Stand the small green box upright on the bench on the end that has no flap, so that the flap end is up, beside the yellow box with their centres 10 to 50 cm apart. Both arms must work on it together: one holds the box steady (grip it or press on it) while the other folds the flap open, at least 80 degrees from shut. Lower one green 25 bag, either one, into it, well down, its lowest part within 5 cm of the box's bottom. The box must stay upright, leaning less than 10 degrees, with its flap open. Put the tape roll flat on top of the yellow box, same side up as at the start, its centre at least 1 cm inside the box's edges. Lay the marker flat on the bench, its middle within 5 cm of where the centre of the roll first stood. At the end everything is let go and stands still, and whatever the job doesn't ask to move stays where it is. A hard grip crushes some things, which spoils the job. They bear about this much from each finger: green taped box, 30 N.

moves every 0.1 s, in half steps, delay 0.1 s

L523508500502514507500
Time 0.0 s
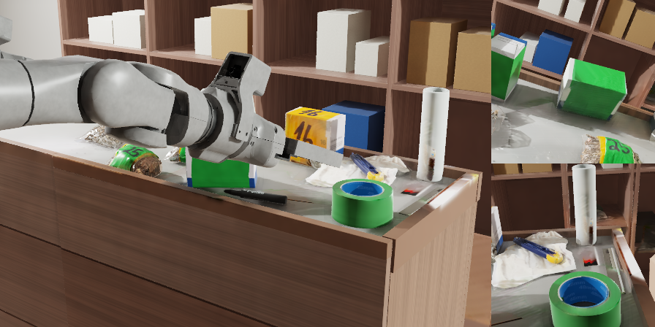C518 R520579497555539574579503439119e407523382 L419573577557535574582470451119e332527439

L547516500502528511500
L564512500503534514500e441572596
L568510501504536512500e444570612
L566512501505536515500
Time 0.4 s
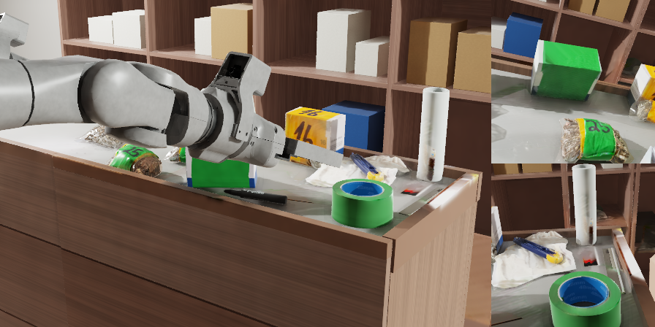C518 R520579497555539574579503439119e407523382 L427577577566540563574477437119e326537451

L564514500505536515500
L564512500503536514500
L563512504503534514500
L562512506505534515500
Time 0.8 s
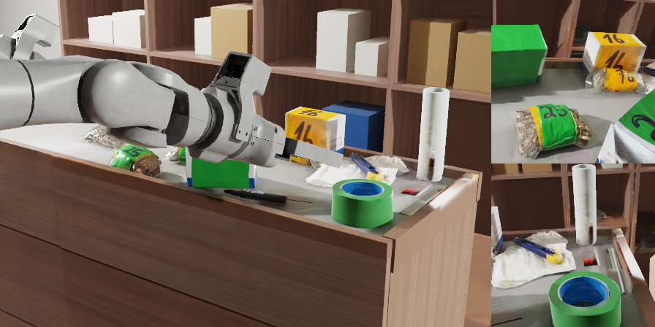C518 R520579497555539574579503439119e407523382 L440580576575547546558486420119e320549475

L560512505505534515500
L559514502505536515500
L558514504505536515500e504492651
L557514506505534515500
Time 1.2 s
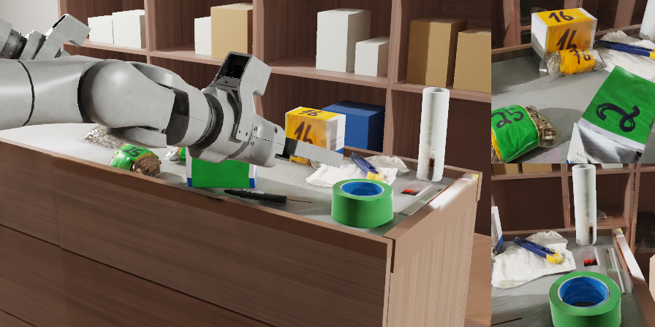C518 R520579497555539574579503439119e407523382 L453584576580554525534493406119e321553506

L554514509505534517500
L531506509505520510500
L526500516505516508500
L533510502503520510500
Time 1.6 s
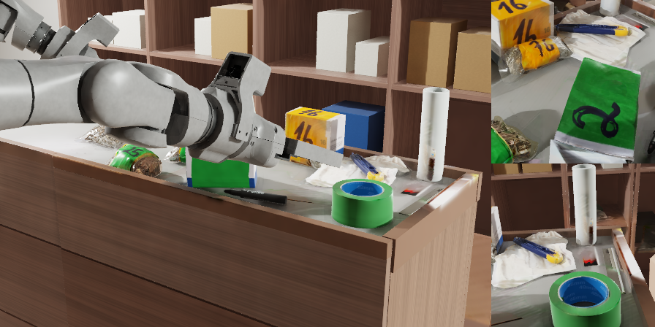C518 R520579497555539574579503439119e407523382 L461587576579560514519497402119e324550526

L533506510503518510500e518458585
L518500509502510505500e506466553
L513496517505508504500
L518502502503512503500
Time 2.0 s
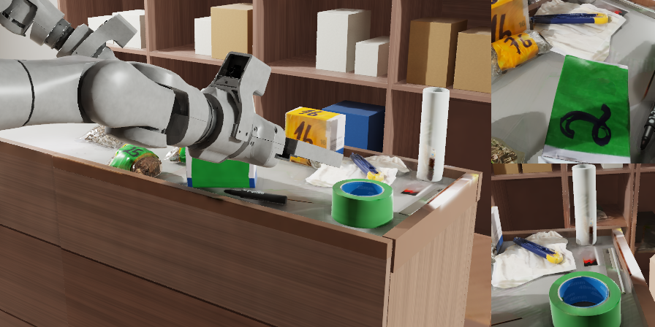C518 R520579497555539574579503439119e407523382 L466589577576564506509499400119e327544539

L519500505503512503500
L514500507503508503500
L512498509503506503500
L512498507501506503500
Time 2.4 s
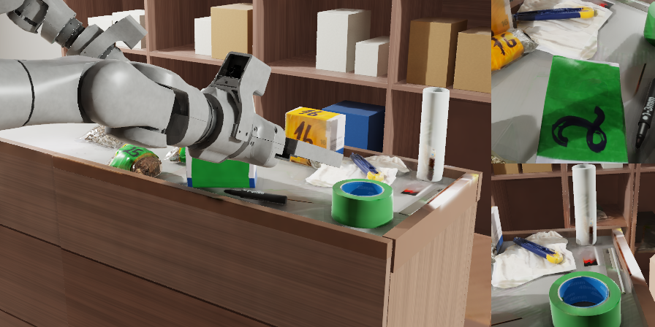C518 R520579497555539574579503439119e407523382 L469590576575566501501500400119e330541545

L512498509501506503500e507474528
L512498507502506501500e507472528
L507498509
L504498506
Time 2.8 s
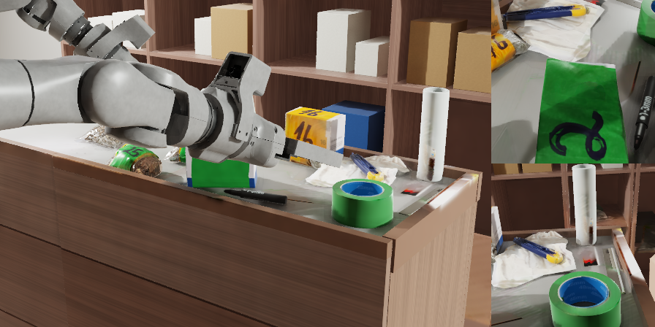C518 R520579497555539574579503439119e407523382 L471590577574567498497500400119e331537550

hold
hold
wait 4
L524514492500500504500
L545524487501500509500
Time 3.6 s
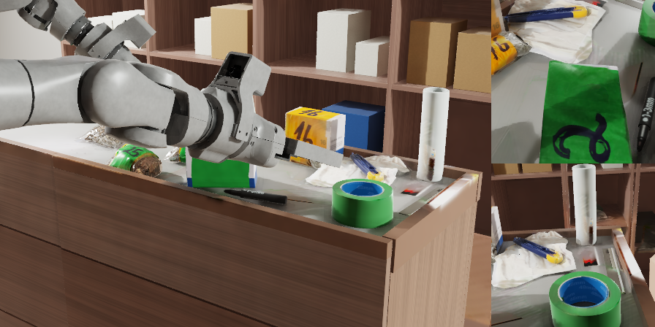C518 R520579497555539574579503439119e407523382 L474592575573568497496500400119e334537552

L536510500502498505500
L531504509503498503500
L527516501e531500520
L526512503e525496518
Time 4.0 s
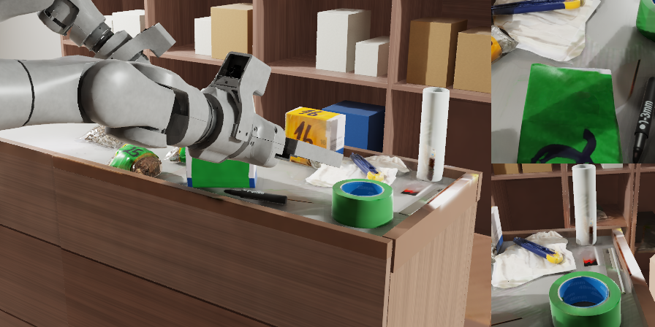C518 R520579497555539574579503439119e407523382 L480595574571571498497500400119e341540555

L519506505
L516506504
L516506502
L514506503
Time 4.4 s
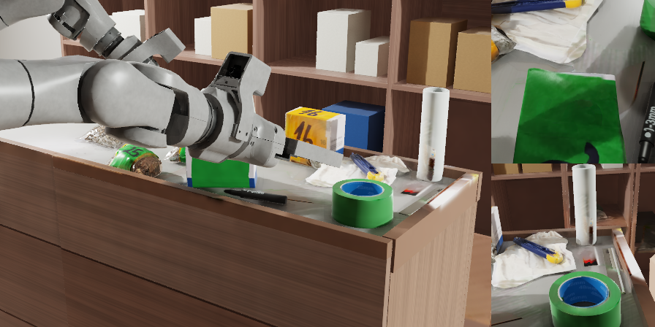C518 R520579497555539574579503439119e407523382 L484598574570571498497500400119e344539558

L511504504e510492512
L511506504e508488514
L508504507
L509504503
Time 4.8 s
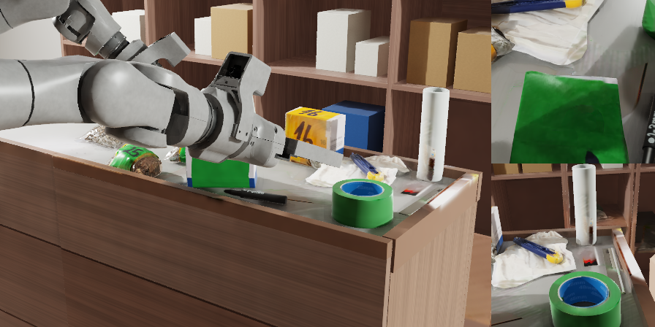C518 R520579497555539574579503439119e407523382 L486599574570571498497500400119e346539559

L508504501
L506500502500500500495
L500498504502500501495
L499500504502500501493
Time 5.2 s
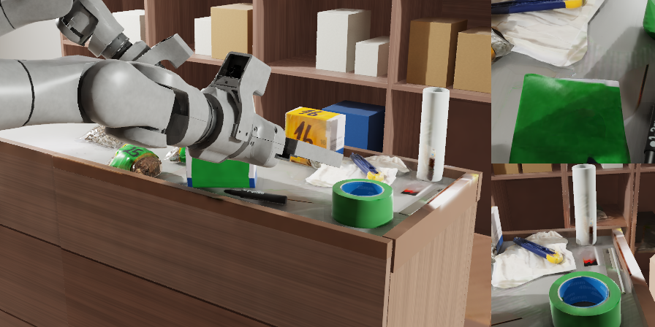C518 R520579497555539574579503439119e407523382 L487599574570571498497500400114e347539559

L499502502499500502493
L499502502499498502493
L497500501500500500493
L498500499500500500493e497492503
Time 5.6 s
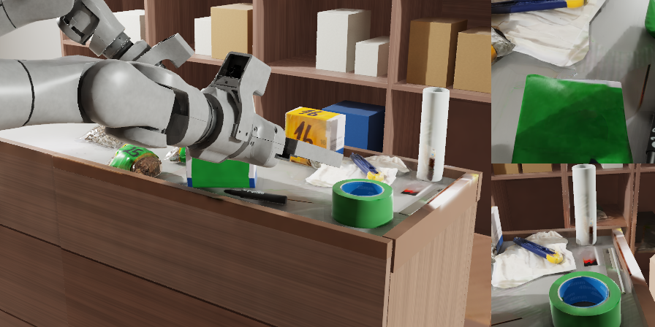C518 R520579497555539574579503439119e407523382 L487600574570571498497500400104e347539560

L499500502500500500493
L502498501500500500493
L503498499500500500493
L501500498500500500493
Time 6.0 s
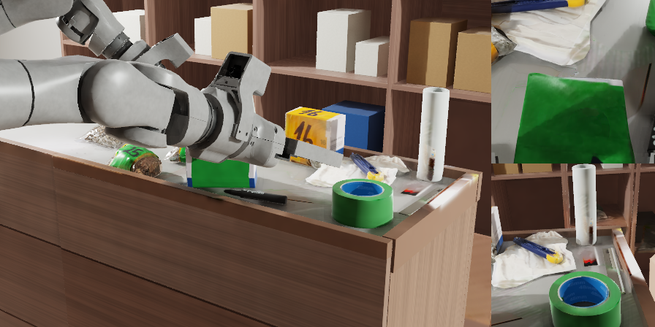C518 R520579497555539574579503439119e407523382 L487600574570571498497501400092e347538560

L498502499500500500493
L499502497500500500493
L501502498500500500493
L501502498500500500495
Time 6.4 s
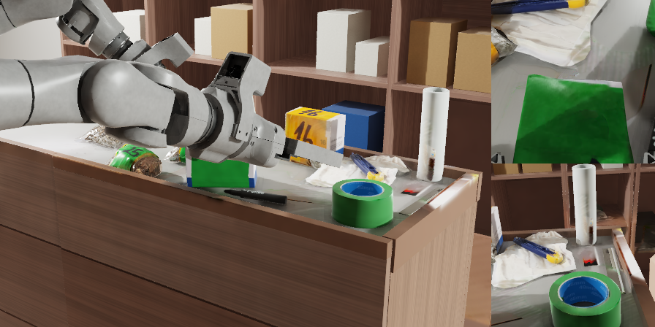C518 R520579497555539574579503439119e407523382 L487599574570571499497501400085e347538560

L499500497500500500495
L499500497500500500507
hold
hold
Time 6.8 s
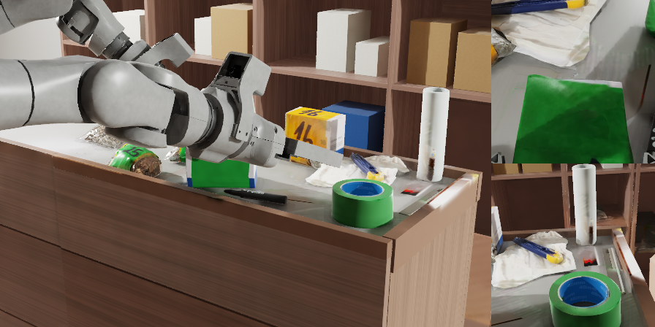C518 R520579497555539574579503439119e408523382 L487599574570571499497501400085e347538560

hold
R494500517495486496492 L497478503500502500500
R486502533491470490492 L494456504500504500500
R482498544490464488489 L497442509502504501500
R482498544490464488492 L497440509502504501500
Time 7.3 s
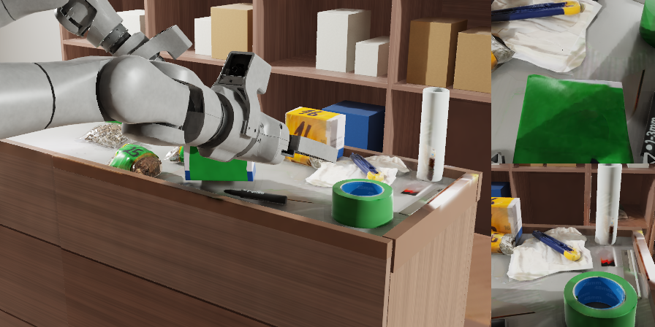C518 R518580500547540579587497450109e414528379 L486595574570571497495500400085e346535562

R483498545490464488488 L499460508533534497500e479414535
R483498547490464488492 L500484506563564496500e467386539
R482498544490464488488 L496482522579574493500
R482498542488464487492 L500478517579576493500
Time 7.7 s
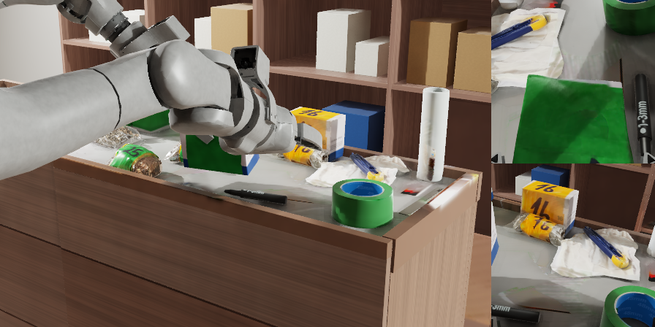C518 R514580509529544585596486474091e430538375 L486591573569572496466528410085e344522567

R484498543488462487488 L501482509577576494500
R485498546490462488492 L501486509577576494500
R486498544490464488488 L500490504575576493500
R487498542488464487492 L501492503574576495500e503494503
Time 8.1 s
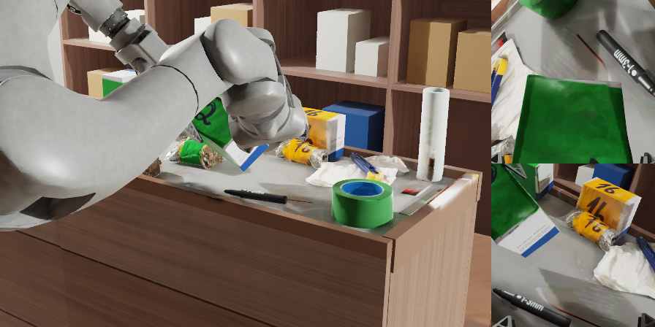C518 R510580517510550586597477502074e452547375 L486589574571571497432566468085e342512569

R489498543488464485488e634512524 L501494503576576496500e507500505
R490496543490464486492 L500502494573576497500
R489496541488464485488 L501498492573576497500
R489496541488464485492 L501494496574578495500
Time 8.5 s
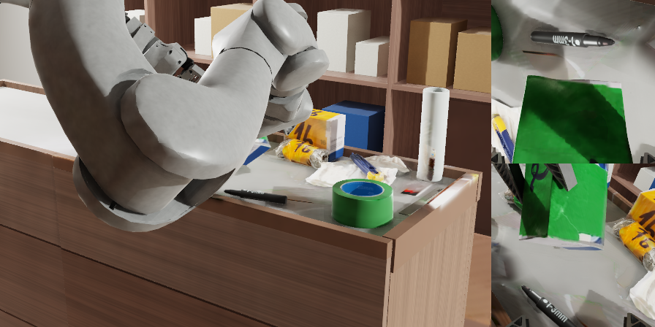C518 R507581525493557582591470528056e477549380 L486589575571570498438564545085e343511570

R485498541488464487488 L501494496574578495500
R487496542488464487492 L499496497573576497500
R490494543490464486488 L501496492573576497500e506498502
R494492545491464484492 L500496494573576497500e500496500
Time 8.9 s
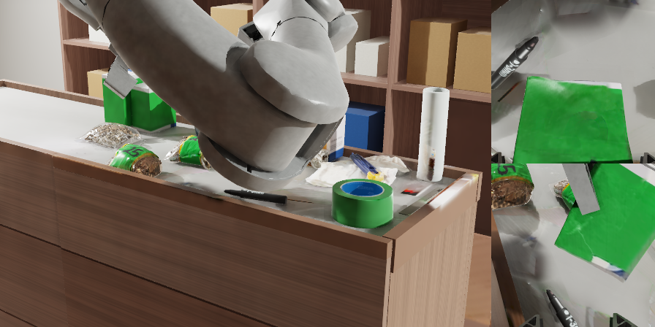C518 R502582534476566571576467556036e503544393 L486588575572570497485520597085e345508572

R494490545491464484488 L484522496544550497500
R500486547491464484492 L469548503516528497500
R505480549491464484488 L464554512500510496500
R512470554494466483492 L463556519495504496500
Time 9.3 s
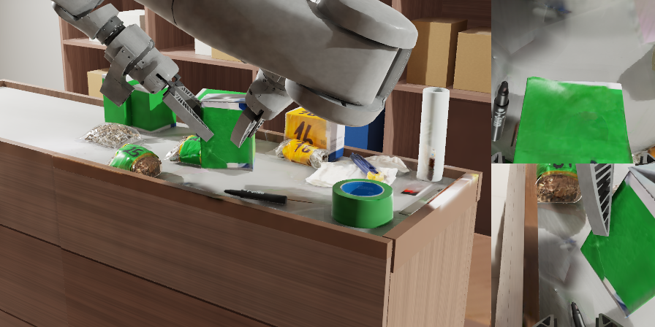C518 R496586539464574557558470575021e518538407 L483594575572569492509502600085e343508571

R514464561498466482490 L474548512
R503466563497466484494 L488536509
R485482565497470486490 L497516503e498518495
R468492569500474489494e516490606 L502504501e498516495
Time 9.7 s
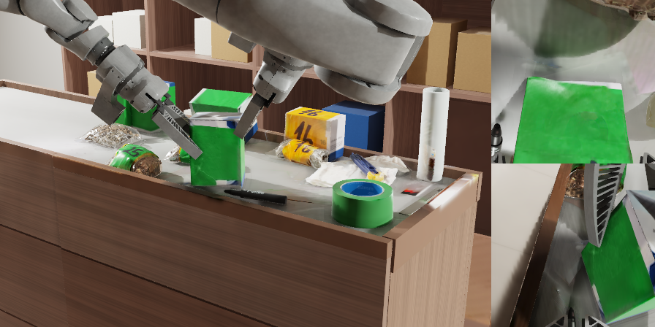C518 R496585547460581542535471589004e526538428 L478602577573568490510504599085e340510569

R476492547501484496500e519476558 L497510497
R487490542503496497500 L497506501
R475510533 L499502504
R470516529 L499502504
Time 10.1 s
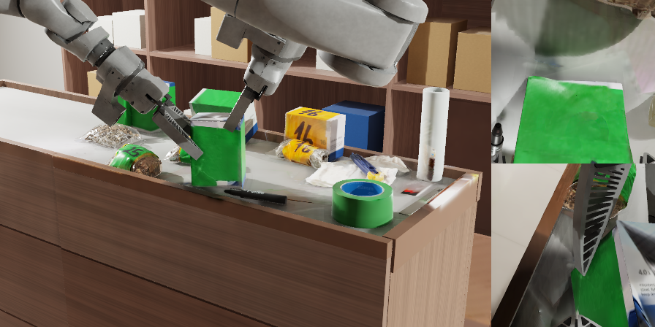C518 R490586555459583538525471592000e528536440 L478603576573567489511504599085e340511568

R483510517e512480509 L499502504
R486510514e518472504
R499500519
R492502516
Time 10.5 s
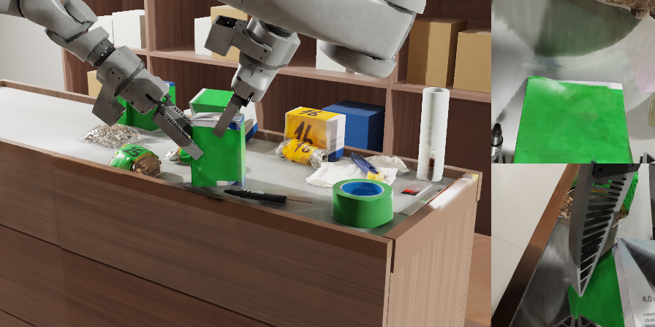C518 R486589559459583538525471592000e528535443 L478603576573568489511504599085e340511568

R487506512
R492508510e508486507
R493508508e511480504 Le498512495
R502498511 Le498514495
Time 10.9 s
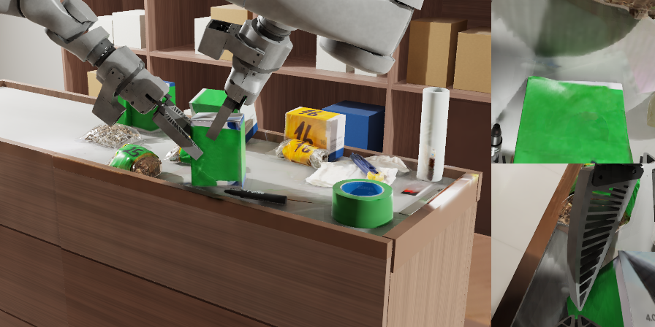C518 R483591561458583537525471592000e529535445 L478602577573568490510503599085e340511568

R499500508 L500506489
R493504506
R493506506
R497504503e506488502
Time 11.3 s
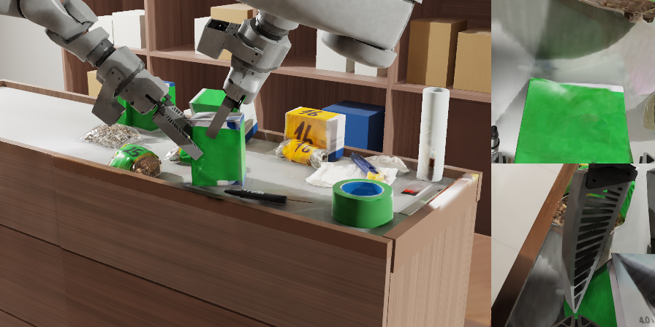C518 R482591562459583538525471592000e529533446 L478603577573568490510504599084e340513568

Re506486500
R505494504
hold
hold
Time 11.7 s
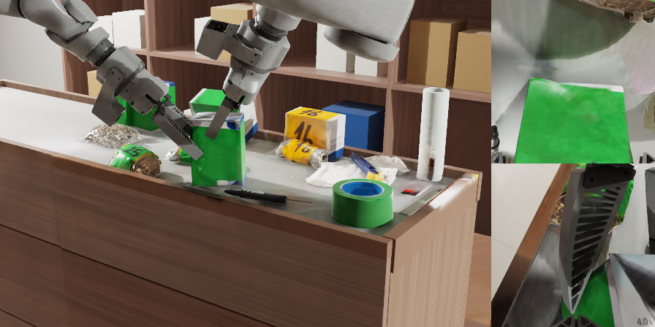C518 R482592563459583538525470592000e530532447 L478603577573568490510504599084e340513568

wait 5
R472496511
R445494522500498500500
R432490528503494499500
R457486531
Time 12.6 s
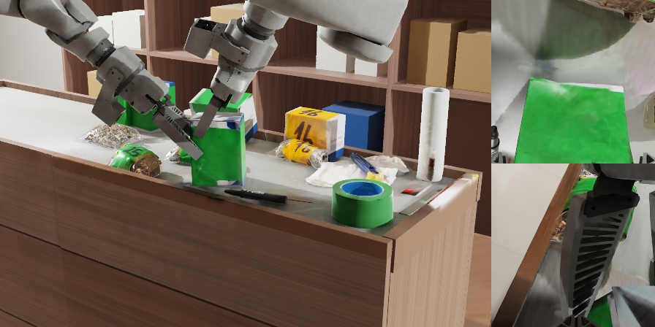C518 R475591565458583537525471592000e529533451 L478603577573568490510504599084e340513568

R480486531
R497482520
R500476511e510474514
R504468512e514468514 L501498496
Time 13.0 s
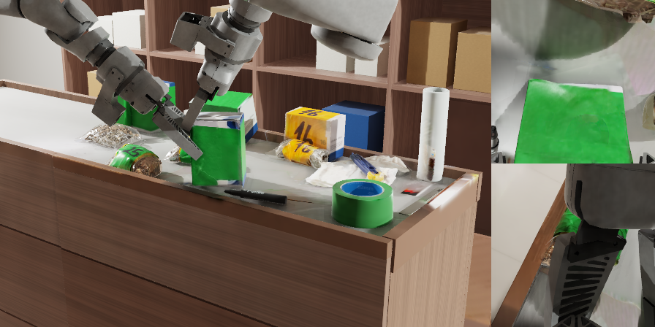C518 R470588568458583537524471593000e528532457 L478603577573568490510504599084e340513568

R510462514 L501498496
R510462514 L501496496500500500507
R504462512 L501496498500500500507
R505454521 L502496501
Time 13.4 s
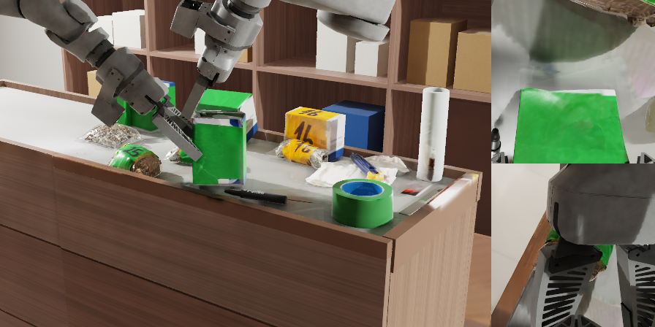C518 R471583570458583537523471593000e529528459 L478603577572568490510504599081e340513568

R508450524 L502496501501500498507
R512450530e509460529
R513454535e509456529
R518460543510500497500
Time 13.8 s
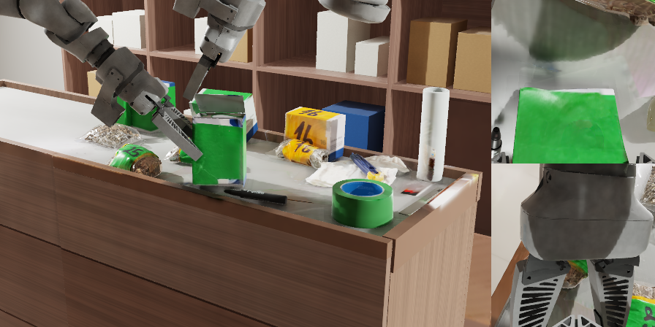C518 R473574575458583537524471593000e530523463 L478603577573568490510504599080e340513568

R519470547518500498500
R523490549522500498500
R532502552524502498500
R537512550520500499500
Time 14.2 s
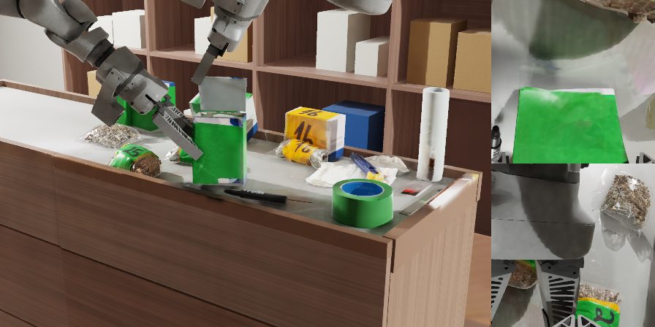C518 R476570585459577548523458588000e530522464 L478603577573568490510504599080e340513568

R544518548516500497500
R556512533504500500500
R563504515496500500500
R573472486487500501500
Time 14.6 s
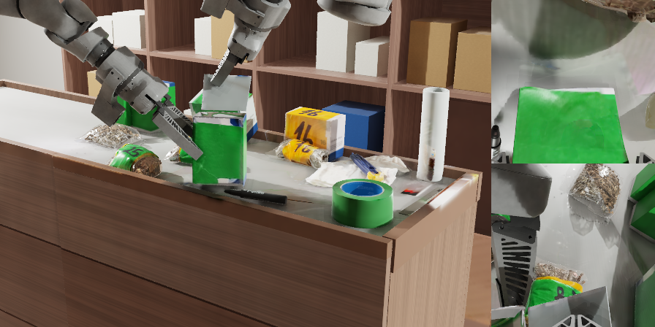C518 R487573592460576552523454586000e530523463 L478603577573568490510503599080e340513568

R578446462480500501500
R568426465483500500500
R550420474487500500500
R526448488e511454506
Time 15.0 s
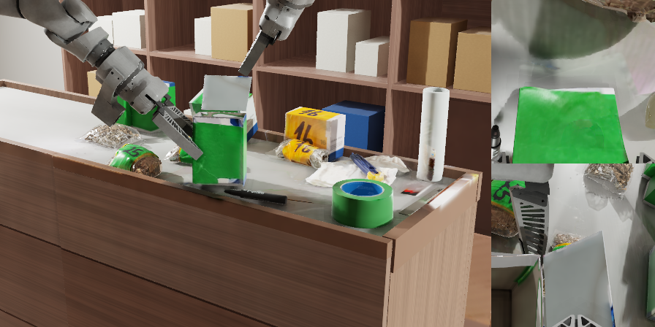C518 R498564584459581541523466591000e532516466 L478603577573568490510503599080e340513568

R510476502e509474499
R508490503
R504494501
hold
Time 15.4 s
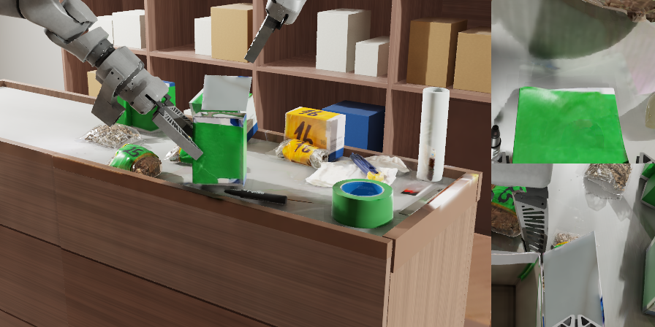C518 R500560583459582540523467591000e533511466 L478603577573568490510503599080e339513568

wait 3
R515508476497512503514 L500504500504500500500
R531514452492526505509 L500506500509500499500
R530516453492524505506 L499506497508500501500
R531518452492522505506 L495502496504500501534
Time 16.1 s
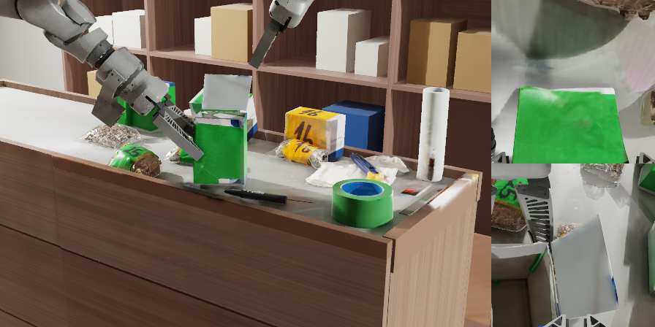C518 R504561578461582542533470590009e535511460 L479603577574567493510499599080e339513567

R535520445491526507506e517486436 L492502497499500502534
R532516454492522504500e514482445 L492502499499500502518
R534510459493520502508 L470484500498500510500
R530514453492522504508 L448468502499502519500
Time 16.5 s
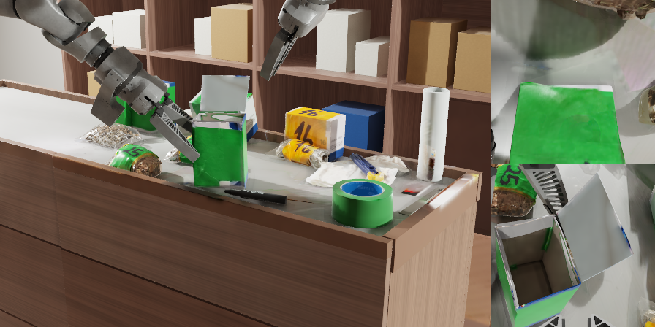C518 R510564568465583543549477584017e538510448 L476602577572569493511499599113e338511567

R533518450492524505505 L442460508503502520500e484466496
R535518445492526505509 L446464521503512514495e485470494
R539520440490530505508 L440484518498522512495
R531518452492522504500 L457484531499516508494
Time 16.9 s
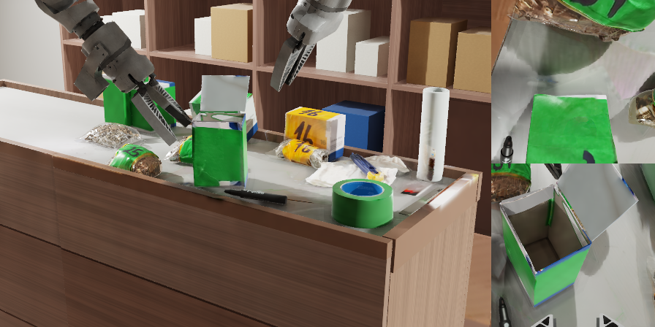C518 R515567559468584544563483576026e538509439 L466595579564576490518498598109e336505567

R531518452492522505508 L479484546500518504493
R534518442491528507508 L489488560501524503493
R531516452492522504505 L500484551502518501494
R529518455492520504509 L520492550501510503493
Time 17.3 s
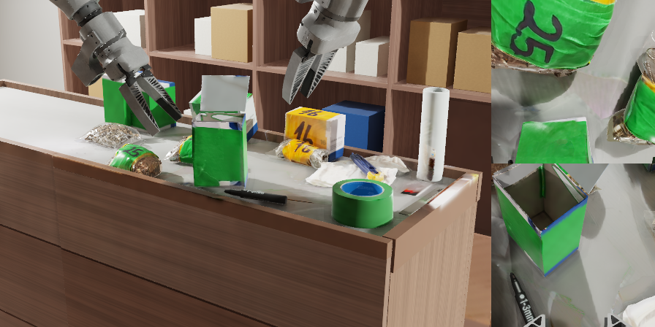C518 R522571547473586544576491564035e538508429 L461593589558579481533499594097e340504569

R527516455492522504508 L531504554500506504495
R530516453492522504500 L540500553500504504500
R520510469495514502500 L531496533
R518508475495512502508 L526494527500502500500
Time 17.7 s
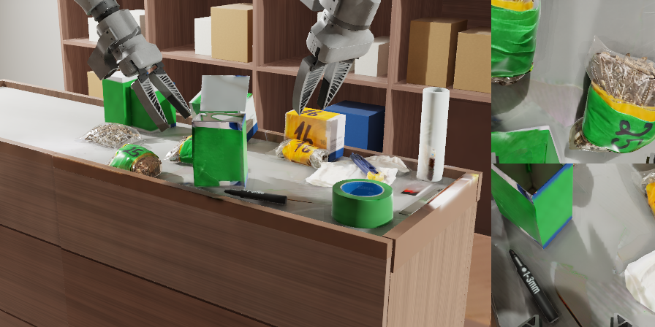C518 R526573540476587544584495555042e537507424 L465595599555581480536499593093e348506574

R513508475495510502508 L520502527499504502500e540478519
R515508476496510500505e495508485 L521502525e540470519
R511506481497510501500e496510488 L526480535504500500500
R503522475494508504500 L521486525
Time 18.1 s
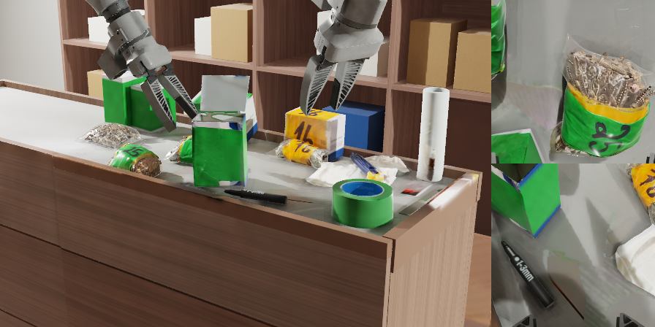C518 R530573537479587544587497548050e536507421 L468596603553582478538500593093e355504577

R505514481495506502500 L512498515
R507504488 L507502511e523478508
R505504491500504500500 L508502507499502502500e522472510
R505504493499504502500 L513482522
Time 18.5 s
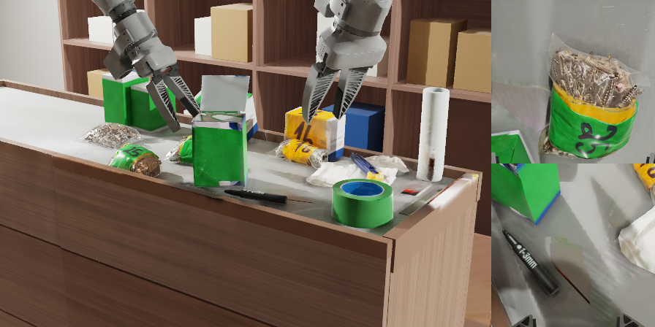C518 R531575534479588543589499545050e536508420 L469597605551583478538501592093e359502578

R505502491 L512488513
R505502491497504501500 L507500505
R502502494 L505502504e517480506
Le513478505
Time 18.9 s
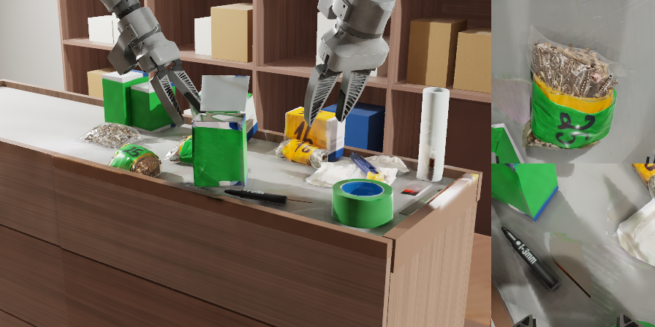C518 R531576532479588542590501543050e535507419 L471597608551583478539500592093e361499579

L509482512
L503492503
hold
hold
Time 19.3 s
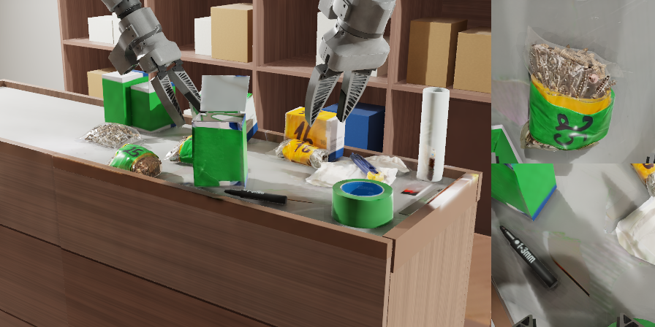C518 R532576532479588542590501543050e535507419 L471596609552583479539500592093e363497579

hold
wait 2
L499526502501502498494
L499546502501502496494
L498552499
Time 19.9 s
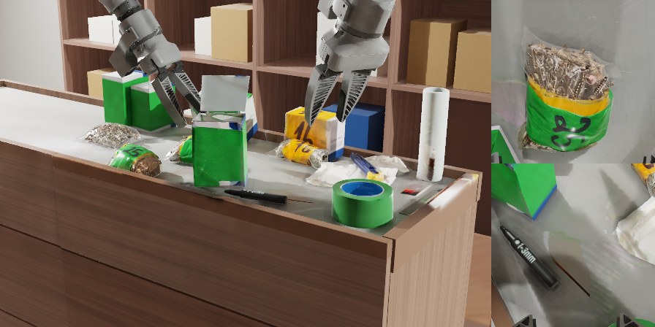C518 R531576532479588542590501543050e535507419 L472599609553582479539499592086e363498579

L497544497501502498500
L498536499e506502500
L496534499503502499500e508498503
L506512507
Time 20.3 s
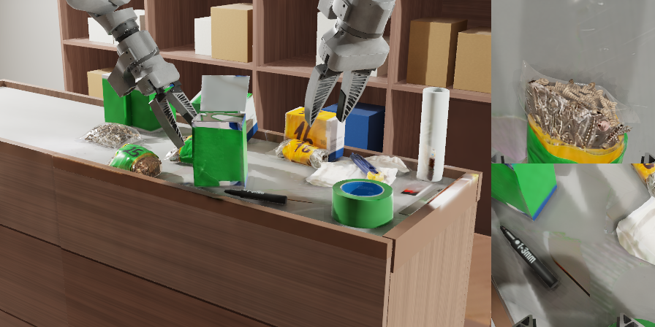C518 R531576532479588542590501543050e535507419 L471607608553582478540498592086e364501579

L505506504
L502510501501500498492
L501514496501502498492
L500516496
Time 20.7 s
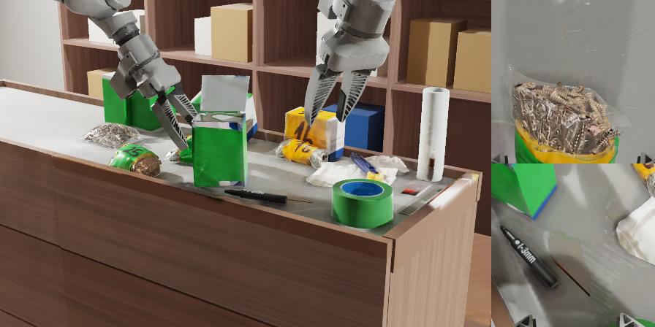C518 R531576532479588542590501543050e535507419 L472609609555581479540496591078e365501580

L499516497e512494502
L499516497e512492502
L508496507
L506498502501500498460
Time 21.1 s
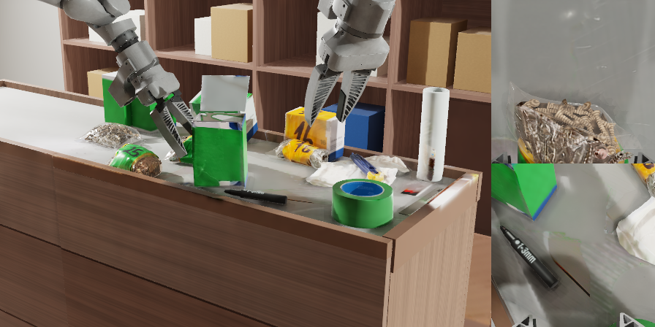C518 R531576532479588542590501543050e535507419 L471612609554581479541496591078e366501580

L503500499498500499460
L501500498500500500460
L501502498500500500460
L500502500500500500460
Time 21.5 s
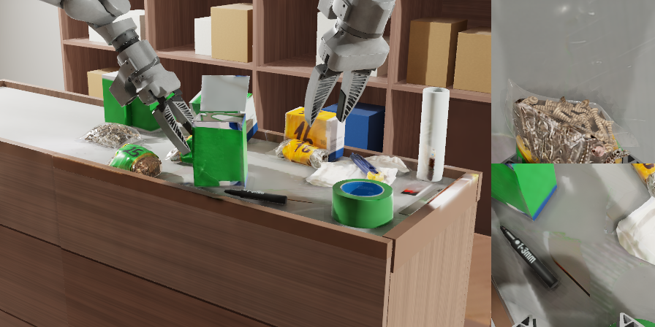C518 R531576532479588542590501543050e535507419 L472612609555581479540496591060e366501580

L498502499500500500460
hold
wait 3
L493480502
L488456504
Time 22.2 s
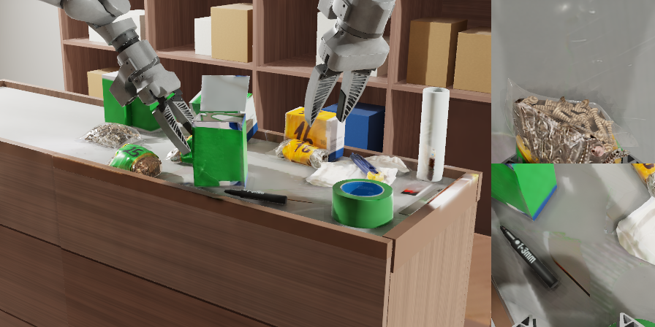C518 R531576532479588542590501543050e535507419 L471611609555581479540496591059e365500580

L469444516501496492460
L454442526502494484460
L445456527503492480460
L449470522502494482463
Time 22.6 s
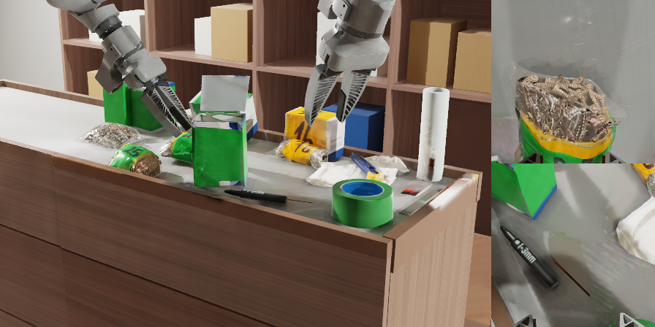C518 R531576532479588542590501543050e535507419 L465602611561577481538493592023e356497578

L453482517503494486492
L470486512502496490500
L500500500500500500500
L500500500500500500500
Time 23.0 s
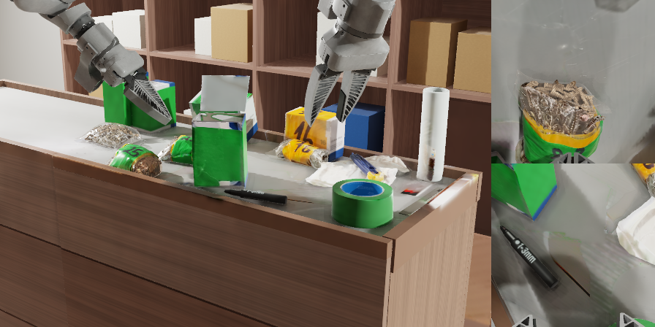C518 R531576532479588542590501543050e535507419 L458599614567572484534489593000e346496574

L497496501
L497496503
L503496499
L503496499
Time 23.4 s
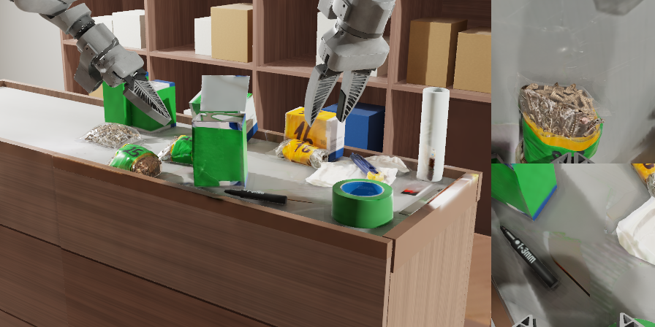C518 R531576532479588542590501543050e535507419 L457599615567572484534489593000e346496574

L511502470496488500500
L521506444492476504500
L510512444493478508500
L508514443493478508500
L516514438491472507500
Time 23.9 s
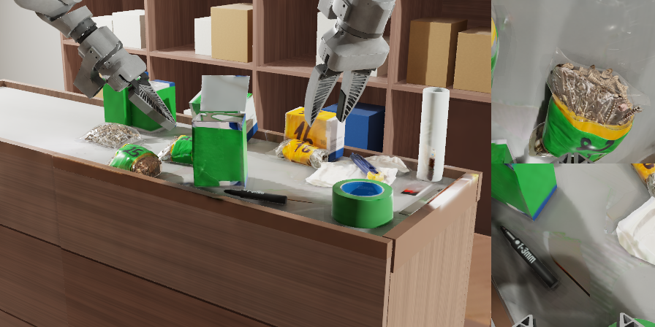C518 R531576532479588542590501543050e535507419 L462600604568573492518494598000e342495572

L512514443492478505500
L515532454494486504500
L520548463496488505500
L518544464496492505500
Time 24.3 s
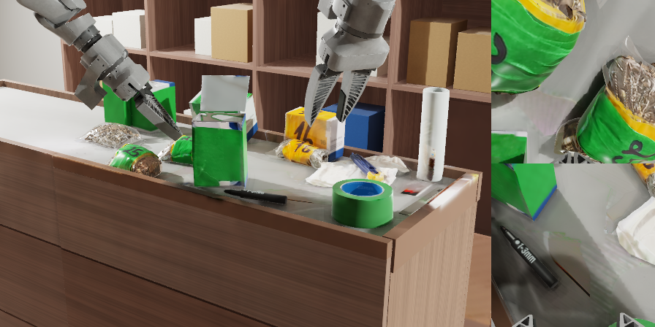C518 R531576532479588542590501543050e535507419 L465604596567575498505498600000e341495571

L518542481
L522550498
L520534514
L516512525e517520506
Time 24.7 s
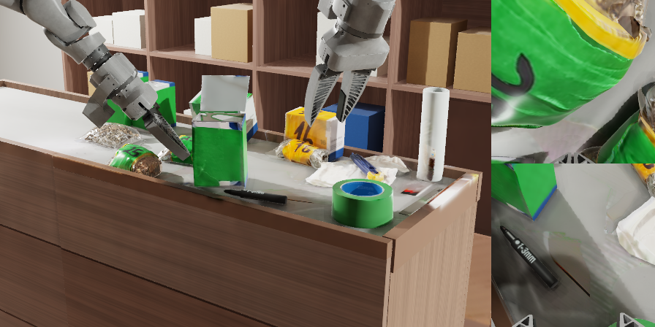C518 R531576532479588542590501543050e535507419 L469613594565576498503500600000e346500574

L514500531e514516503
L504512523
L494486515499500502514
L486454508500500500509
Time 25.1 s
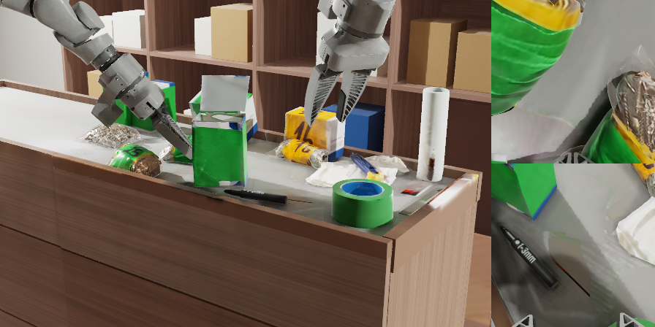C518 R531576532479588542590501543050e535507419 L472613599566575498503500600002e349501575

L483436517500502504530
L481436529501506509524
L489448541503506510540
L496468545504504508531
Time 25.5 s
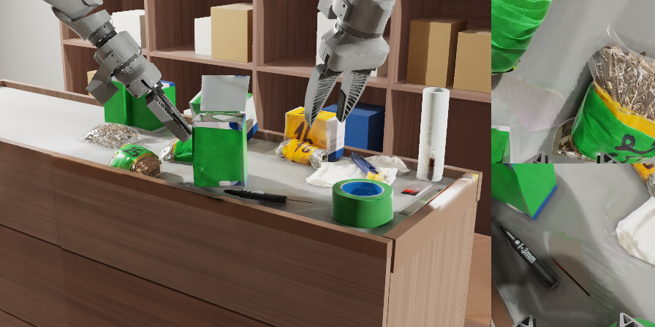C518 R531576532479588542590501543050e535507419 L468602602563578496506501600039e347496575

L500478536502504507515
L501486522
L500488517500502504530
L498490516500504504530
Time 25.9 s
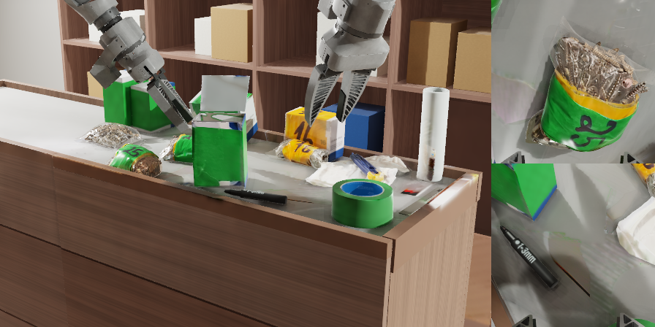C518 R531576532479588542590501543050e535507419 L468598608559580495509500600068e350494576

L499490519502502505514
L499494515
L498494512501502503500
L496496511500502504500
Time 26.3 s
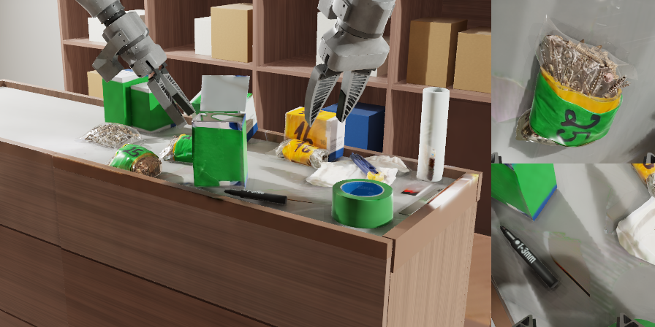C518 R531576532479588542590501543050e535507419 L468597611557582495510500599089e352493577

L500494513
L498494510501502503500
L497496508
L500498504
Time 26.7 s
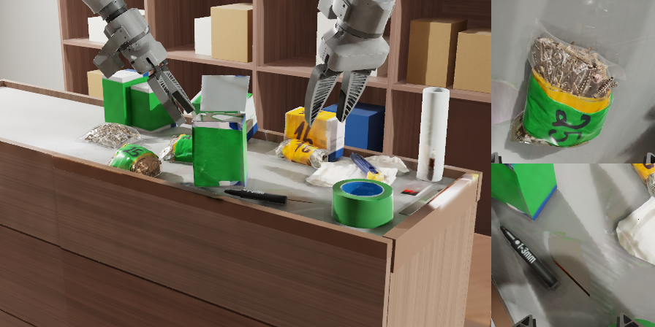C518 R531576532479588542590501543050e535507419 L468596613556583494511500599089e354493577

L499500504
hold
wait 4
L498526499490512498500
L499548497484520498500
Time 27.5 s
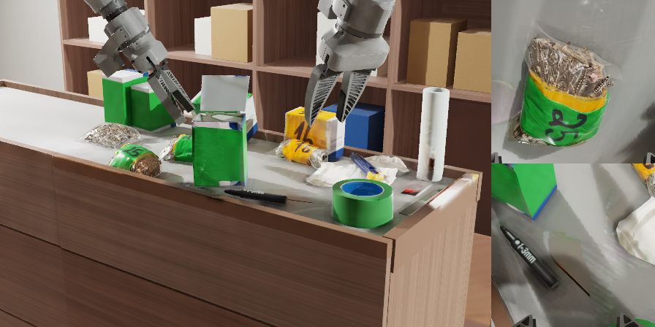C518 R531576532479588542590501543050e535507419 L467596613556583492513501599089e355493578

L503538499488514498500
L506530496490512498496
L503532497490514498500
L503532497491512497500
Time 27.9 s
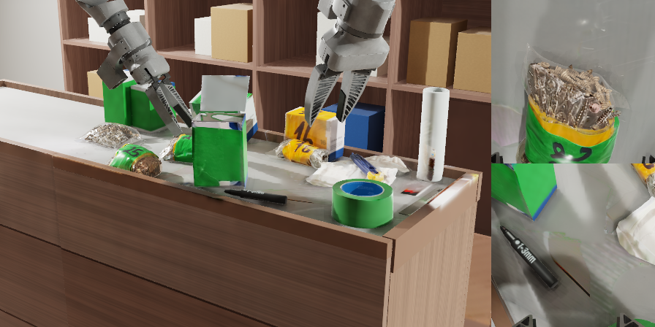C518 R531576532479588542590501543050e535507419 L467604614555581479524509597086e364497580

L503528497492510497500
L503520497496508499500e537502503
L506516496498506499494e531496503
L512498507501504496494
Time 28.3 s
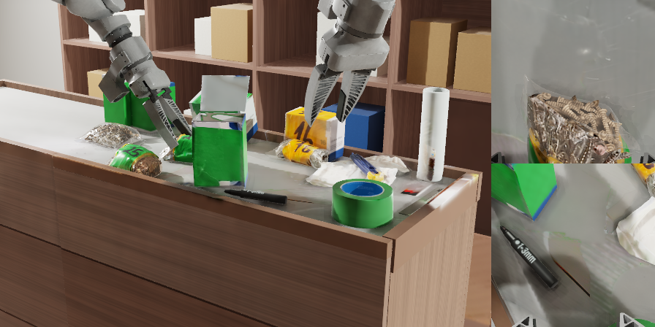C518 R531576532479588542590501543050e535507419 L466610613553580471530514594082e372500580

L509502499
L503508497498502499500
L501512496e525502501
L503514497498504499500
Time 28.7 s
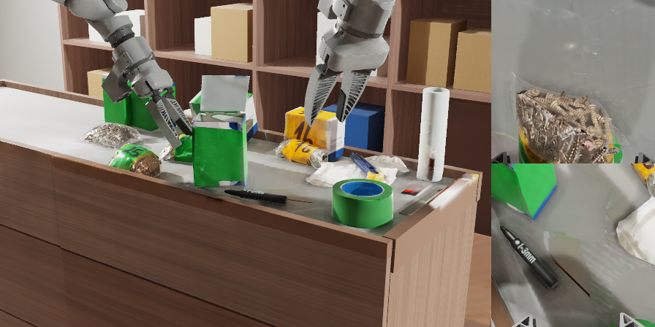C518 R531576532479588542590501543050e535507419 L466612613553580470531514594079e375500581

L513496505
L509496499
L505498498
L503498497
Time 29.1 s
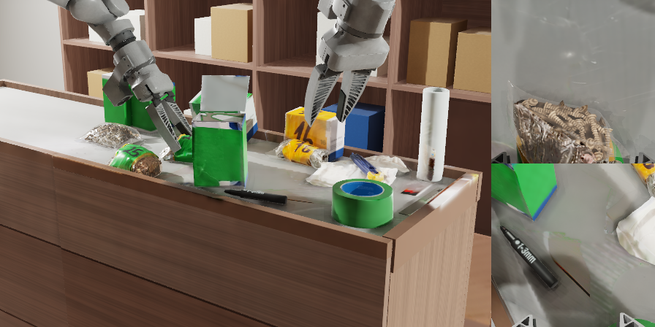C518 R531576532479588542590501543050e535507419 L466612613553579469533514593079e378500581

L503498497
L503498497499500497460
L503498499501500498460
L502500501500500500460
L502500501500500500460
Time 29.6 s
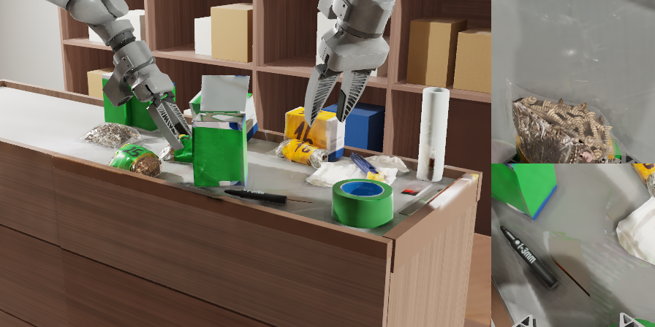C518 R531576532479588542590501543050e535507419 L467612613553579469533514593058e377500581

L502500501500500500460
L502498501500500500460
hold
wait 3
L496494500494484500490
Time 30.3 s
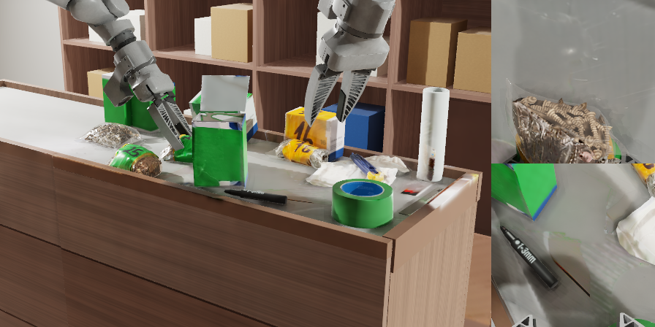C518 R531576532479588542590501543050e535507419 L467612613553579469533514593058e377500581

L491488501487470501490
L487492501490480503460
L493496502497494501460
L501496503498498499460
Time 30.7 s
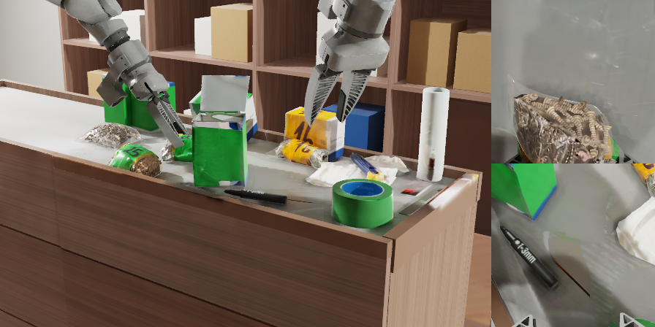C518 R531576532479588542590501543050e535507419 L466611613556578472521520596055e373499581

L502498501498498499460
hold
hold
hold
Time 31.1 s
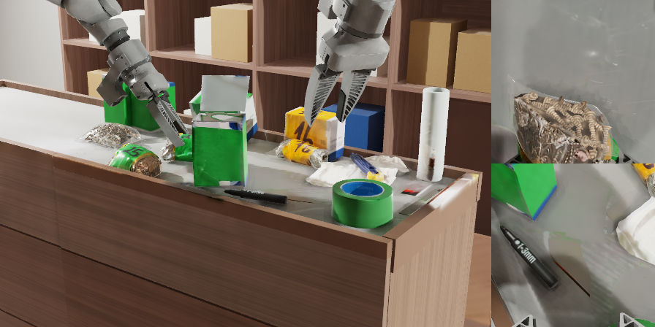C518 R531576532479588542590501543050e535507419 L466611613556578472521520596055e372499581

hold
L496494500493486502490
L491486501484472503490
L485486501482466504490
L486486503483466505490
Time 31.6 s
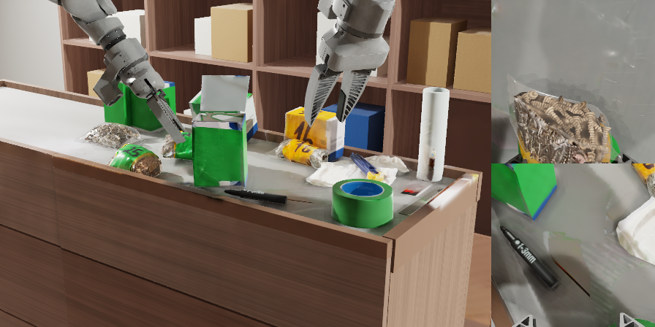C518 R531576532479588542590501543050e535507419 L466609613559576474507527596054e369498580

L485490501483466506490
L485490499483466506490
L485492499483466506490
L485494499482468508490
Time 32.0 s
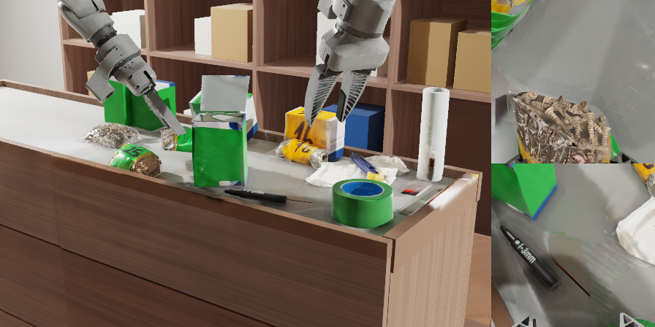C518 R531576532479588542590501543050e535507419 L464606614563575480482539590054e363496580

L484496496482468508490
L488494498482468508490
L486494497482468508490
L486494497482466508490
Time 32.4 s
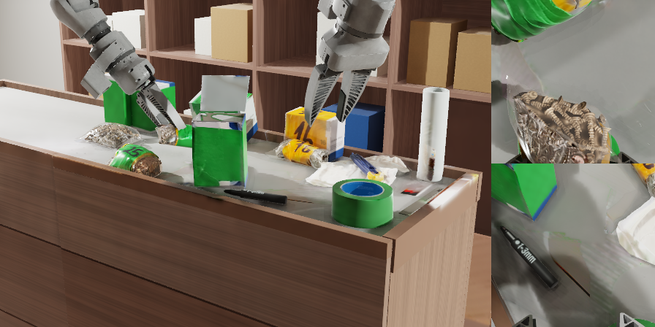C518 R531576532479588542590501543050e535507419 L462604614563576486456550575054e358495578

L486494497482466508490
L485496499482468508490
L487494501483468506490
L487494501483468506490
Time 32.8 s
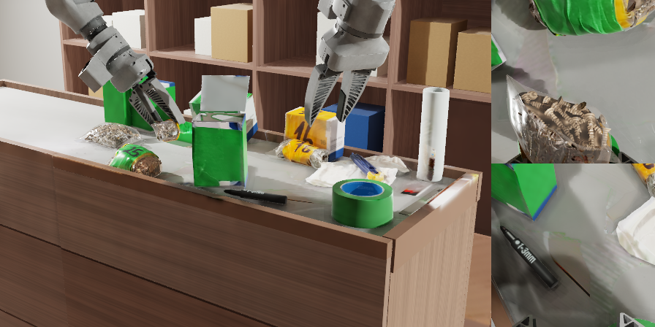C518 R531576532479588542590501543050e535507419 L460602613562578490439556557053e354495577

L487494506479470505490
L489494507475470504490
L486496508475472504490
L488492509473474503490
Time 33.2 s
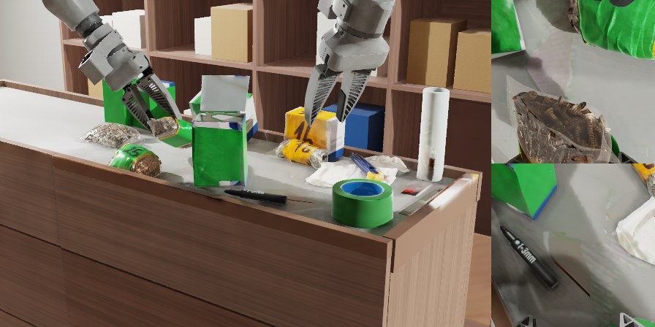C518 R531576532479588542590501543050e535507419 L458600613561578489427562529053e353495577

L488494510473472503490
L492492505474474501490e498510499
L488494509474474501490
L485502507471472502490
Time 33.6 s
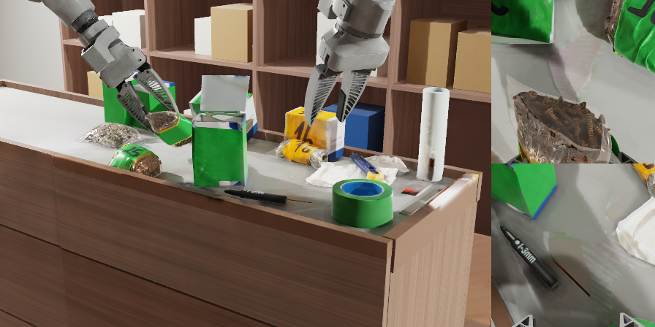C518 R531576532479588542590501543050e535507419 L456598614563577486423564505053e353496577

L485504505473472503490
L489500507473472503490
L489502507471472502490
L493504506473472503490
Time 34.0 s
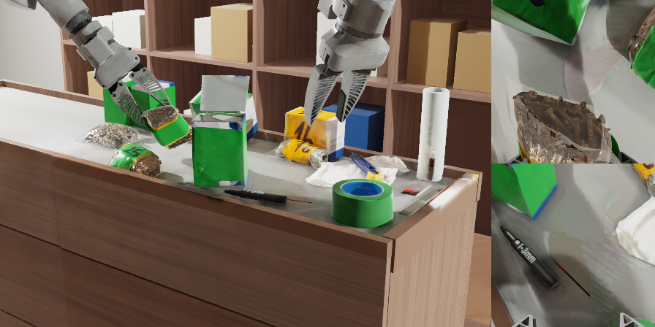C518 R531576532479588542590501543050e535507419 L454598614565574483424561476053e352497577

L492508505473472503490
L493506502471474502490
L493508502471474502490
L494508504473472505490
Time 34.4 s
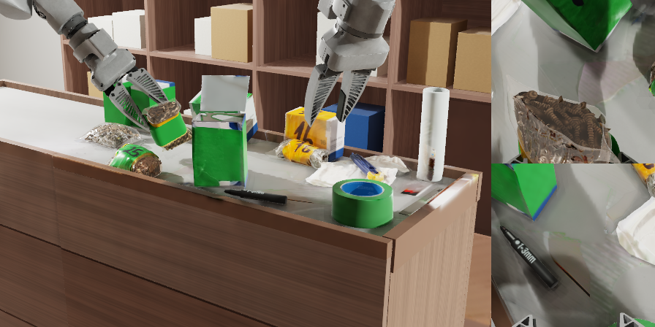C518 R531576532479588542590501543050e535507419 L453598615568571481432551447053e351499576

L493508502471472504490
L496508500471472502490
L494514500473474503490
L494514500471474502490
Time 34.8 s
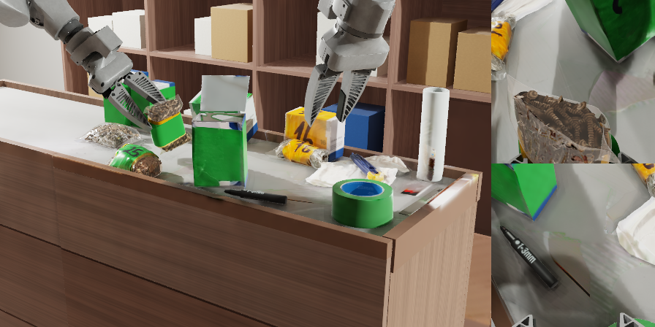C518 R531576532479588542590501543050e535507419 L453598615571568480442539428053e350499576

L496516500473476503490
L496520499477478504490
L497516497482482502490e491512495
L498514499482484502490
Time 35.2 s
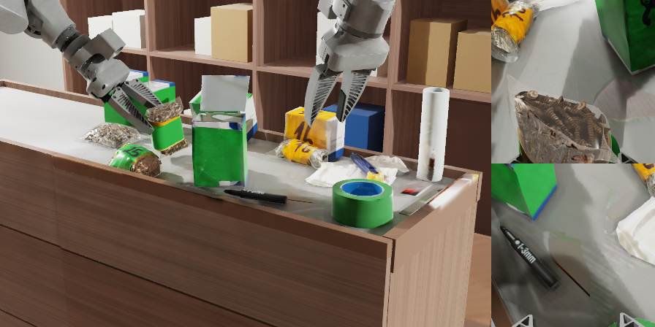C518 R531576532479588542590501543050e535507419 L453600616573565481456523413053e349501575

L497518497480482503490
L497518497480482503490
L499510497489490500490
L496508499
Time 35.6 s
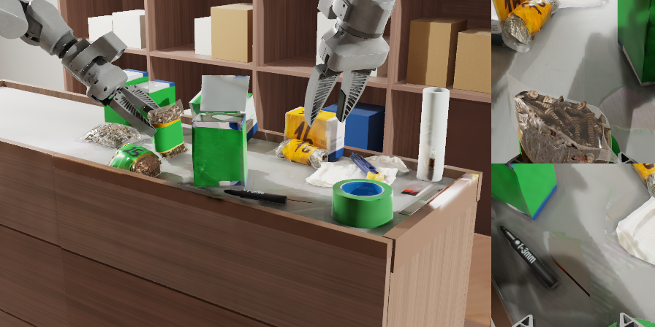C518 R531576532479588542590501543050e535507419 L453603615575564481466512407053e348502575

L498504499
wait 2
L500504500
L500506500
L501506498500500500526
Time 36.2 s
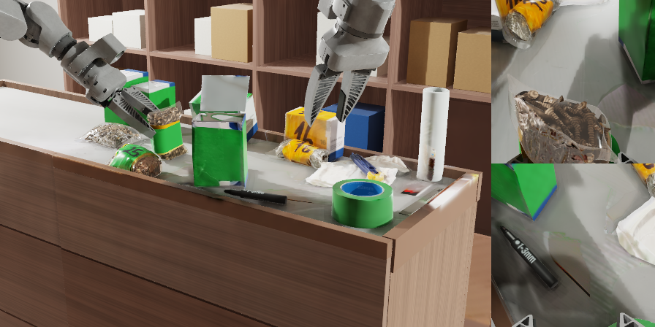C518 R531576532479588542590501543050e535507419 L453603615575563481466512407053e348502574

L501504498500500500526
L499502497500500500523
L499504497
L499504497
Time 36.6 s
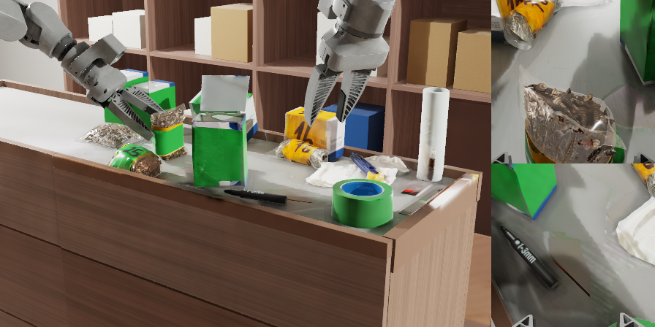C518 R531576532479588542590501543050e535507419 L453603615575563481466512407077e348502574

L498504499
hold
L499502497503498516500
L501500498504496529500
L504488508507494534500
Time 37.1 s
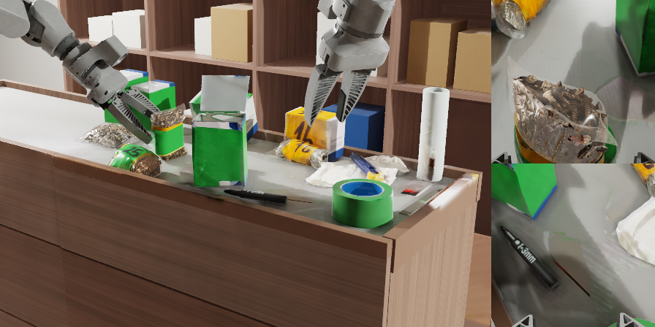C518 R531576532479588542590501543050e535507419 L453605614568571482466509406078e348499575

L501488509508492535500
L504486508509492533500
L504488506507494532500
L505490504507494534500
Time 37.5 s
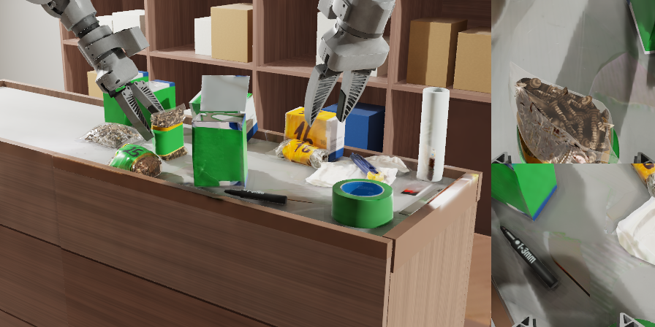C518 R531576532479588542590501543050e535507419 L452604615552585488469506405078e349493576

L506490502508494535500
L508488503508496535500
L506488500507496534500
L508486503507494532500e584488514
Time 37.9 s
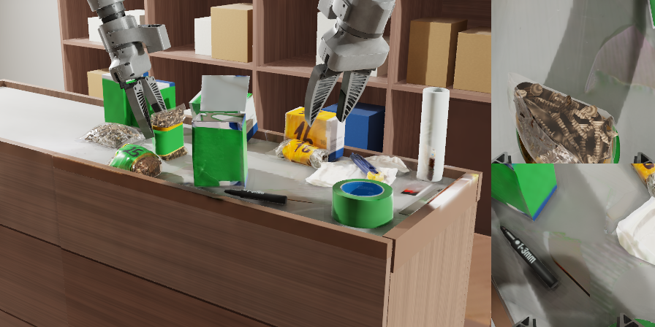C518 R531576532479588542590501543050e535507419 L452604615529595494472503404078e361488579

L507486505509494533500e595486509
L507492498507494534496
L510488502507494534500
L513486505506496519460
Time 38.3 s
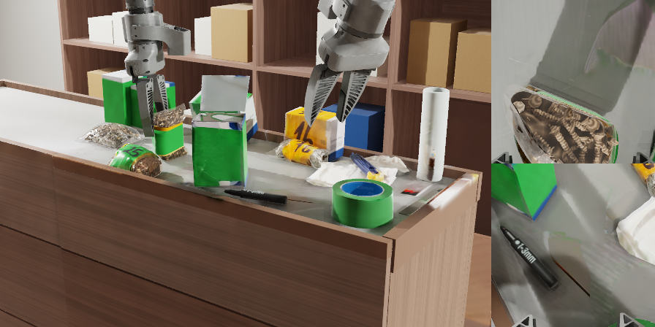C518 R531576532479588542590501543050e535507419 L451603614501600499476499403074e380485581

L513486505505498504460
L500494504502498501460
L500494506501500498460
L502494507501500498460
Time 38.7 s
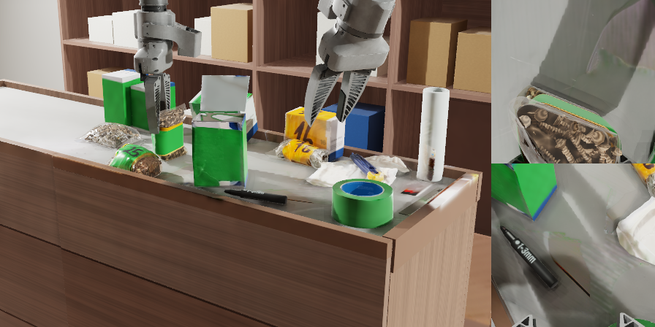C518 R531576532479588542590501543050e535507419 L453602614499600500476500403051e387484580

L502494505500500500460
L503494503
L503498503
hold
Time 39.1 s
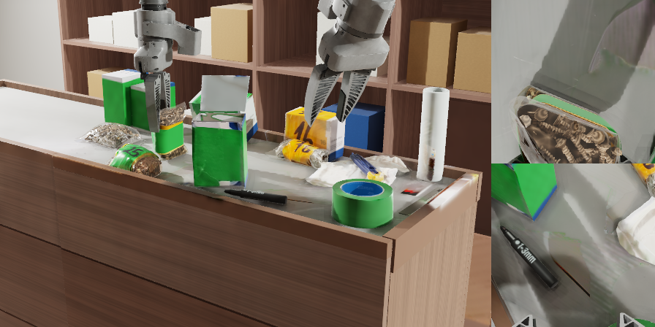C518 R531576532479588542590501543050e535507419 L453602615499600500477500403051e387484580

hold
hold
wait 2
L500500500500500500522
L500502500500500500522
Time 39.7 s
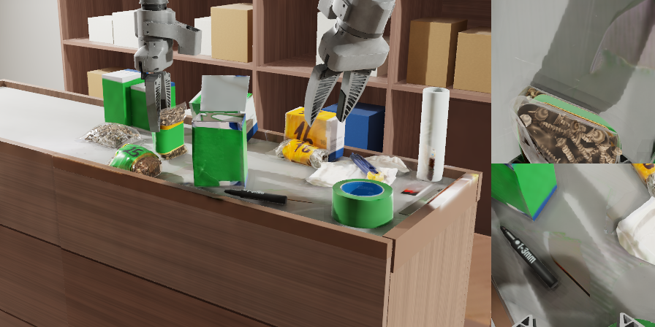C518 R531576532479588542590501543050e535507419 L453602615499600500476500403052e388484580

L504500500500502500519
L509500499
L510500497500504500500
L509500499500506500500e515480495
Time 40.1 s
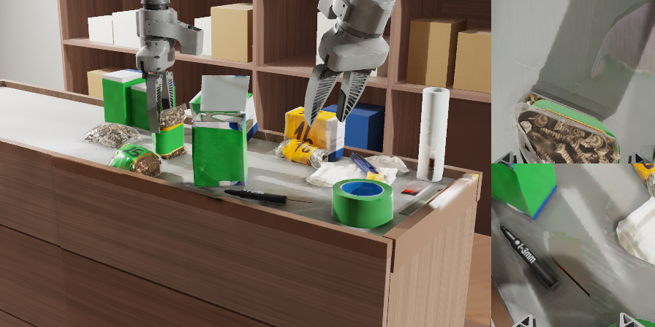C518 R531576532479588542590501543050e535507419 L454602615500600500475500403071e389483580

L504500500e512480496
L511490506
L504498500
hold
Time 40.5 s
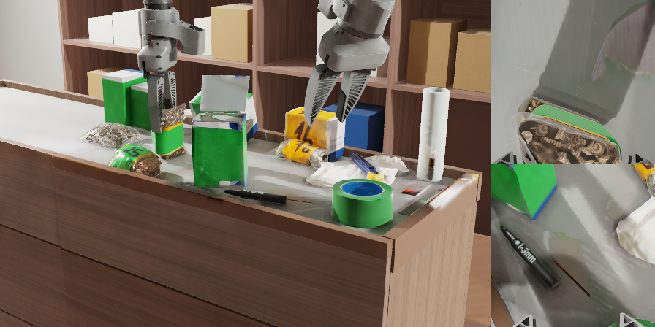C518 R531576532479588542590501543050e535507419 L455601615499600501473501404071e390481579

hold
L500502496
hold
hold
hold
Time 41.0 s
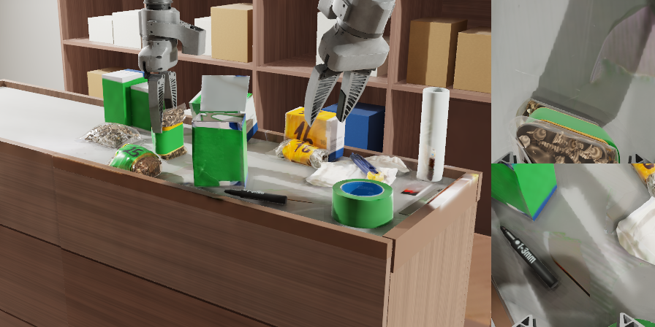C518 R531576532479588542590501543050e535507419 L455602615500600500473500404071e390481579

L496500500
L497500501500498500460
L500500500500498500460
L500500500500498500460
L500498500500500500460
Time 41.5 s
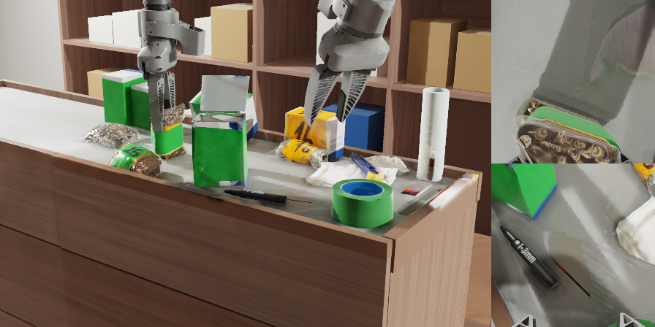C518 R531576532479588542590501543050e535507419 L455602615500600500473500404052e390481579

L500498500500500500460
L500498500500500500460
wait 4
L500476500
L501452498502502501490
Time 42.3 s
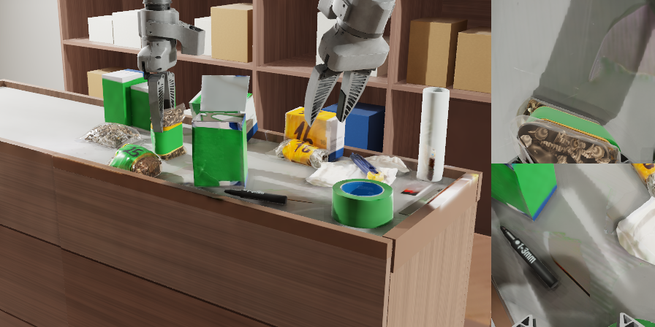C518 R531576532479588542590501543050e535507419 L455600614499600500473500404052e389480579

L502444484503516499490
L504448467503530499490
L504450459501538498490e480446491
L508452460501538498490e483444487
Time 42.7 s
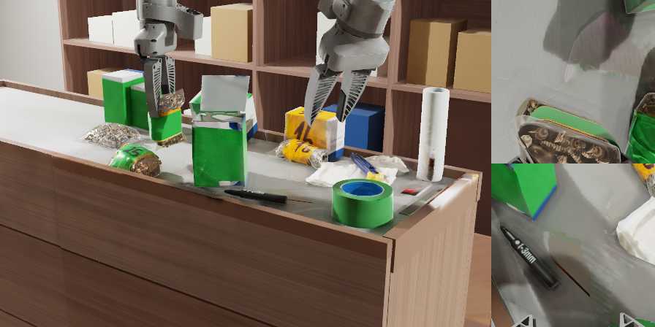C518 R531576532479588542590501543050e535507419 L454591607498600500457499410052e386473578

L516444461501538496490
L511448457501538498490
L507454458503538499490
L507454458503538499490
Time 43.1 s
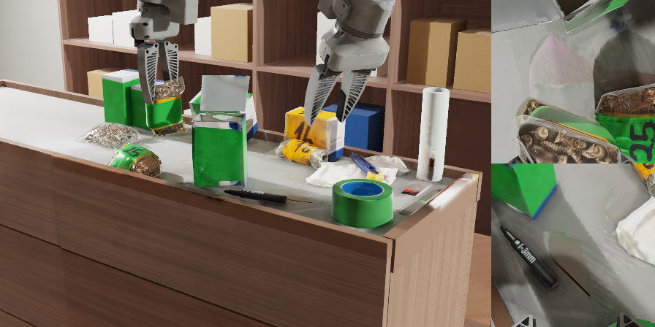C518 R531576532479588542590501543050e535507419 L456582599500600500438500422052e383464576

L506454455500538500490e490448479
L505454457500538500490e494444476
L515446459501540496490
L510450455501540498490
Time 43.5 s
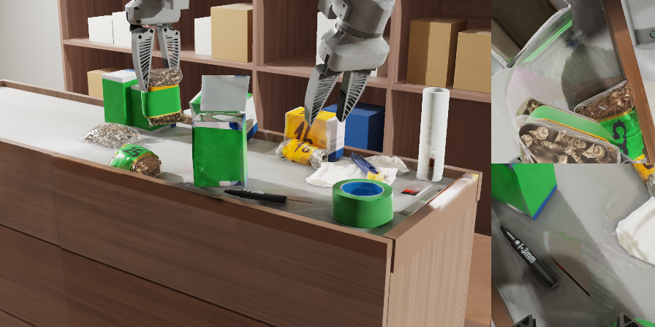C518 R531576532479588542590501543050e535507419 L456574590499600500419500441052e380456573

L507458458501538498490e496456477
L511458457501538498490e501452473
L536460466503540499490
L549472471502538501490
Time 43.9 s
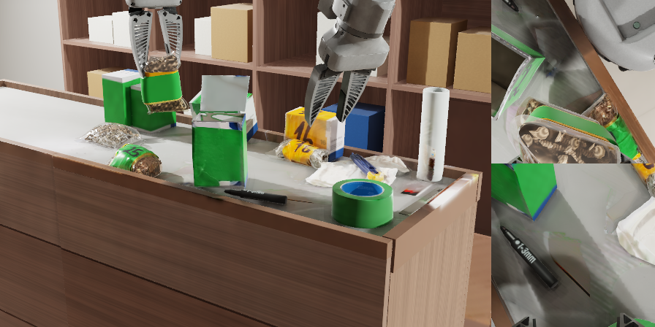C518 R531576532479588542590501543050e535507419 L459564580500600500405500468051e382448569

L565488486501534498490
L569502493500530500490e573492482
L562508495499526502490e575492476
L540500496500516500490
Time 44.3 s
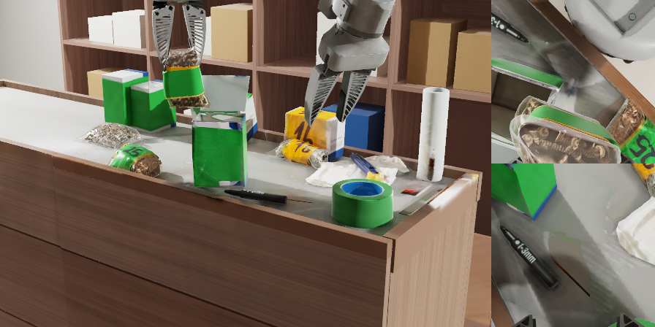C518 R531576532479588542590501543050e535507419 L472563579500600501401500489051e392447566

L534502495500510500490
L534506495498512499490e542496479
L534506495498512499490e545492476
L532498499501510498490
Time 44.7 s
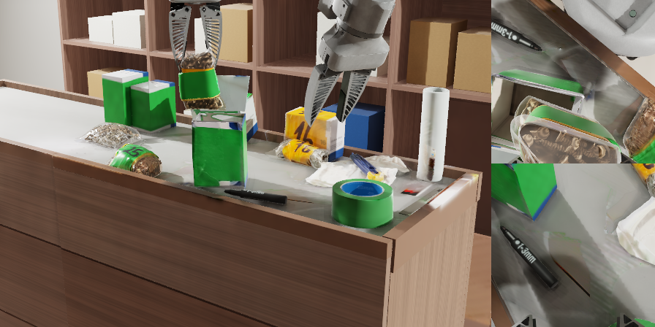C518 R531576532479588542590501543050e535507419 L477564578500600500400500494051e399446563

L529498498501508498490
L520502497500508500490
L516504497500508500490e529492479
L513504499e529488474
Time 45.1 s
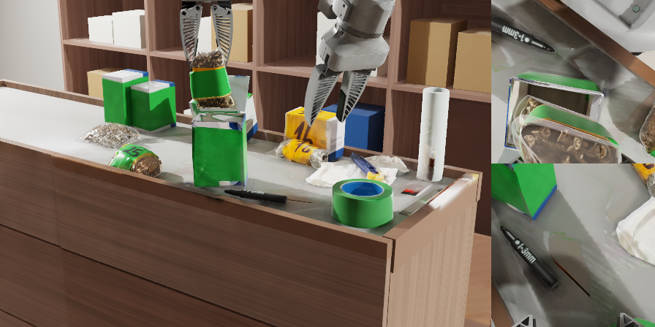C518 R531576532479588542590501543050e535507419 L482564578501600500400501499050e404446561

L518494498501506498490
L516496497
L513502499500504500490
L510502497e522496480
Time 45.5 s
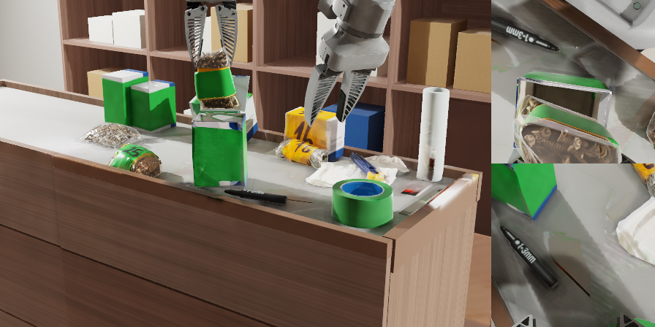C518 R531576532479588542590501543050e535507419 L484564579501600501400501502050e408445558

L504502495e518492481
L505496498
L505498498
hold
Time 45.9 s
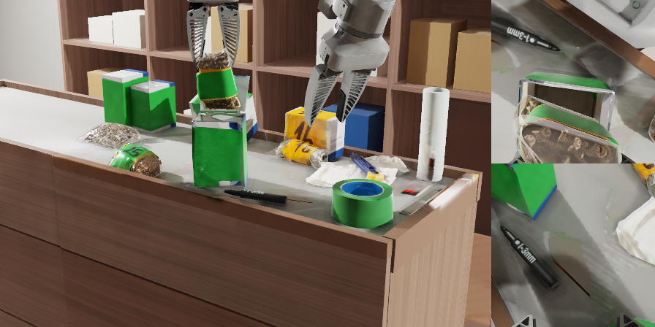C518 R531576532479588542590501543050e535507419 L485564578501600501400501503050e410444555

hold
hold
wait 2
L500512500
L497526501
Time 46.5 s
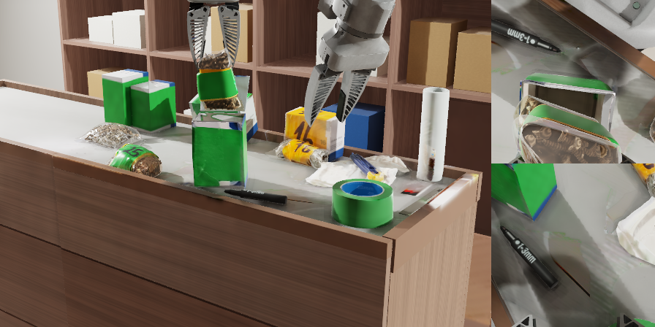C518 R531576532479588542590501543050e535507419 L485564578501600501400501503050e410445556

L495536502
L494540504
L497550503e520516497
L497558503e525520496
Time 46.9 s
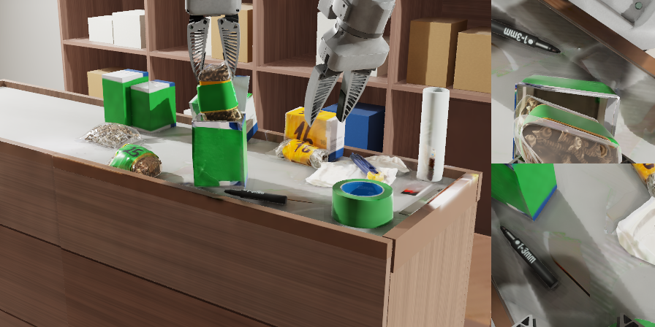C518 R531576532479588542590501543050e535507419 L485571579501600501400501503050e411447556

L503558497
L504560495
L502558501
L503548503
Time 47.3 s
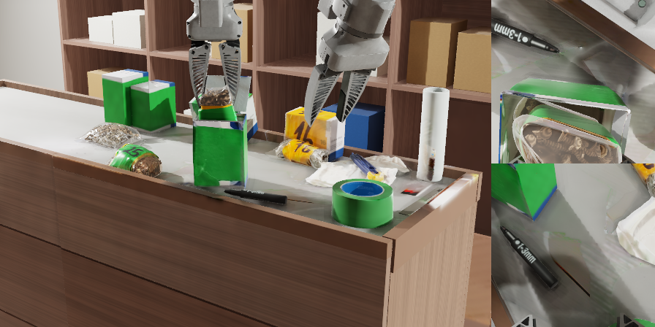C518 R531576532479588542590501543050e535507419 L486582578501600500400501503050e416452557

L503536503
L502530505
L500526506
L500524506
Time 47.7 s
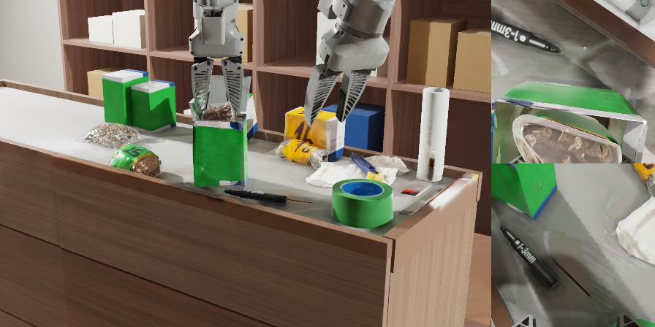C518 R531576532479588542590501543050e535507419 L486589578501600500400501503050e418456557

L500518504
L498514506
L498514506
L498514506
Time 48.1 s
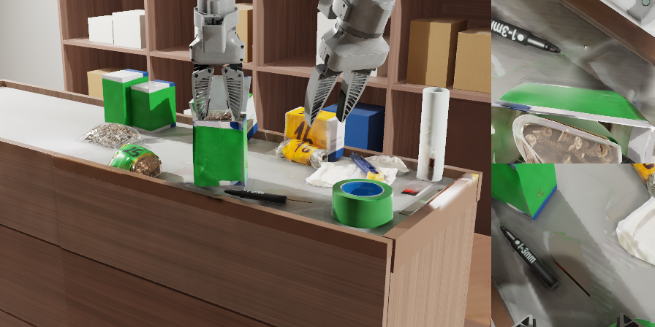C518 R531576532479588542590501543050e535507419 L487593577501600500400501503050e419458558

L498514506
L499512508
L500508506
L498504506
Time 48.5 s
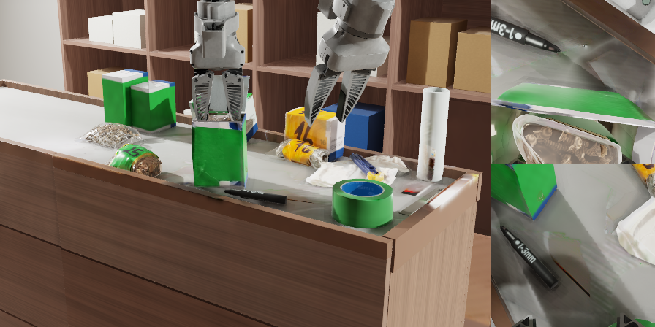C518 R531576532479588542590501543050e535507419 L487594577501600500400501503050e420459558

L498502506
L498502506
L498502506
L499502504
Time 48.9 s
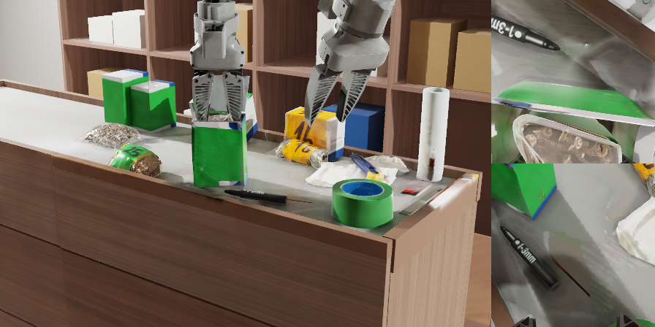C518 R531576532479588542590501543050e535507418 L487595578501600501400501503050e420459558

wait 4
R507510494500502500500 L500502500
R513518488502506501500 L500506500
R515524482502508501500 L500504500500502500514
R516526480500506500500 L500502500500502500507
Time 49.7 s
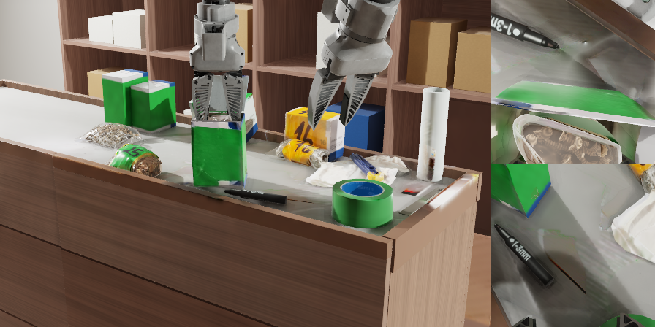C518 R533577531481588544591500540050e535507416 L486595578501600501400501503050e420459558

R514526480499506502500 L501500498500500500506
R514526480499506502500
R516524480502508501500 L500500496497502501488
R507544470499508504500 L500498496497502501488
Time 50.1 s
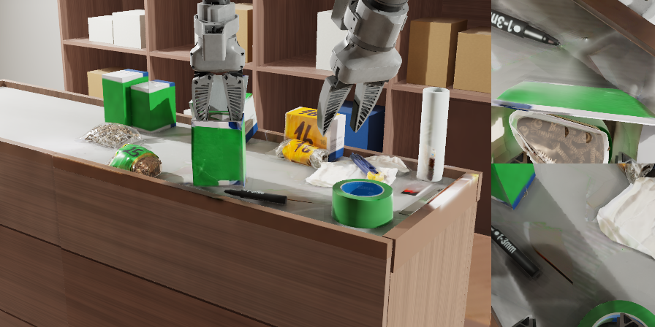C518 R537578530483587547593498537050e533508412 L487595579501600501400501503051e420459558

R501564458493508506500 L498484495499500502494
R501566456492508505500 L498470495
R509546469497506503500 L504444495
R510542472497506503500 L504428495
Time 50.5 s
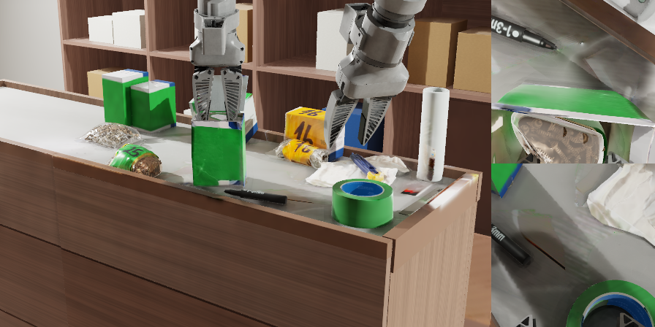C518 R540584526485586548595499531050e530513408 L486590578500600501400500504041e419457557

R503536475495504502500 L504448500
R506524483497504501500 L502448501
R514516490501504498500e489518490 L498434495
R510524484500504500500e487524489 L500434496
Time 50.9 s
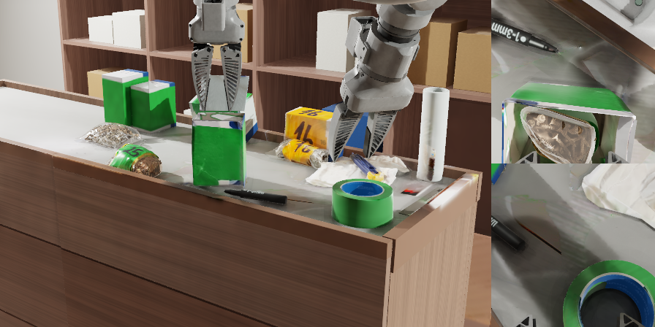C518 R542588523486587548596499529050e528514406 L486580577500600501400499503041e416451556

R501532479499504504500 L486438503499502497522
R503530480497506503500 L474442507499502497522
R506522485e487532495 L472444511499500497511
R505508493e487540500 L483466506
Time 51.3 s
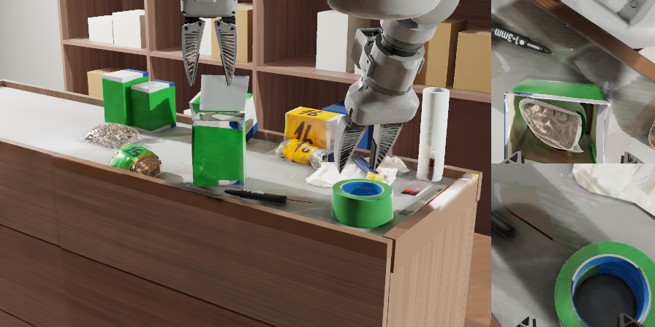C518 R544592520487587548597499526050e526518404 L482569578500600501400500504062e411444555

R496512494501502503500 L485474505500500500522
R501508496 L482474504500500500522e490478486
R502514490499502502500 L483474505498500499511e491478484
R506506496e488538504 L492474504
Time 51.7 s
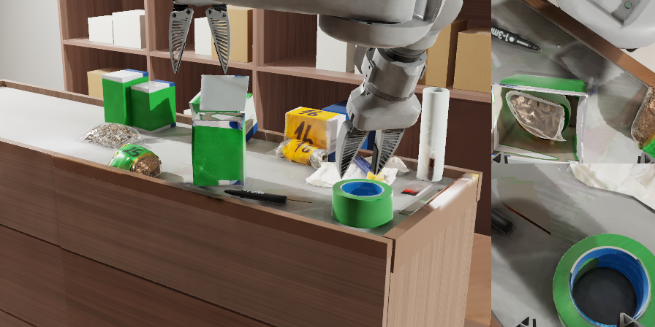C518 R544595519487587548597501525050e524524404 L477564579500600501400500503083e407440554

R507504498e486544508 L494480504
R498498506 L492484504
R501496503503502499500 L493486502
R504498500 L493488502e501488485
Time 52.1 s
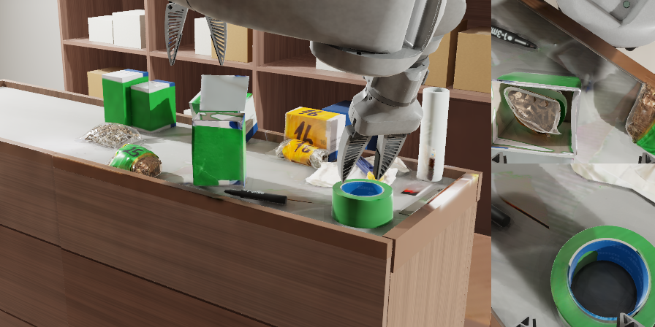C518 R545595518487586549597501524050e523528405 L476561580501600501400501504083e405438553

R501506496e492520504 L493488502e504486482
R505504498e493522506 L500484500
L500486500
R503496503 L500492500
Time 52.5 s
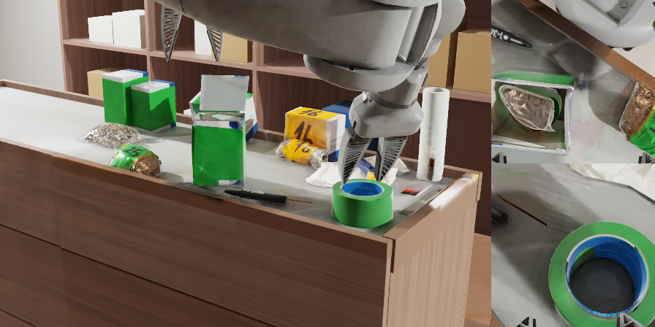C518 R545596518488587548597501524050e521531405 L475559580500600501400500504083e405436551

R506496502 L502496501
R506494502
R504496501
R504496501
R504498500
hold
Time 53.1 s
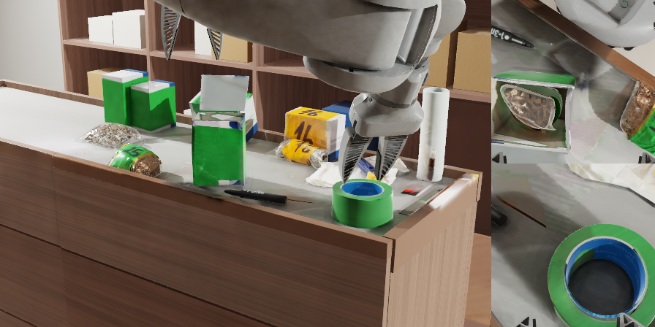C518 R545596518488586549597500524050e521531405 L475559581501600501400501504083e405436551

hold
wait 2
R485512524500510500500
R471522549500518500500
R468512548501514503500
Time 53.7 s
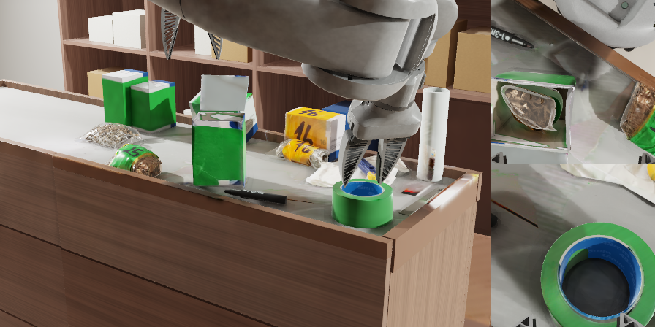C518 R545599520491587548598500518050e521534407 L475559581501600500400501504083e405436551

R473508552504512501500
R469518548502514501500
R467516543501512503500
R478518532501506503500e500512523
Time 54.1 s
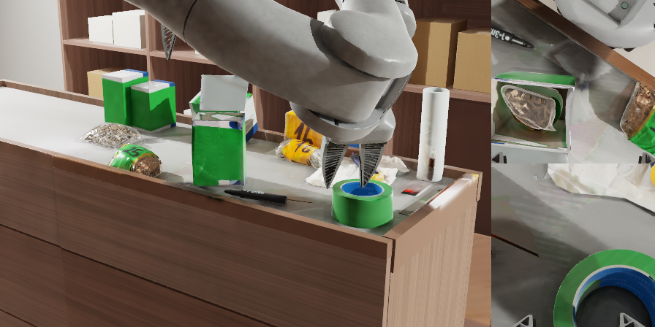C518 R539602529496587550600500508050e519544416 L475559581501600500400501504083e405436551

R492522521
R494522515
R494516511
R499514508
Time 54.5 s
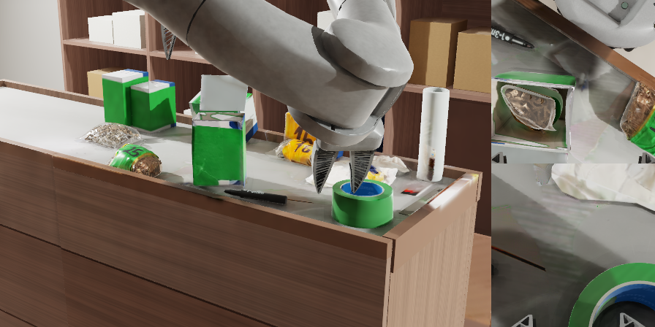C518 R537607533496586550600501506050e518545419 L475559581501600500400501504083e405436551

R500514506e508488495
R500514506e512482491
R505510504
R501508503
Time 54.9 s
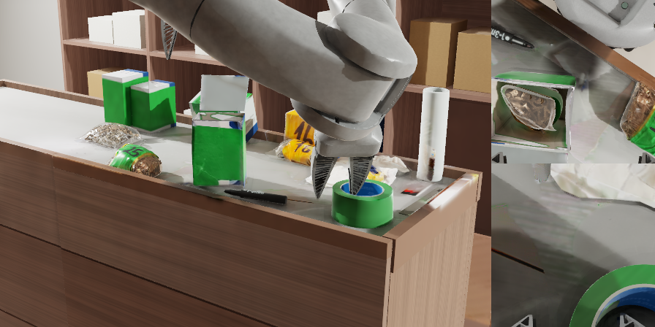C518 R538609534496586550600501506050e519544419 L475559581501600500400501504083e405436551

R497510503
R497512503e511484493
R499510504e514478492
R506500500
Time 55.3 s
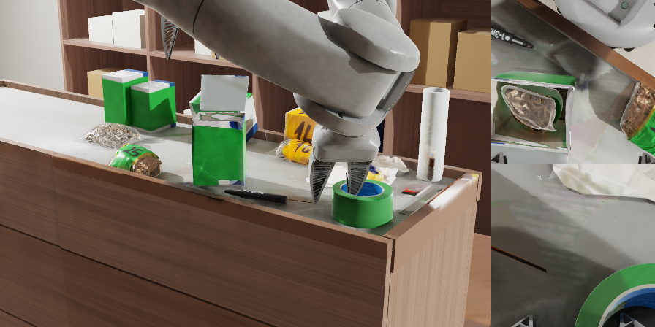C518 R537611534496586550600501506050e520543418 L475559581501600500400501504083e405436551

hold
R496500499
R496500500
R496502500500500500460
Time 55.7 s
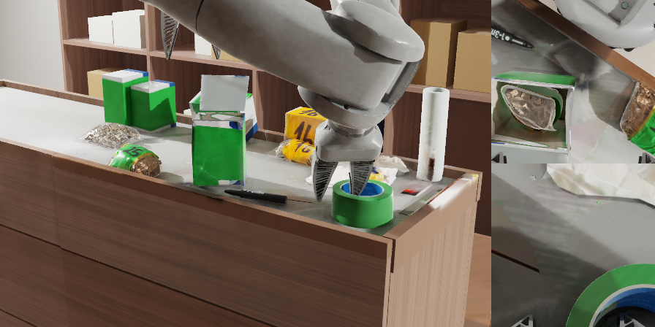C518 R538611534496586550600501506050e521542418 L475559581501600500400501504083e405436551

R496502499500500500460
R494502498500500500471
R496502499500500500481
R496502499499500502481
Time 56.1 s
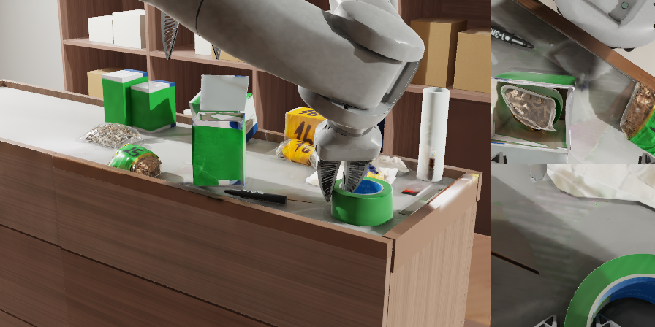C518 R538611535497586551600500506020e521542418 L475559581501600500400501504083e405436551

R496502499499500502481
R496502499
R496502499
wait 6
R498464499
R498428499
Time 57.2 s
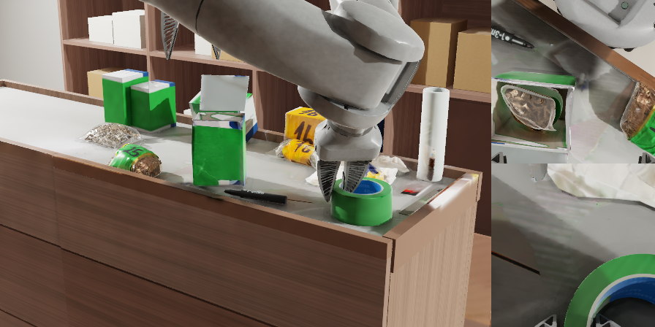C518 R537610534496587550600501506020e521541419 L475559581501600500400501504083e405436551

R507408532
R503412555
R501426573e549442565
R525430577505504491490
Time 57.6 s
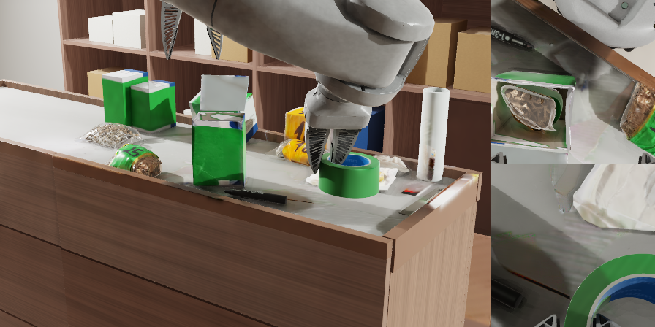C518 R532598539493587548600504507020e526537427 L475559581501600500400501504083e405436551

R525432582507504492490
R509442580506500496490
R505446579e522458568
R506446577e518456568
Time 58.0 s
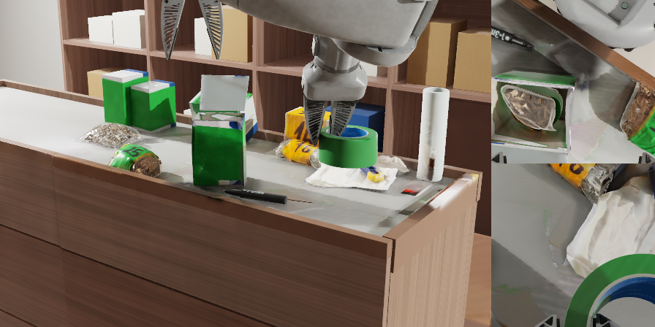C518 R533590552495587548600502507020e531530440 L475559581501600500400501504083e405436551

R509444584506502496490
R503454584
R493466578
R494470579
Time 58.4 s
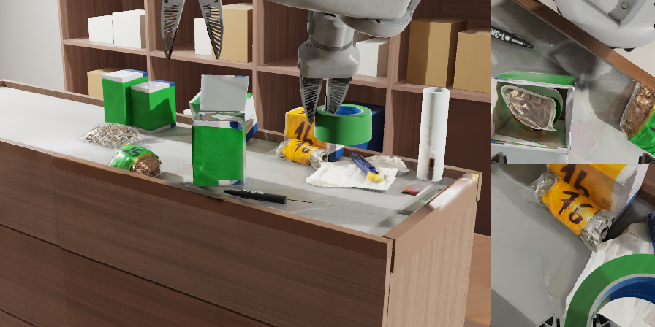C518 R532584566496587549600501506020e532524453 L475559581501600500400501504083e405436551

R496476581e492466567
R496480581e492462563
R500472587
R498480587
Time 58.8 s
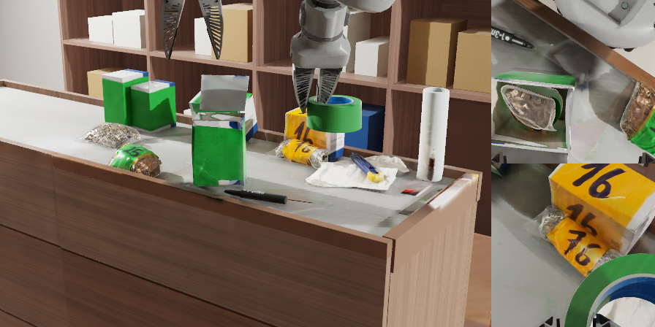C518 R530582582496587549600501506020e530519468 L475559581501600500400501504083e405436551

R493488583
R491490582e477462562
R493488583e473458562
R498476587
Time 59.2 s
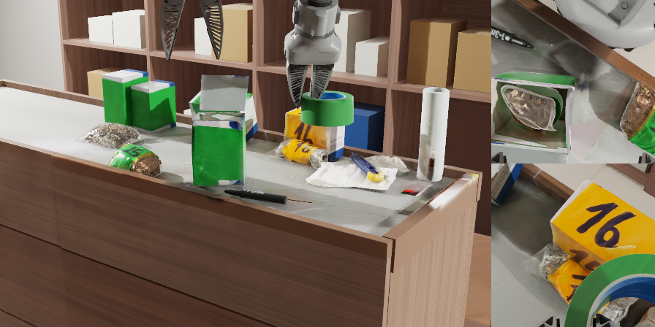C518 R528583597496587549600501506020e524514481 L475559581501600500400501504083e405436551

R494482585
R491488578
R491488571
R495488554
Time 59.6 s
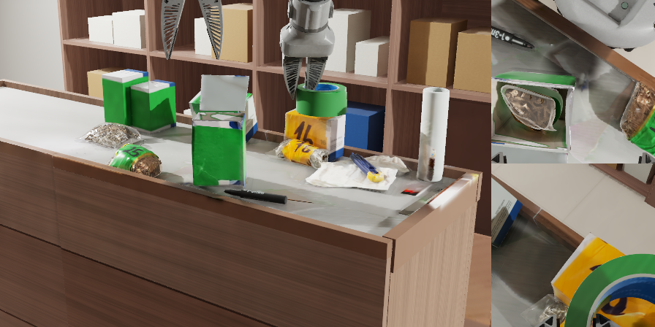C518 R526583611496587549600501506020e516509492 L475559581501600500400501504083e405436551

R497496542
R500504534
R500506530
R501504526
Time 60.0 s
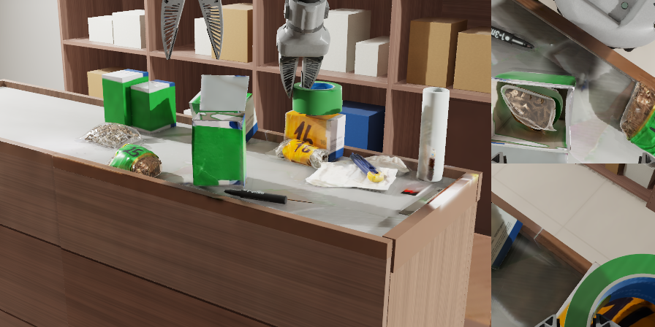C518 R525584617496587550600501506020e508507499 L475559581501600500400501504083e405436551

R503500520
R502500511
R504502506
R507506505
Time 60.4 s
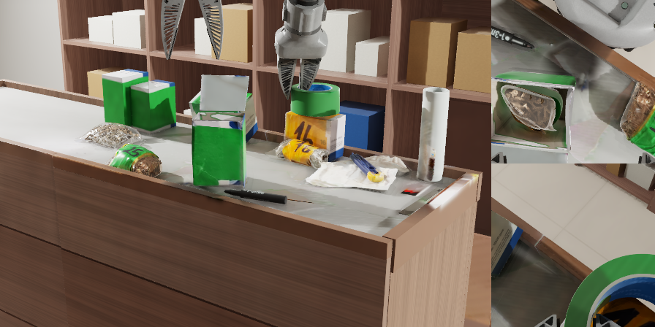C518 R525585619496587550600501506020e504507502 L475559581501600500400501504083e405436551

R508510503
R506512502
R506510500
R506506500
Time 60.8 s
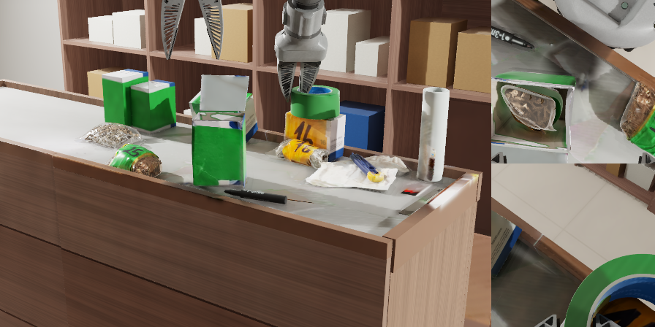C518 R525587619496586550600501506020e504508502 L475559581501600500400501504083e405436551

R506504500
R506502500
R506502500
R506502500
R506502500
R506502500
R506502500
R504502500
R504502500
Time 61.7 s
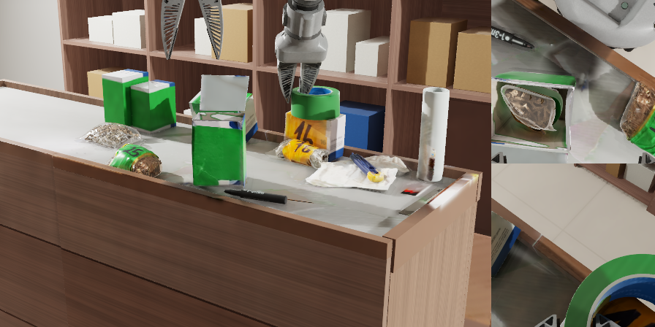C518 R525587619496586551600501506020e504508502 L475559581501600500400501504083e405436551

R504502500
R504502500500500500524
R503502499500500500524
R503500499498500499521
hold
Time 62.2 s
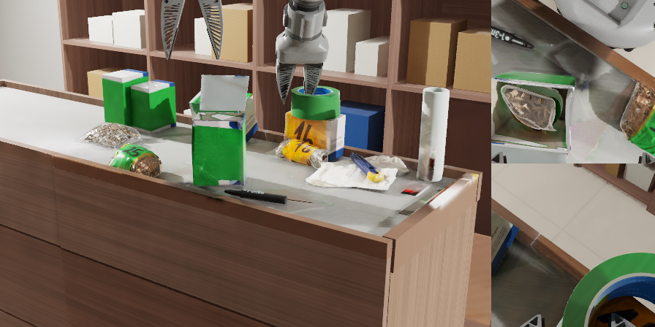C518 R526588619496586550600501506041e503508502 L475559581501600500400501504083e405436551

R499494504
R499496502
R502496501
R503456486
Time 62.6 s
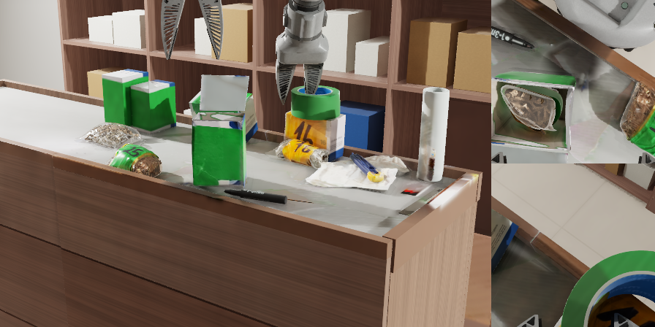C518 R526588619497587550600500506043e505507501 L475559580501600500400501504083e405436551

R502416471
R512430449
R518468432
R519494424
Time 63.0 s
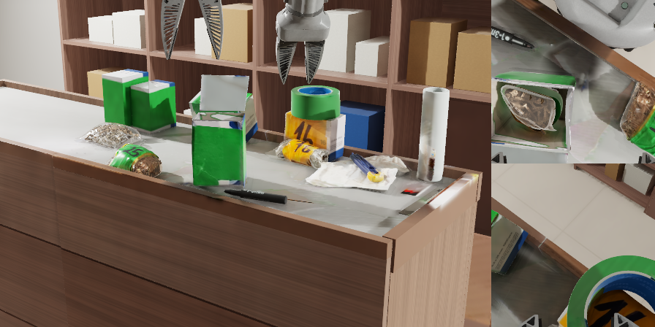C518 R526575613497586551600500507043e514505495 L475559580501600500400501504083e405436551

R516506423
R514510422
R514512420e554510424
R513514419497498501500e550498421
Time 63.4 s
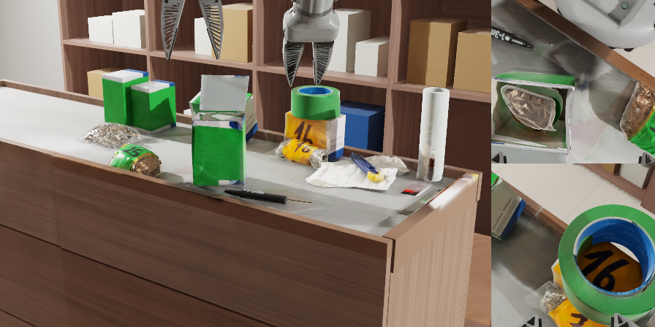C518 R528575598496586550600500507043e525508482 L475559580501600500400501504083e405436551

R519508426501494498500
R515506429501492498500
R507522424496484499500
R504530425496476499500
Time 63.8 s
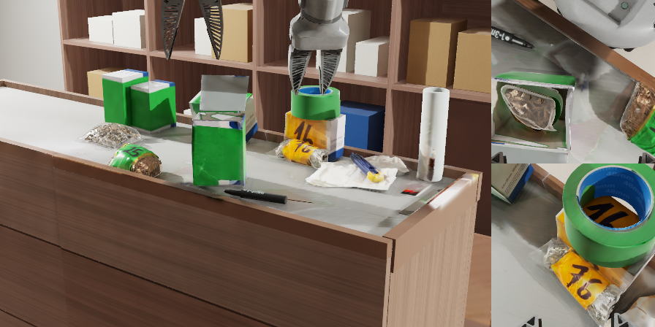C518 R530577582493587549599499515043e534508465 L475559580501600500400501504083e405436551

R500520442498480499500e521478442
R498516454498478499500e517476455
R497510463499468497500
R492520459497464497500
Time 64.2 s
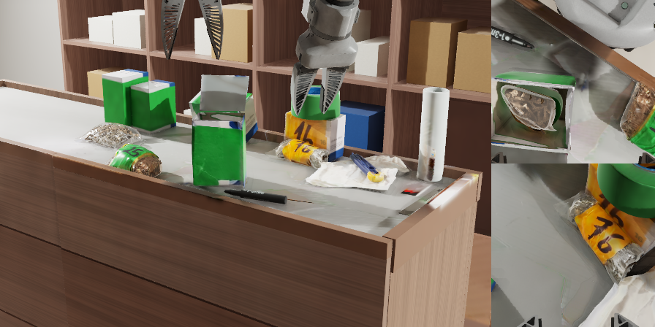C518 R529582572486588546595499531043e537506456 L475559580501600500400501504083e405436551

R487522459496466499500
R488522462498466499500
R488524462499464497500
R487526459497464497500
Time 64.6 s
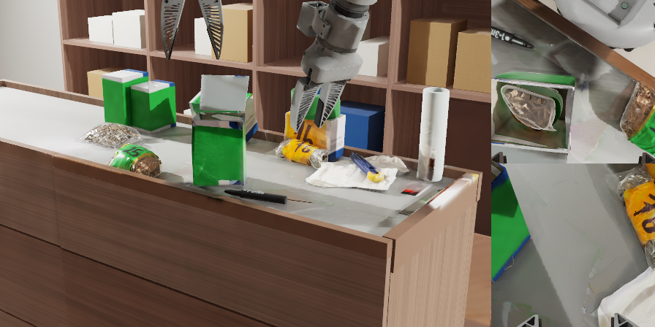C518 R526588563477589539584499554043e538505450 L475559580501600500400501504083e405436551

R487526459496464499500
R489526460496464499500
R491528461496466499500
R496516477498480499500
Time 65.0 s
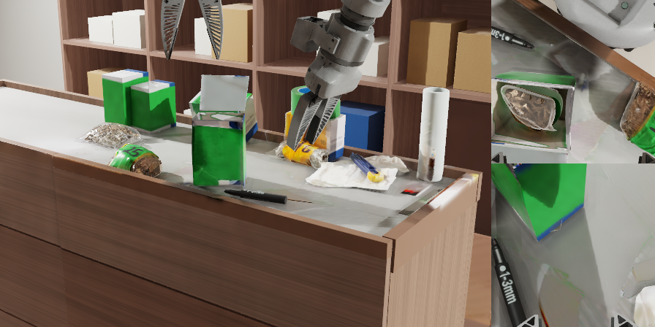C518 R523593555469590529567499574043e539505448 L475559580501600500400501504083e405436551

R496516477498482499500
R494522470496478499500
R494524470496478499500
R494516483498488499500
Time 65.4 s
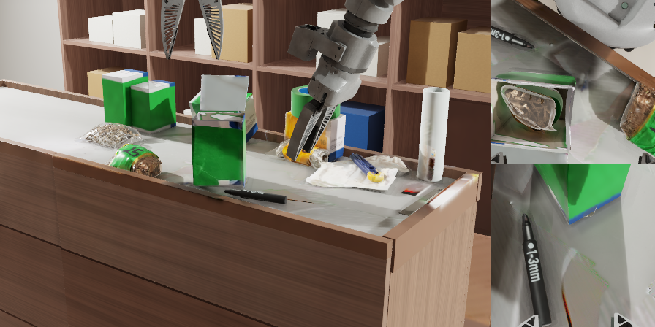C518 R522597550466591523553499585043e539506447 L475559580501600500400501504083e405436551

R495514485498490499500
R496516482496488499500
R496516482496490499500
R495514485498492499500
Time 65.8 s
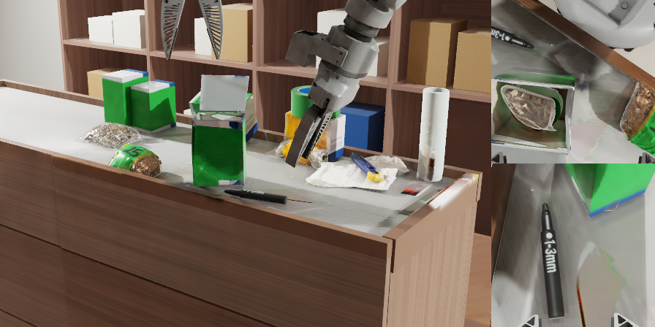C518 R521598547465592520547499588043e538506447 L475559580501600500400501504083e405436551

R495512485498492499500
R497512484498492499500
R499512485496492500500
R499514485496492500500e500490506
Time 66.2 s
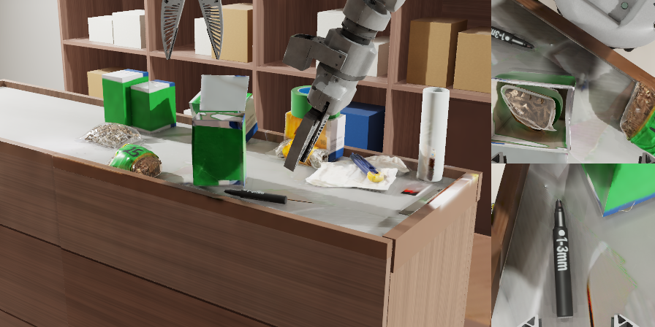C518 R521599546464592518543499590043e538506447 L475559580501600500400501504083e405436551

R497510490e500486504
R500494504
R500496504
hold
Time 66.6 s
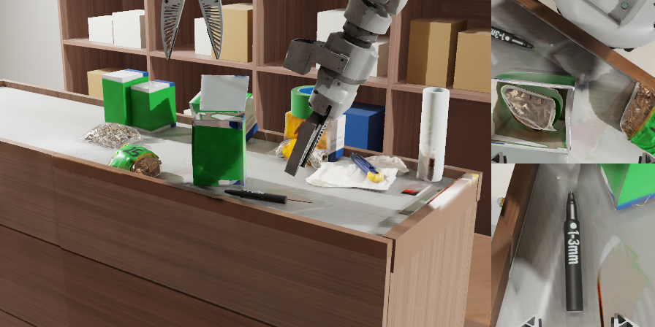C518 R521601544464592515540500592043e538505448 L475559580501600500400501504083e405436551

hold
R476518508
R453534519501498498500
R455532511
R459530508
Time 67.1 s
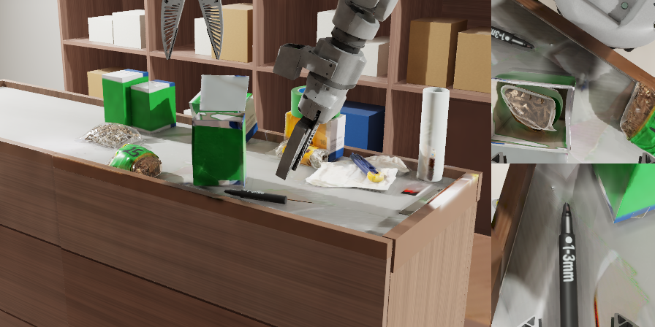C518 R516604547465592516540499592043e538506450 L475559580501600500400501504083e405436551

R461532509498498499500
R459532508
R471522502
R478522501
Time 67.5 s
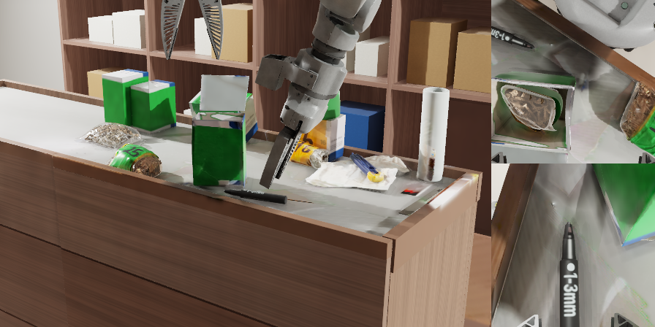C518 R509609550465592516538499592043e537508454 L475559580501600500400501504083e405436551

R483524500
R483522500
R487518500
R490516498497500501493
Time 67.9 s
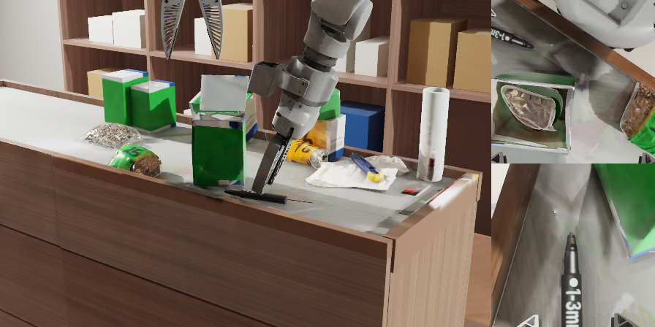C518 R506612551465592515538499592043e537510455 L475559580501600500400501504083e405436551

R492516497497500501493
R492514497
R492514497
R492514497
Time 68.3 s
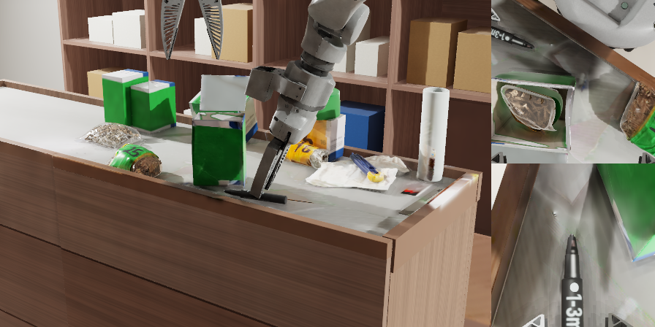C518 R505614551465592515538500592036e536511457 L475559580501600500400501504083e405436551

R492512497
R494508498498500499465
R497506497498500499465
R500506496498500499486
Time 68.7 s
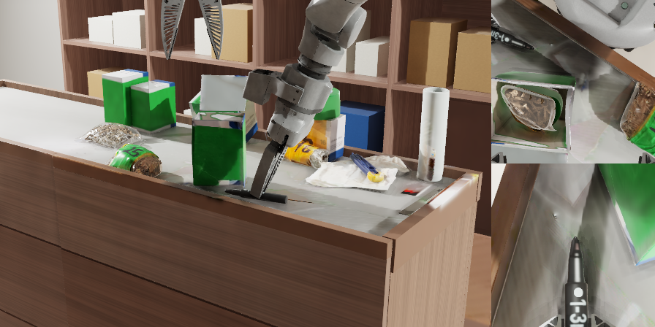C518 R504615551465592515538500592014e536511457 L475559580501600500400501504083e405436551

R501506496500500500488
R501506496500500500488
R501506496498500499488
R501504496
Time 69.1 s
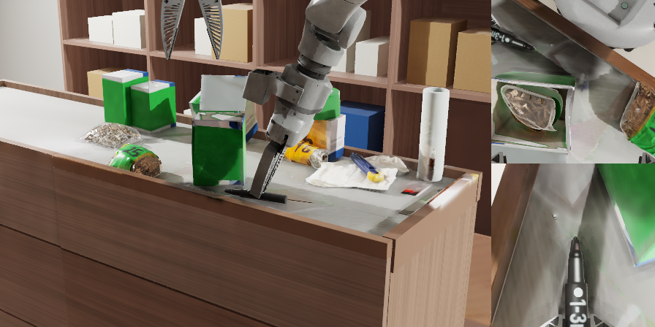C518 R504615551465592515538500593013e536511457 L475559580501600500400501504083e405436551

R500504496
R501504496
R501504496
R501504496
R501504496
R500504496
R501504496
R517468487500502500490
R534430478500504500490
R556438476500518500490
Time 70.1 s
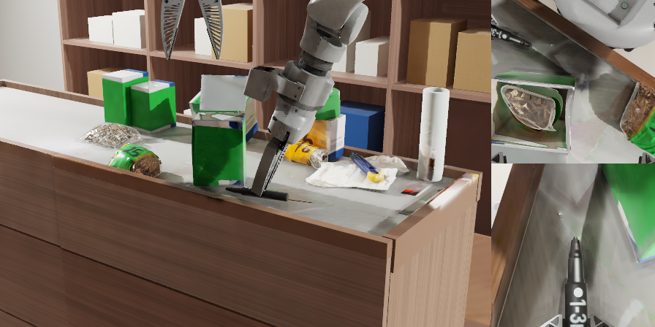C518 R505612549465593514538500592013e536510455 L475559580501600500400501504083e405436551

R567464475500528500490
R552482481500522500490
R550490480503524499490
R560496477503530499490
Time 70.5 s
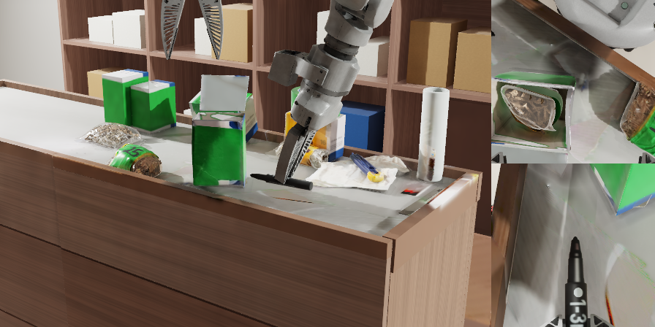C518 R516606544467593519552501585013e538506446 L475559580501600500400501504083e405436551

R543496482500522500490
R545496482500522500490
R558496476502530501490
R545496482500522500490e497510467
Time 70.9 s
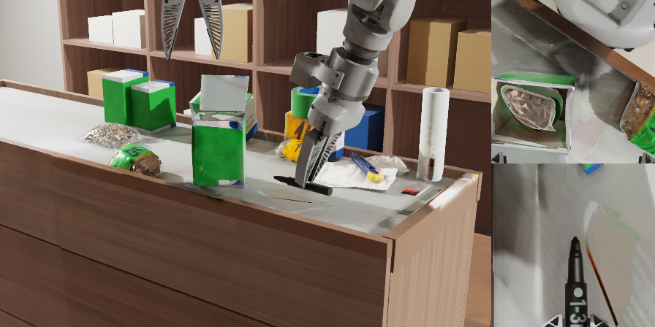C518 R526606540471593524566501575013e539506438 L475559580501600500400501504083e405436551

R545496482500522500490e497512469
R552506468500528500490
R541504475500520500490
R534508483500516500490
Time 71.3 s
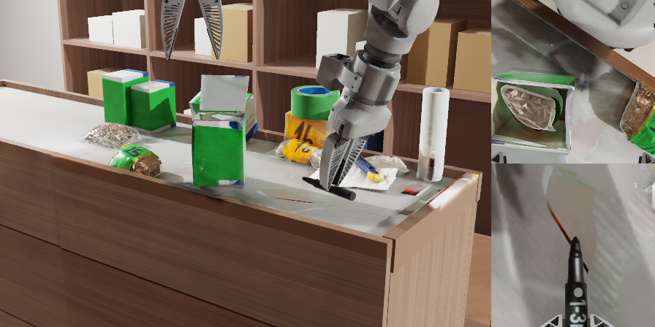C518 R536606535476593529578500563013e538507431 L475559580501600500400501504083e405436551

R535516487500516500490
R536518483500516500490
R521518490500510500490
R513520494
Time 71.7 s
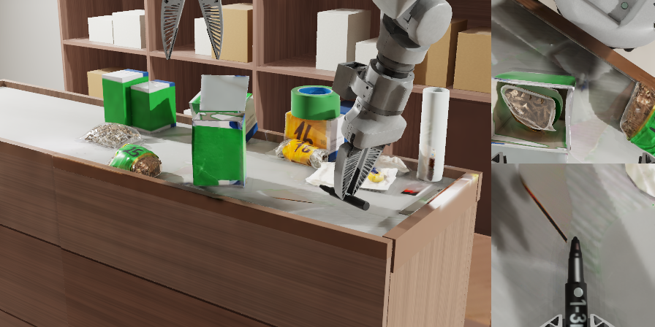C518 R542610532479593531584500554013e537508428 L475559580501600500400501504083e405436551

R507520498
R502512501
R500512500
R503512499
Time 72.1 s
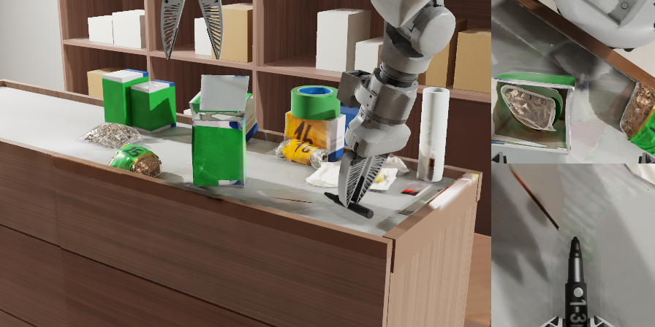C518 R543612532480593532584500553013e537509428 L475559580501600500400501504083e405436551

R503514499
R501514498
R501514498
R501514496
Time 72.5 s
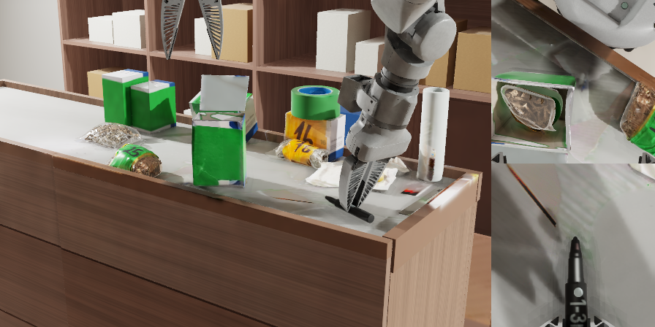C518 R543614532480593532585500553013e537510428 L475559580501600500400501504083e405436551

R501510496
R501506498
R503504499
hold
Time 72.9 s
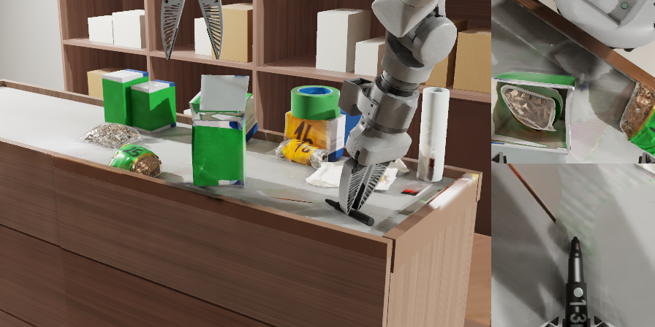C518 R544615532479592532585500553013e537510428 L475559580501600500400501504083e405436551

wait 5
R501502498500500500524
R501500498500500500524
R501482496500500500521
R504462495500500500505
R514438486500500500511
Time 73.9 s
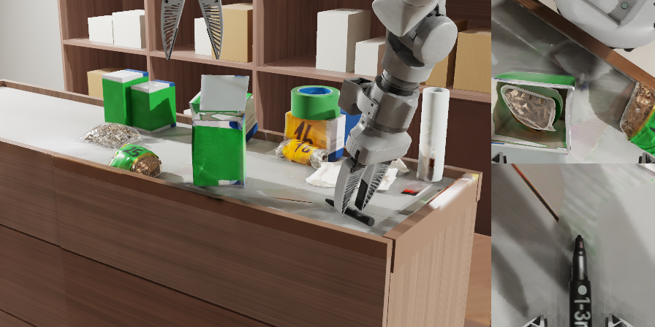C518 R543614531479593531584501554036e537509427 L475559580501600500400501504083e405436551

R523422479501500498510
R532410471503500499518
R535404468503502499514
R537402464503502497520
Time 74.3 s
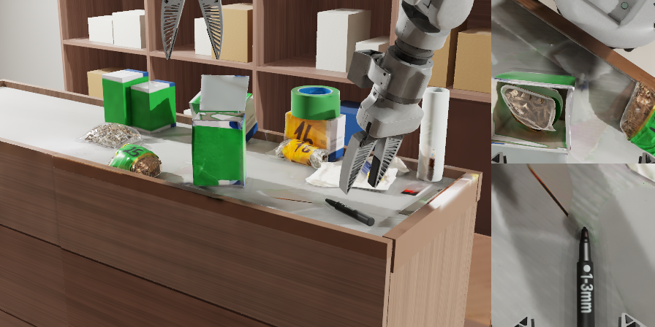C518 R547598523478593530584502554058e536505421 L475559580501600500400501504083e405436551

R535400464503502497515
R524436481503502499508
R513472500
R505490504
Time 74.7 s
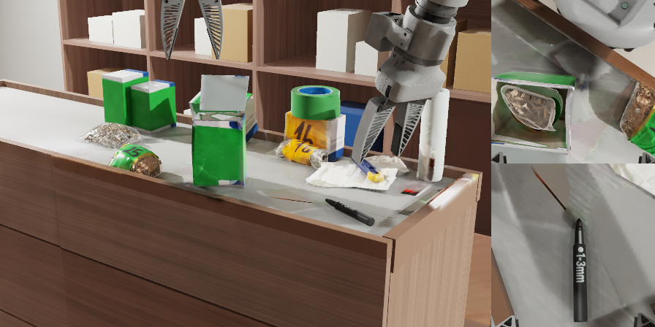C518 R551587518479593531584501554072e535502416 L475559580501600500400501504083e405436551

R503492503
R503492503
R503492503
R503492503
R502496501
hold
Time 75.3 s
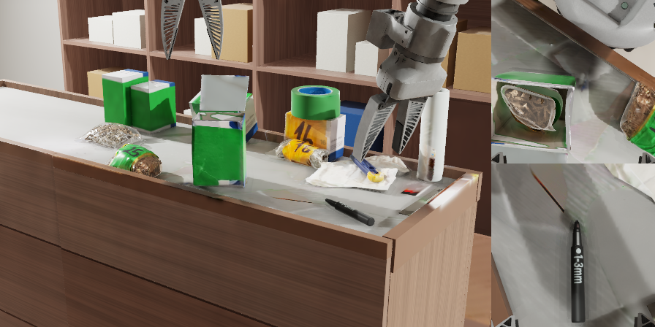C518 R552586519479593531584501554072e535502416 L475559580501600500400501504083e405436551

hold
hold
hold
hold
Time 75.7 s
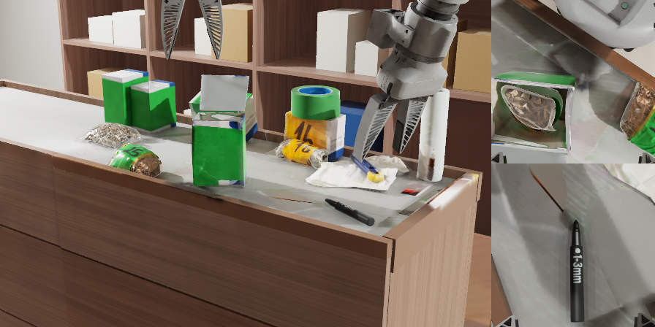C518 R552586519479593531584501554072e535502416 L475559580501600500400501504083e405436551

hold
hold
hold
hold
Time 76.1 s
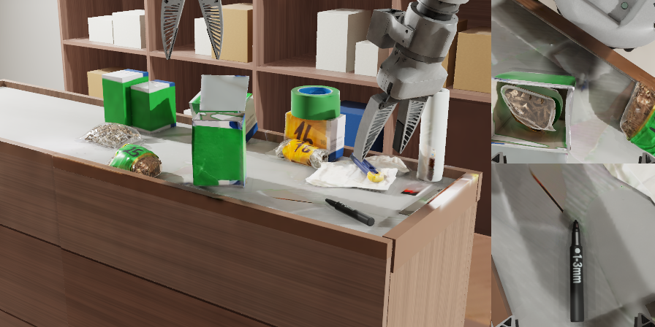C518 R552586519480593532584500554072e535502416 L475559580501600500400501504083e405436551

hold
hold
hold
hold
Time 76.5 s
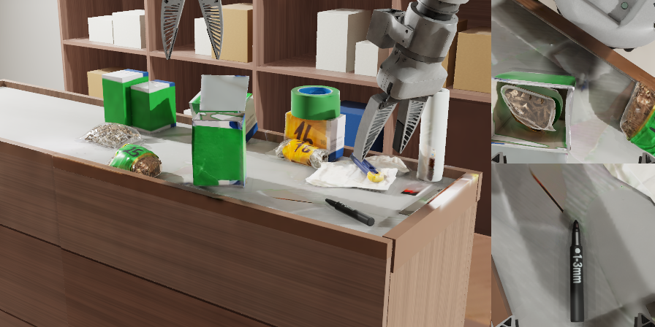C518 R552586519480593532584500554072e535502416 L475559580501600500400501504083e405436551

done
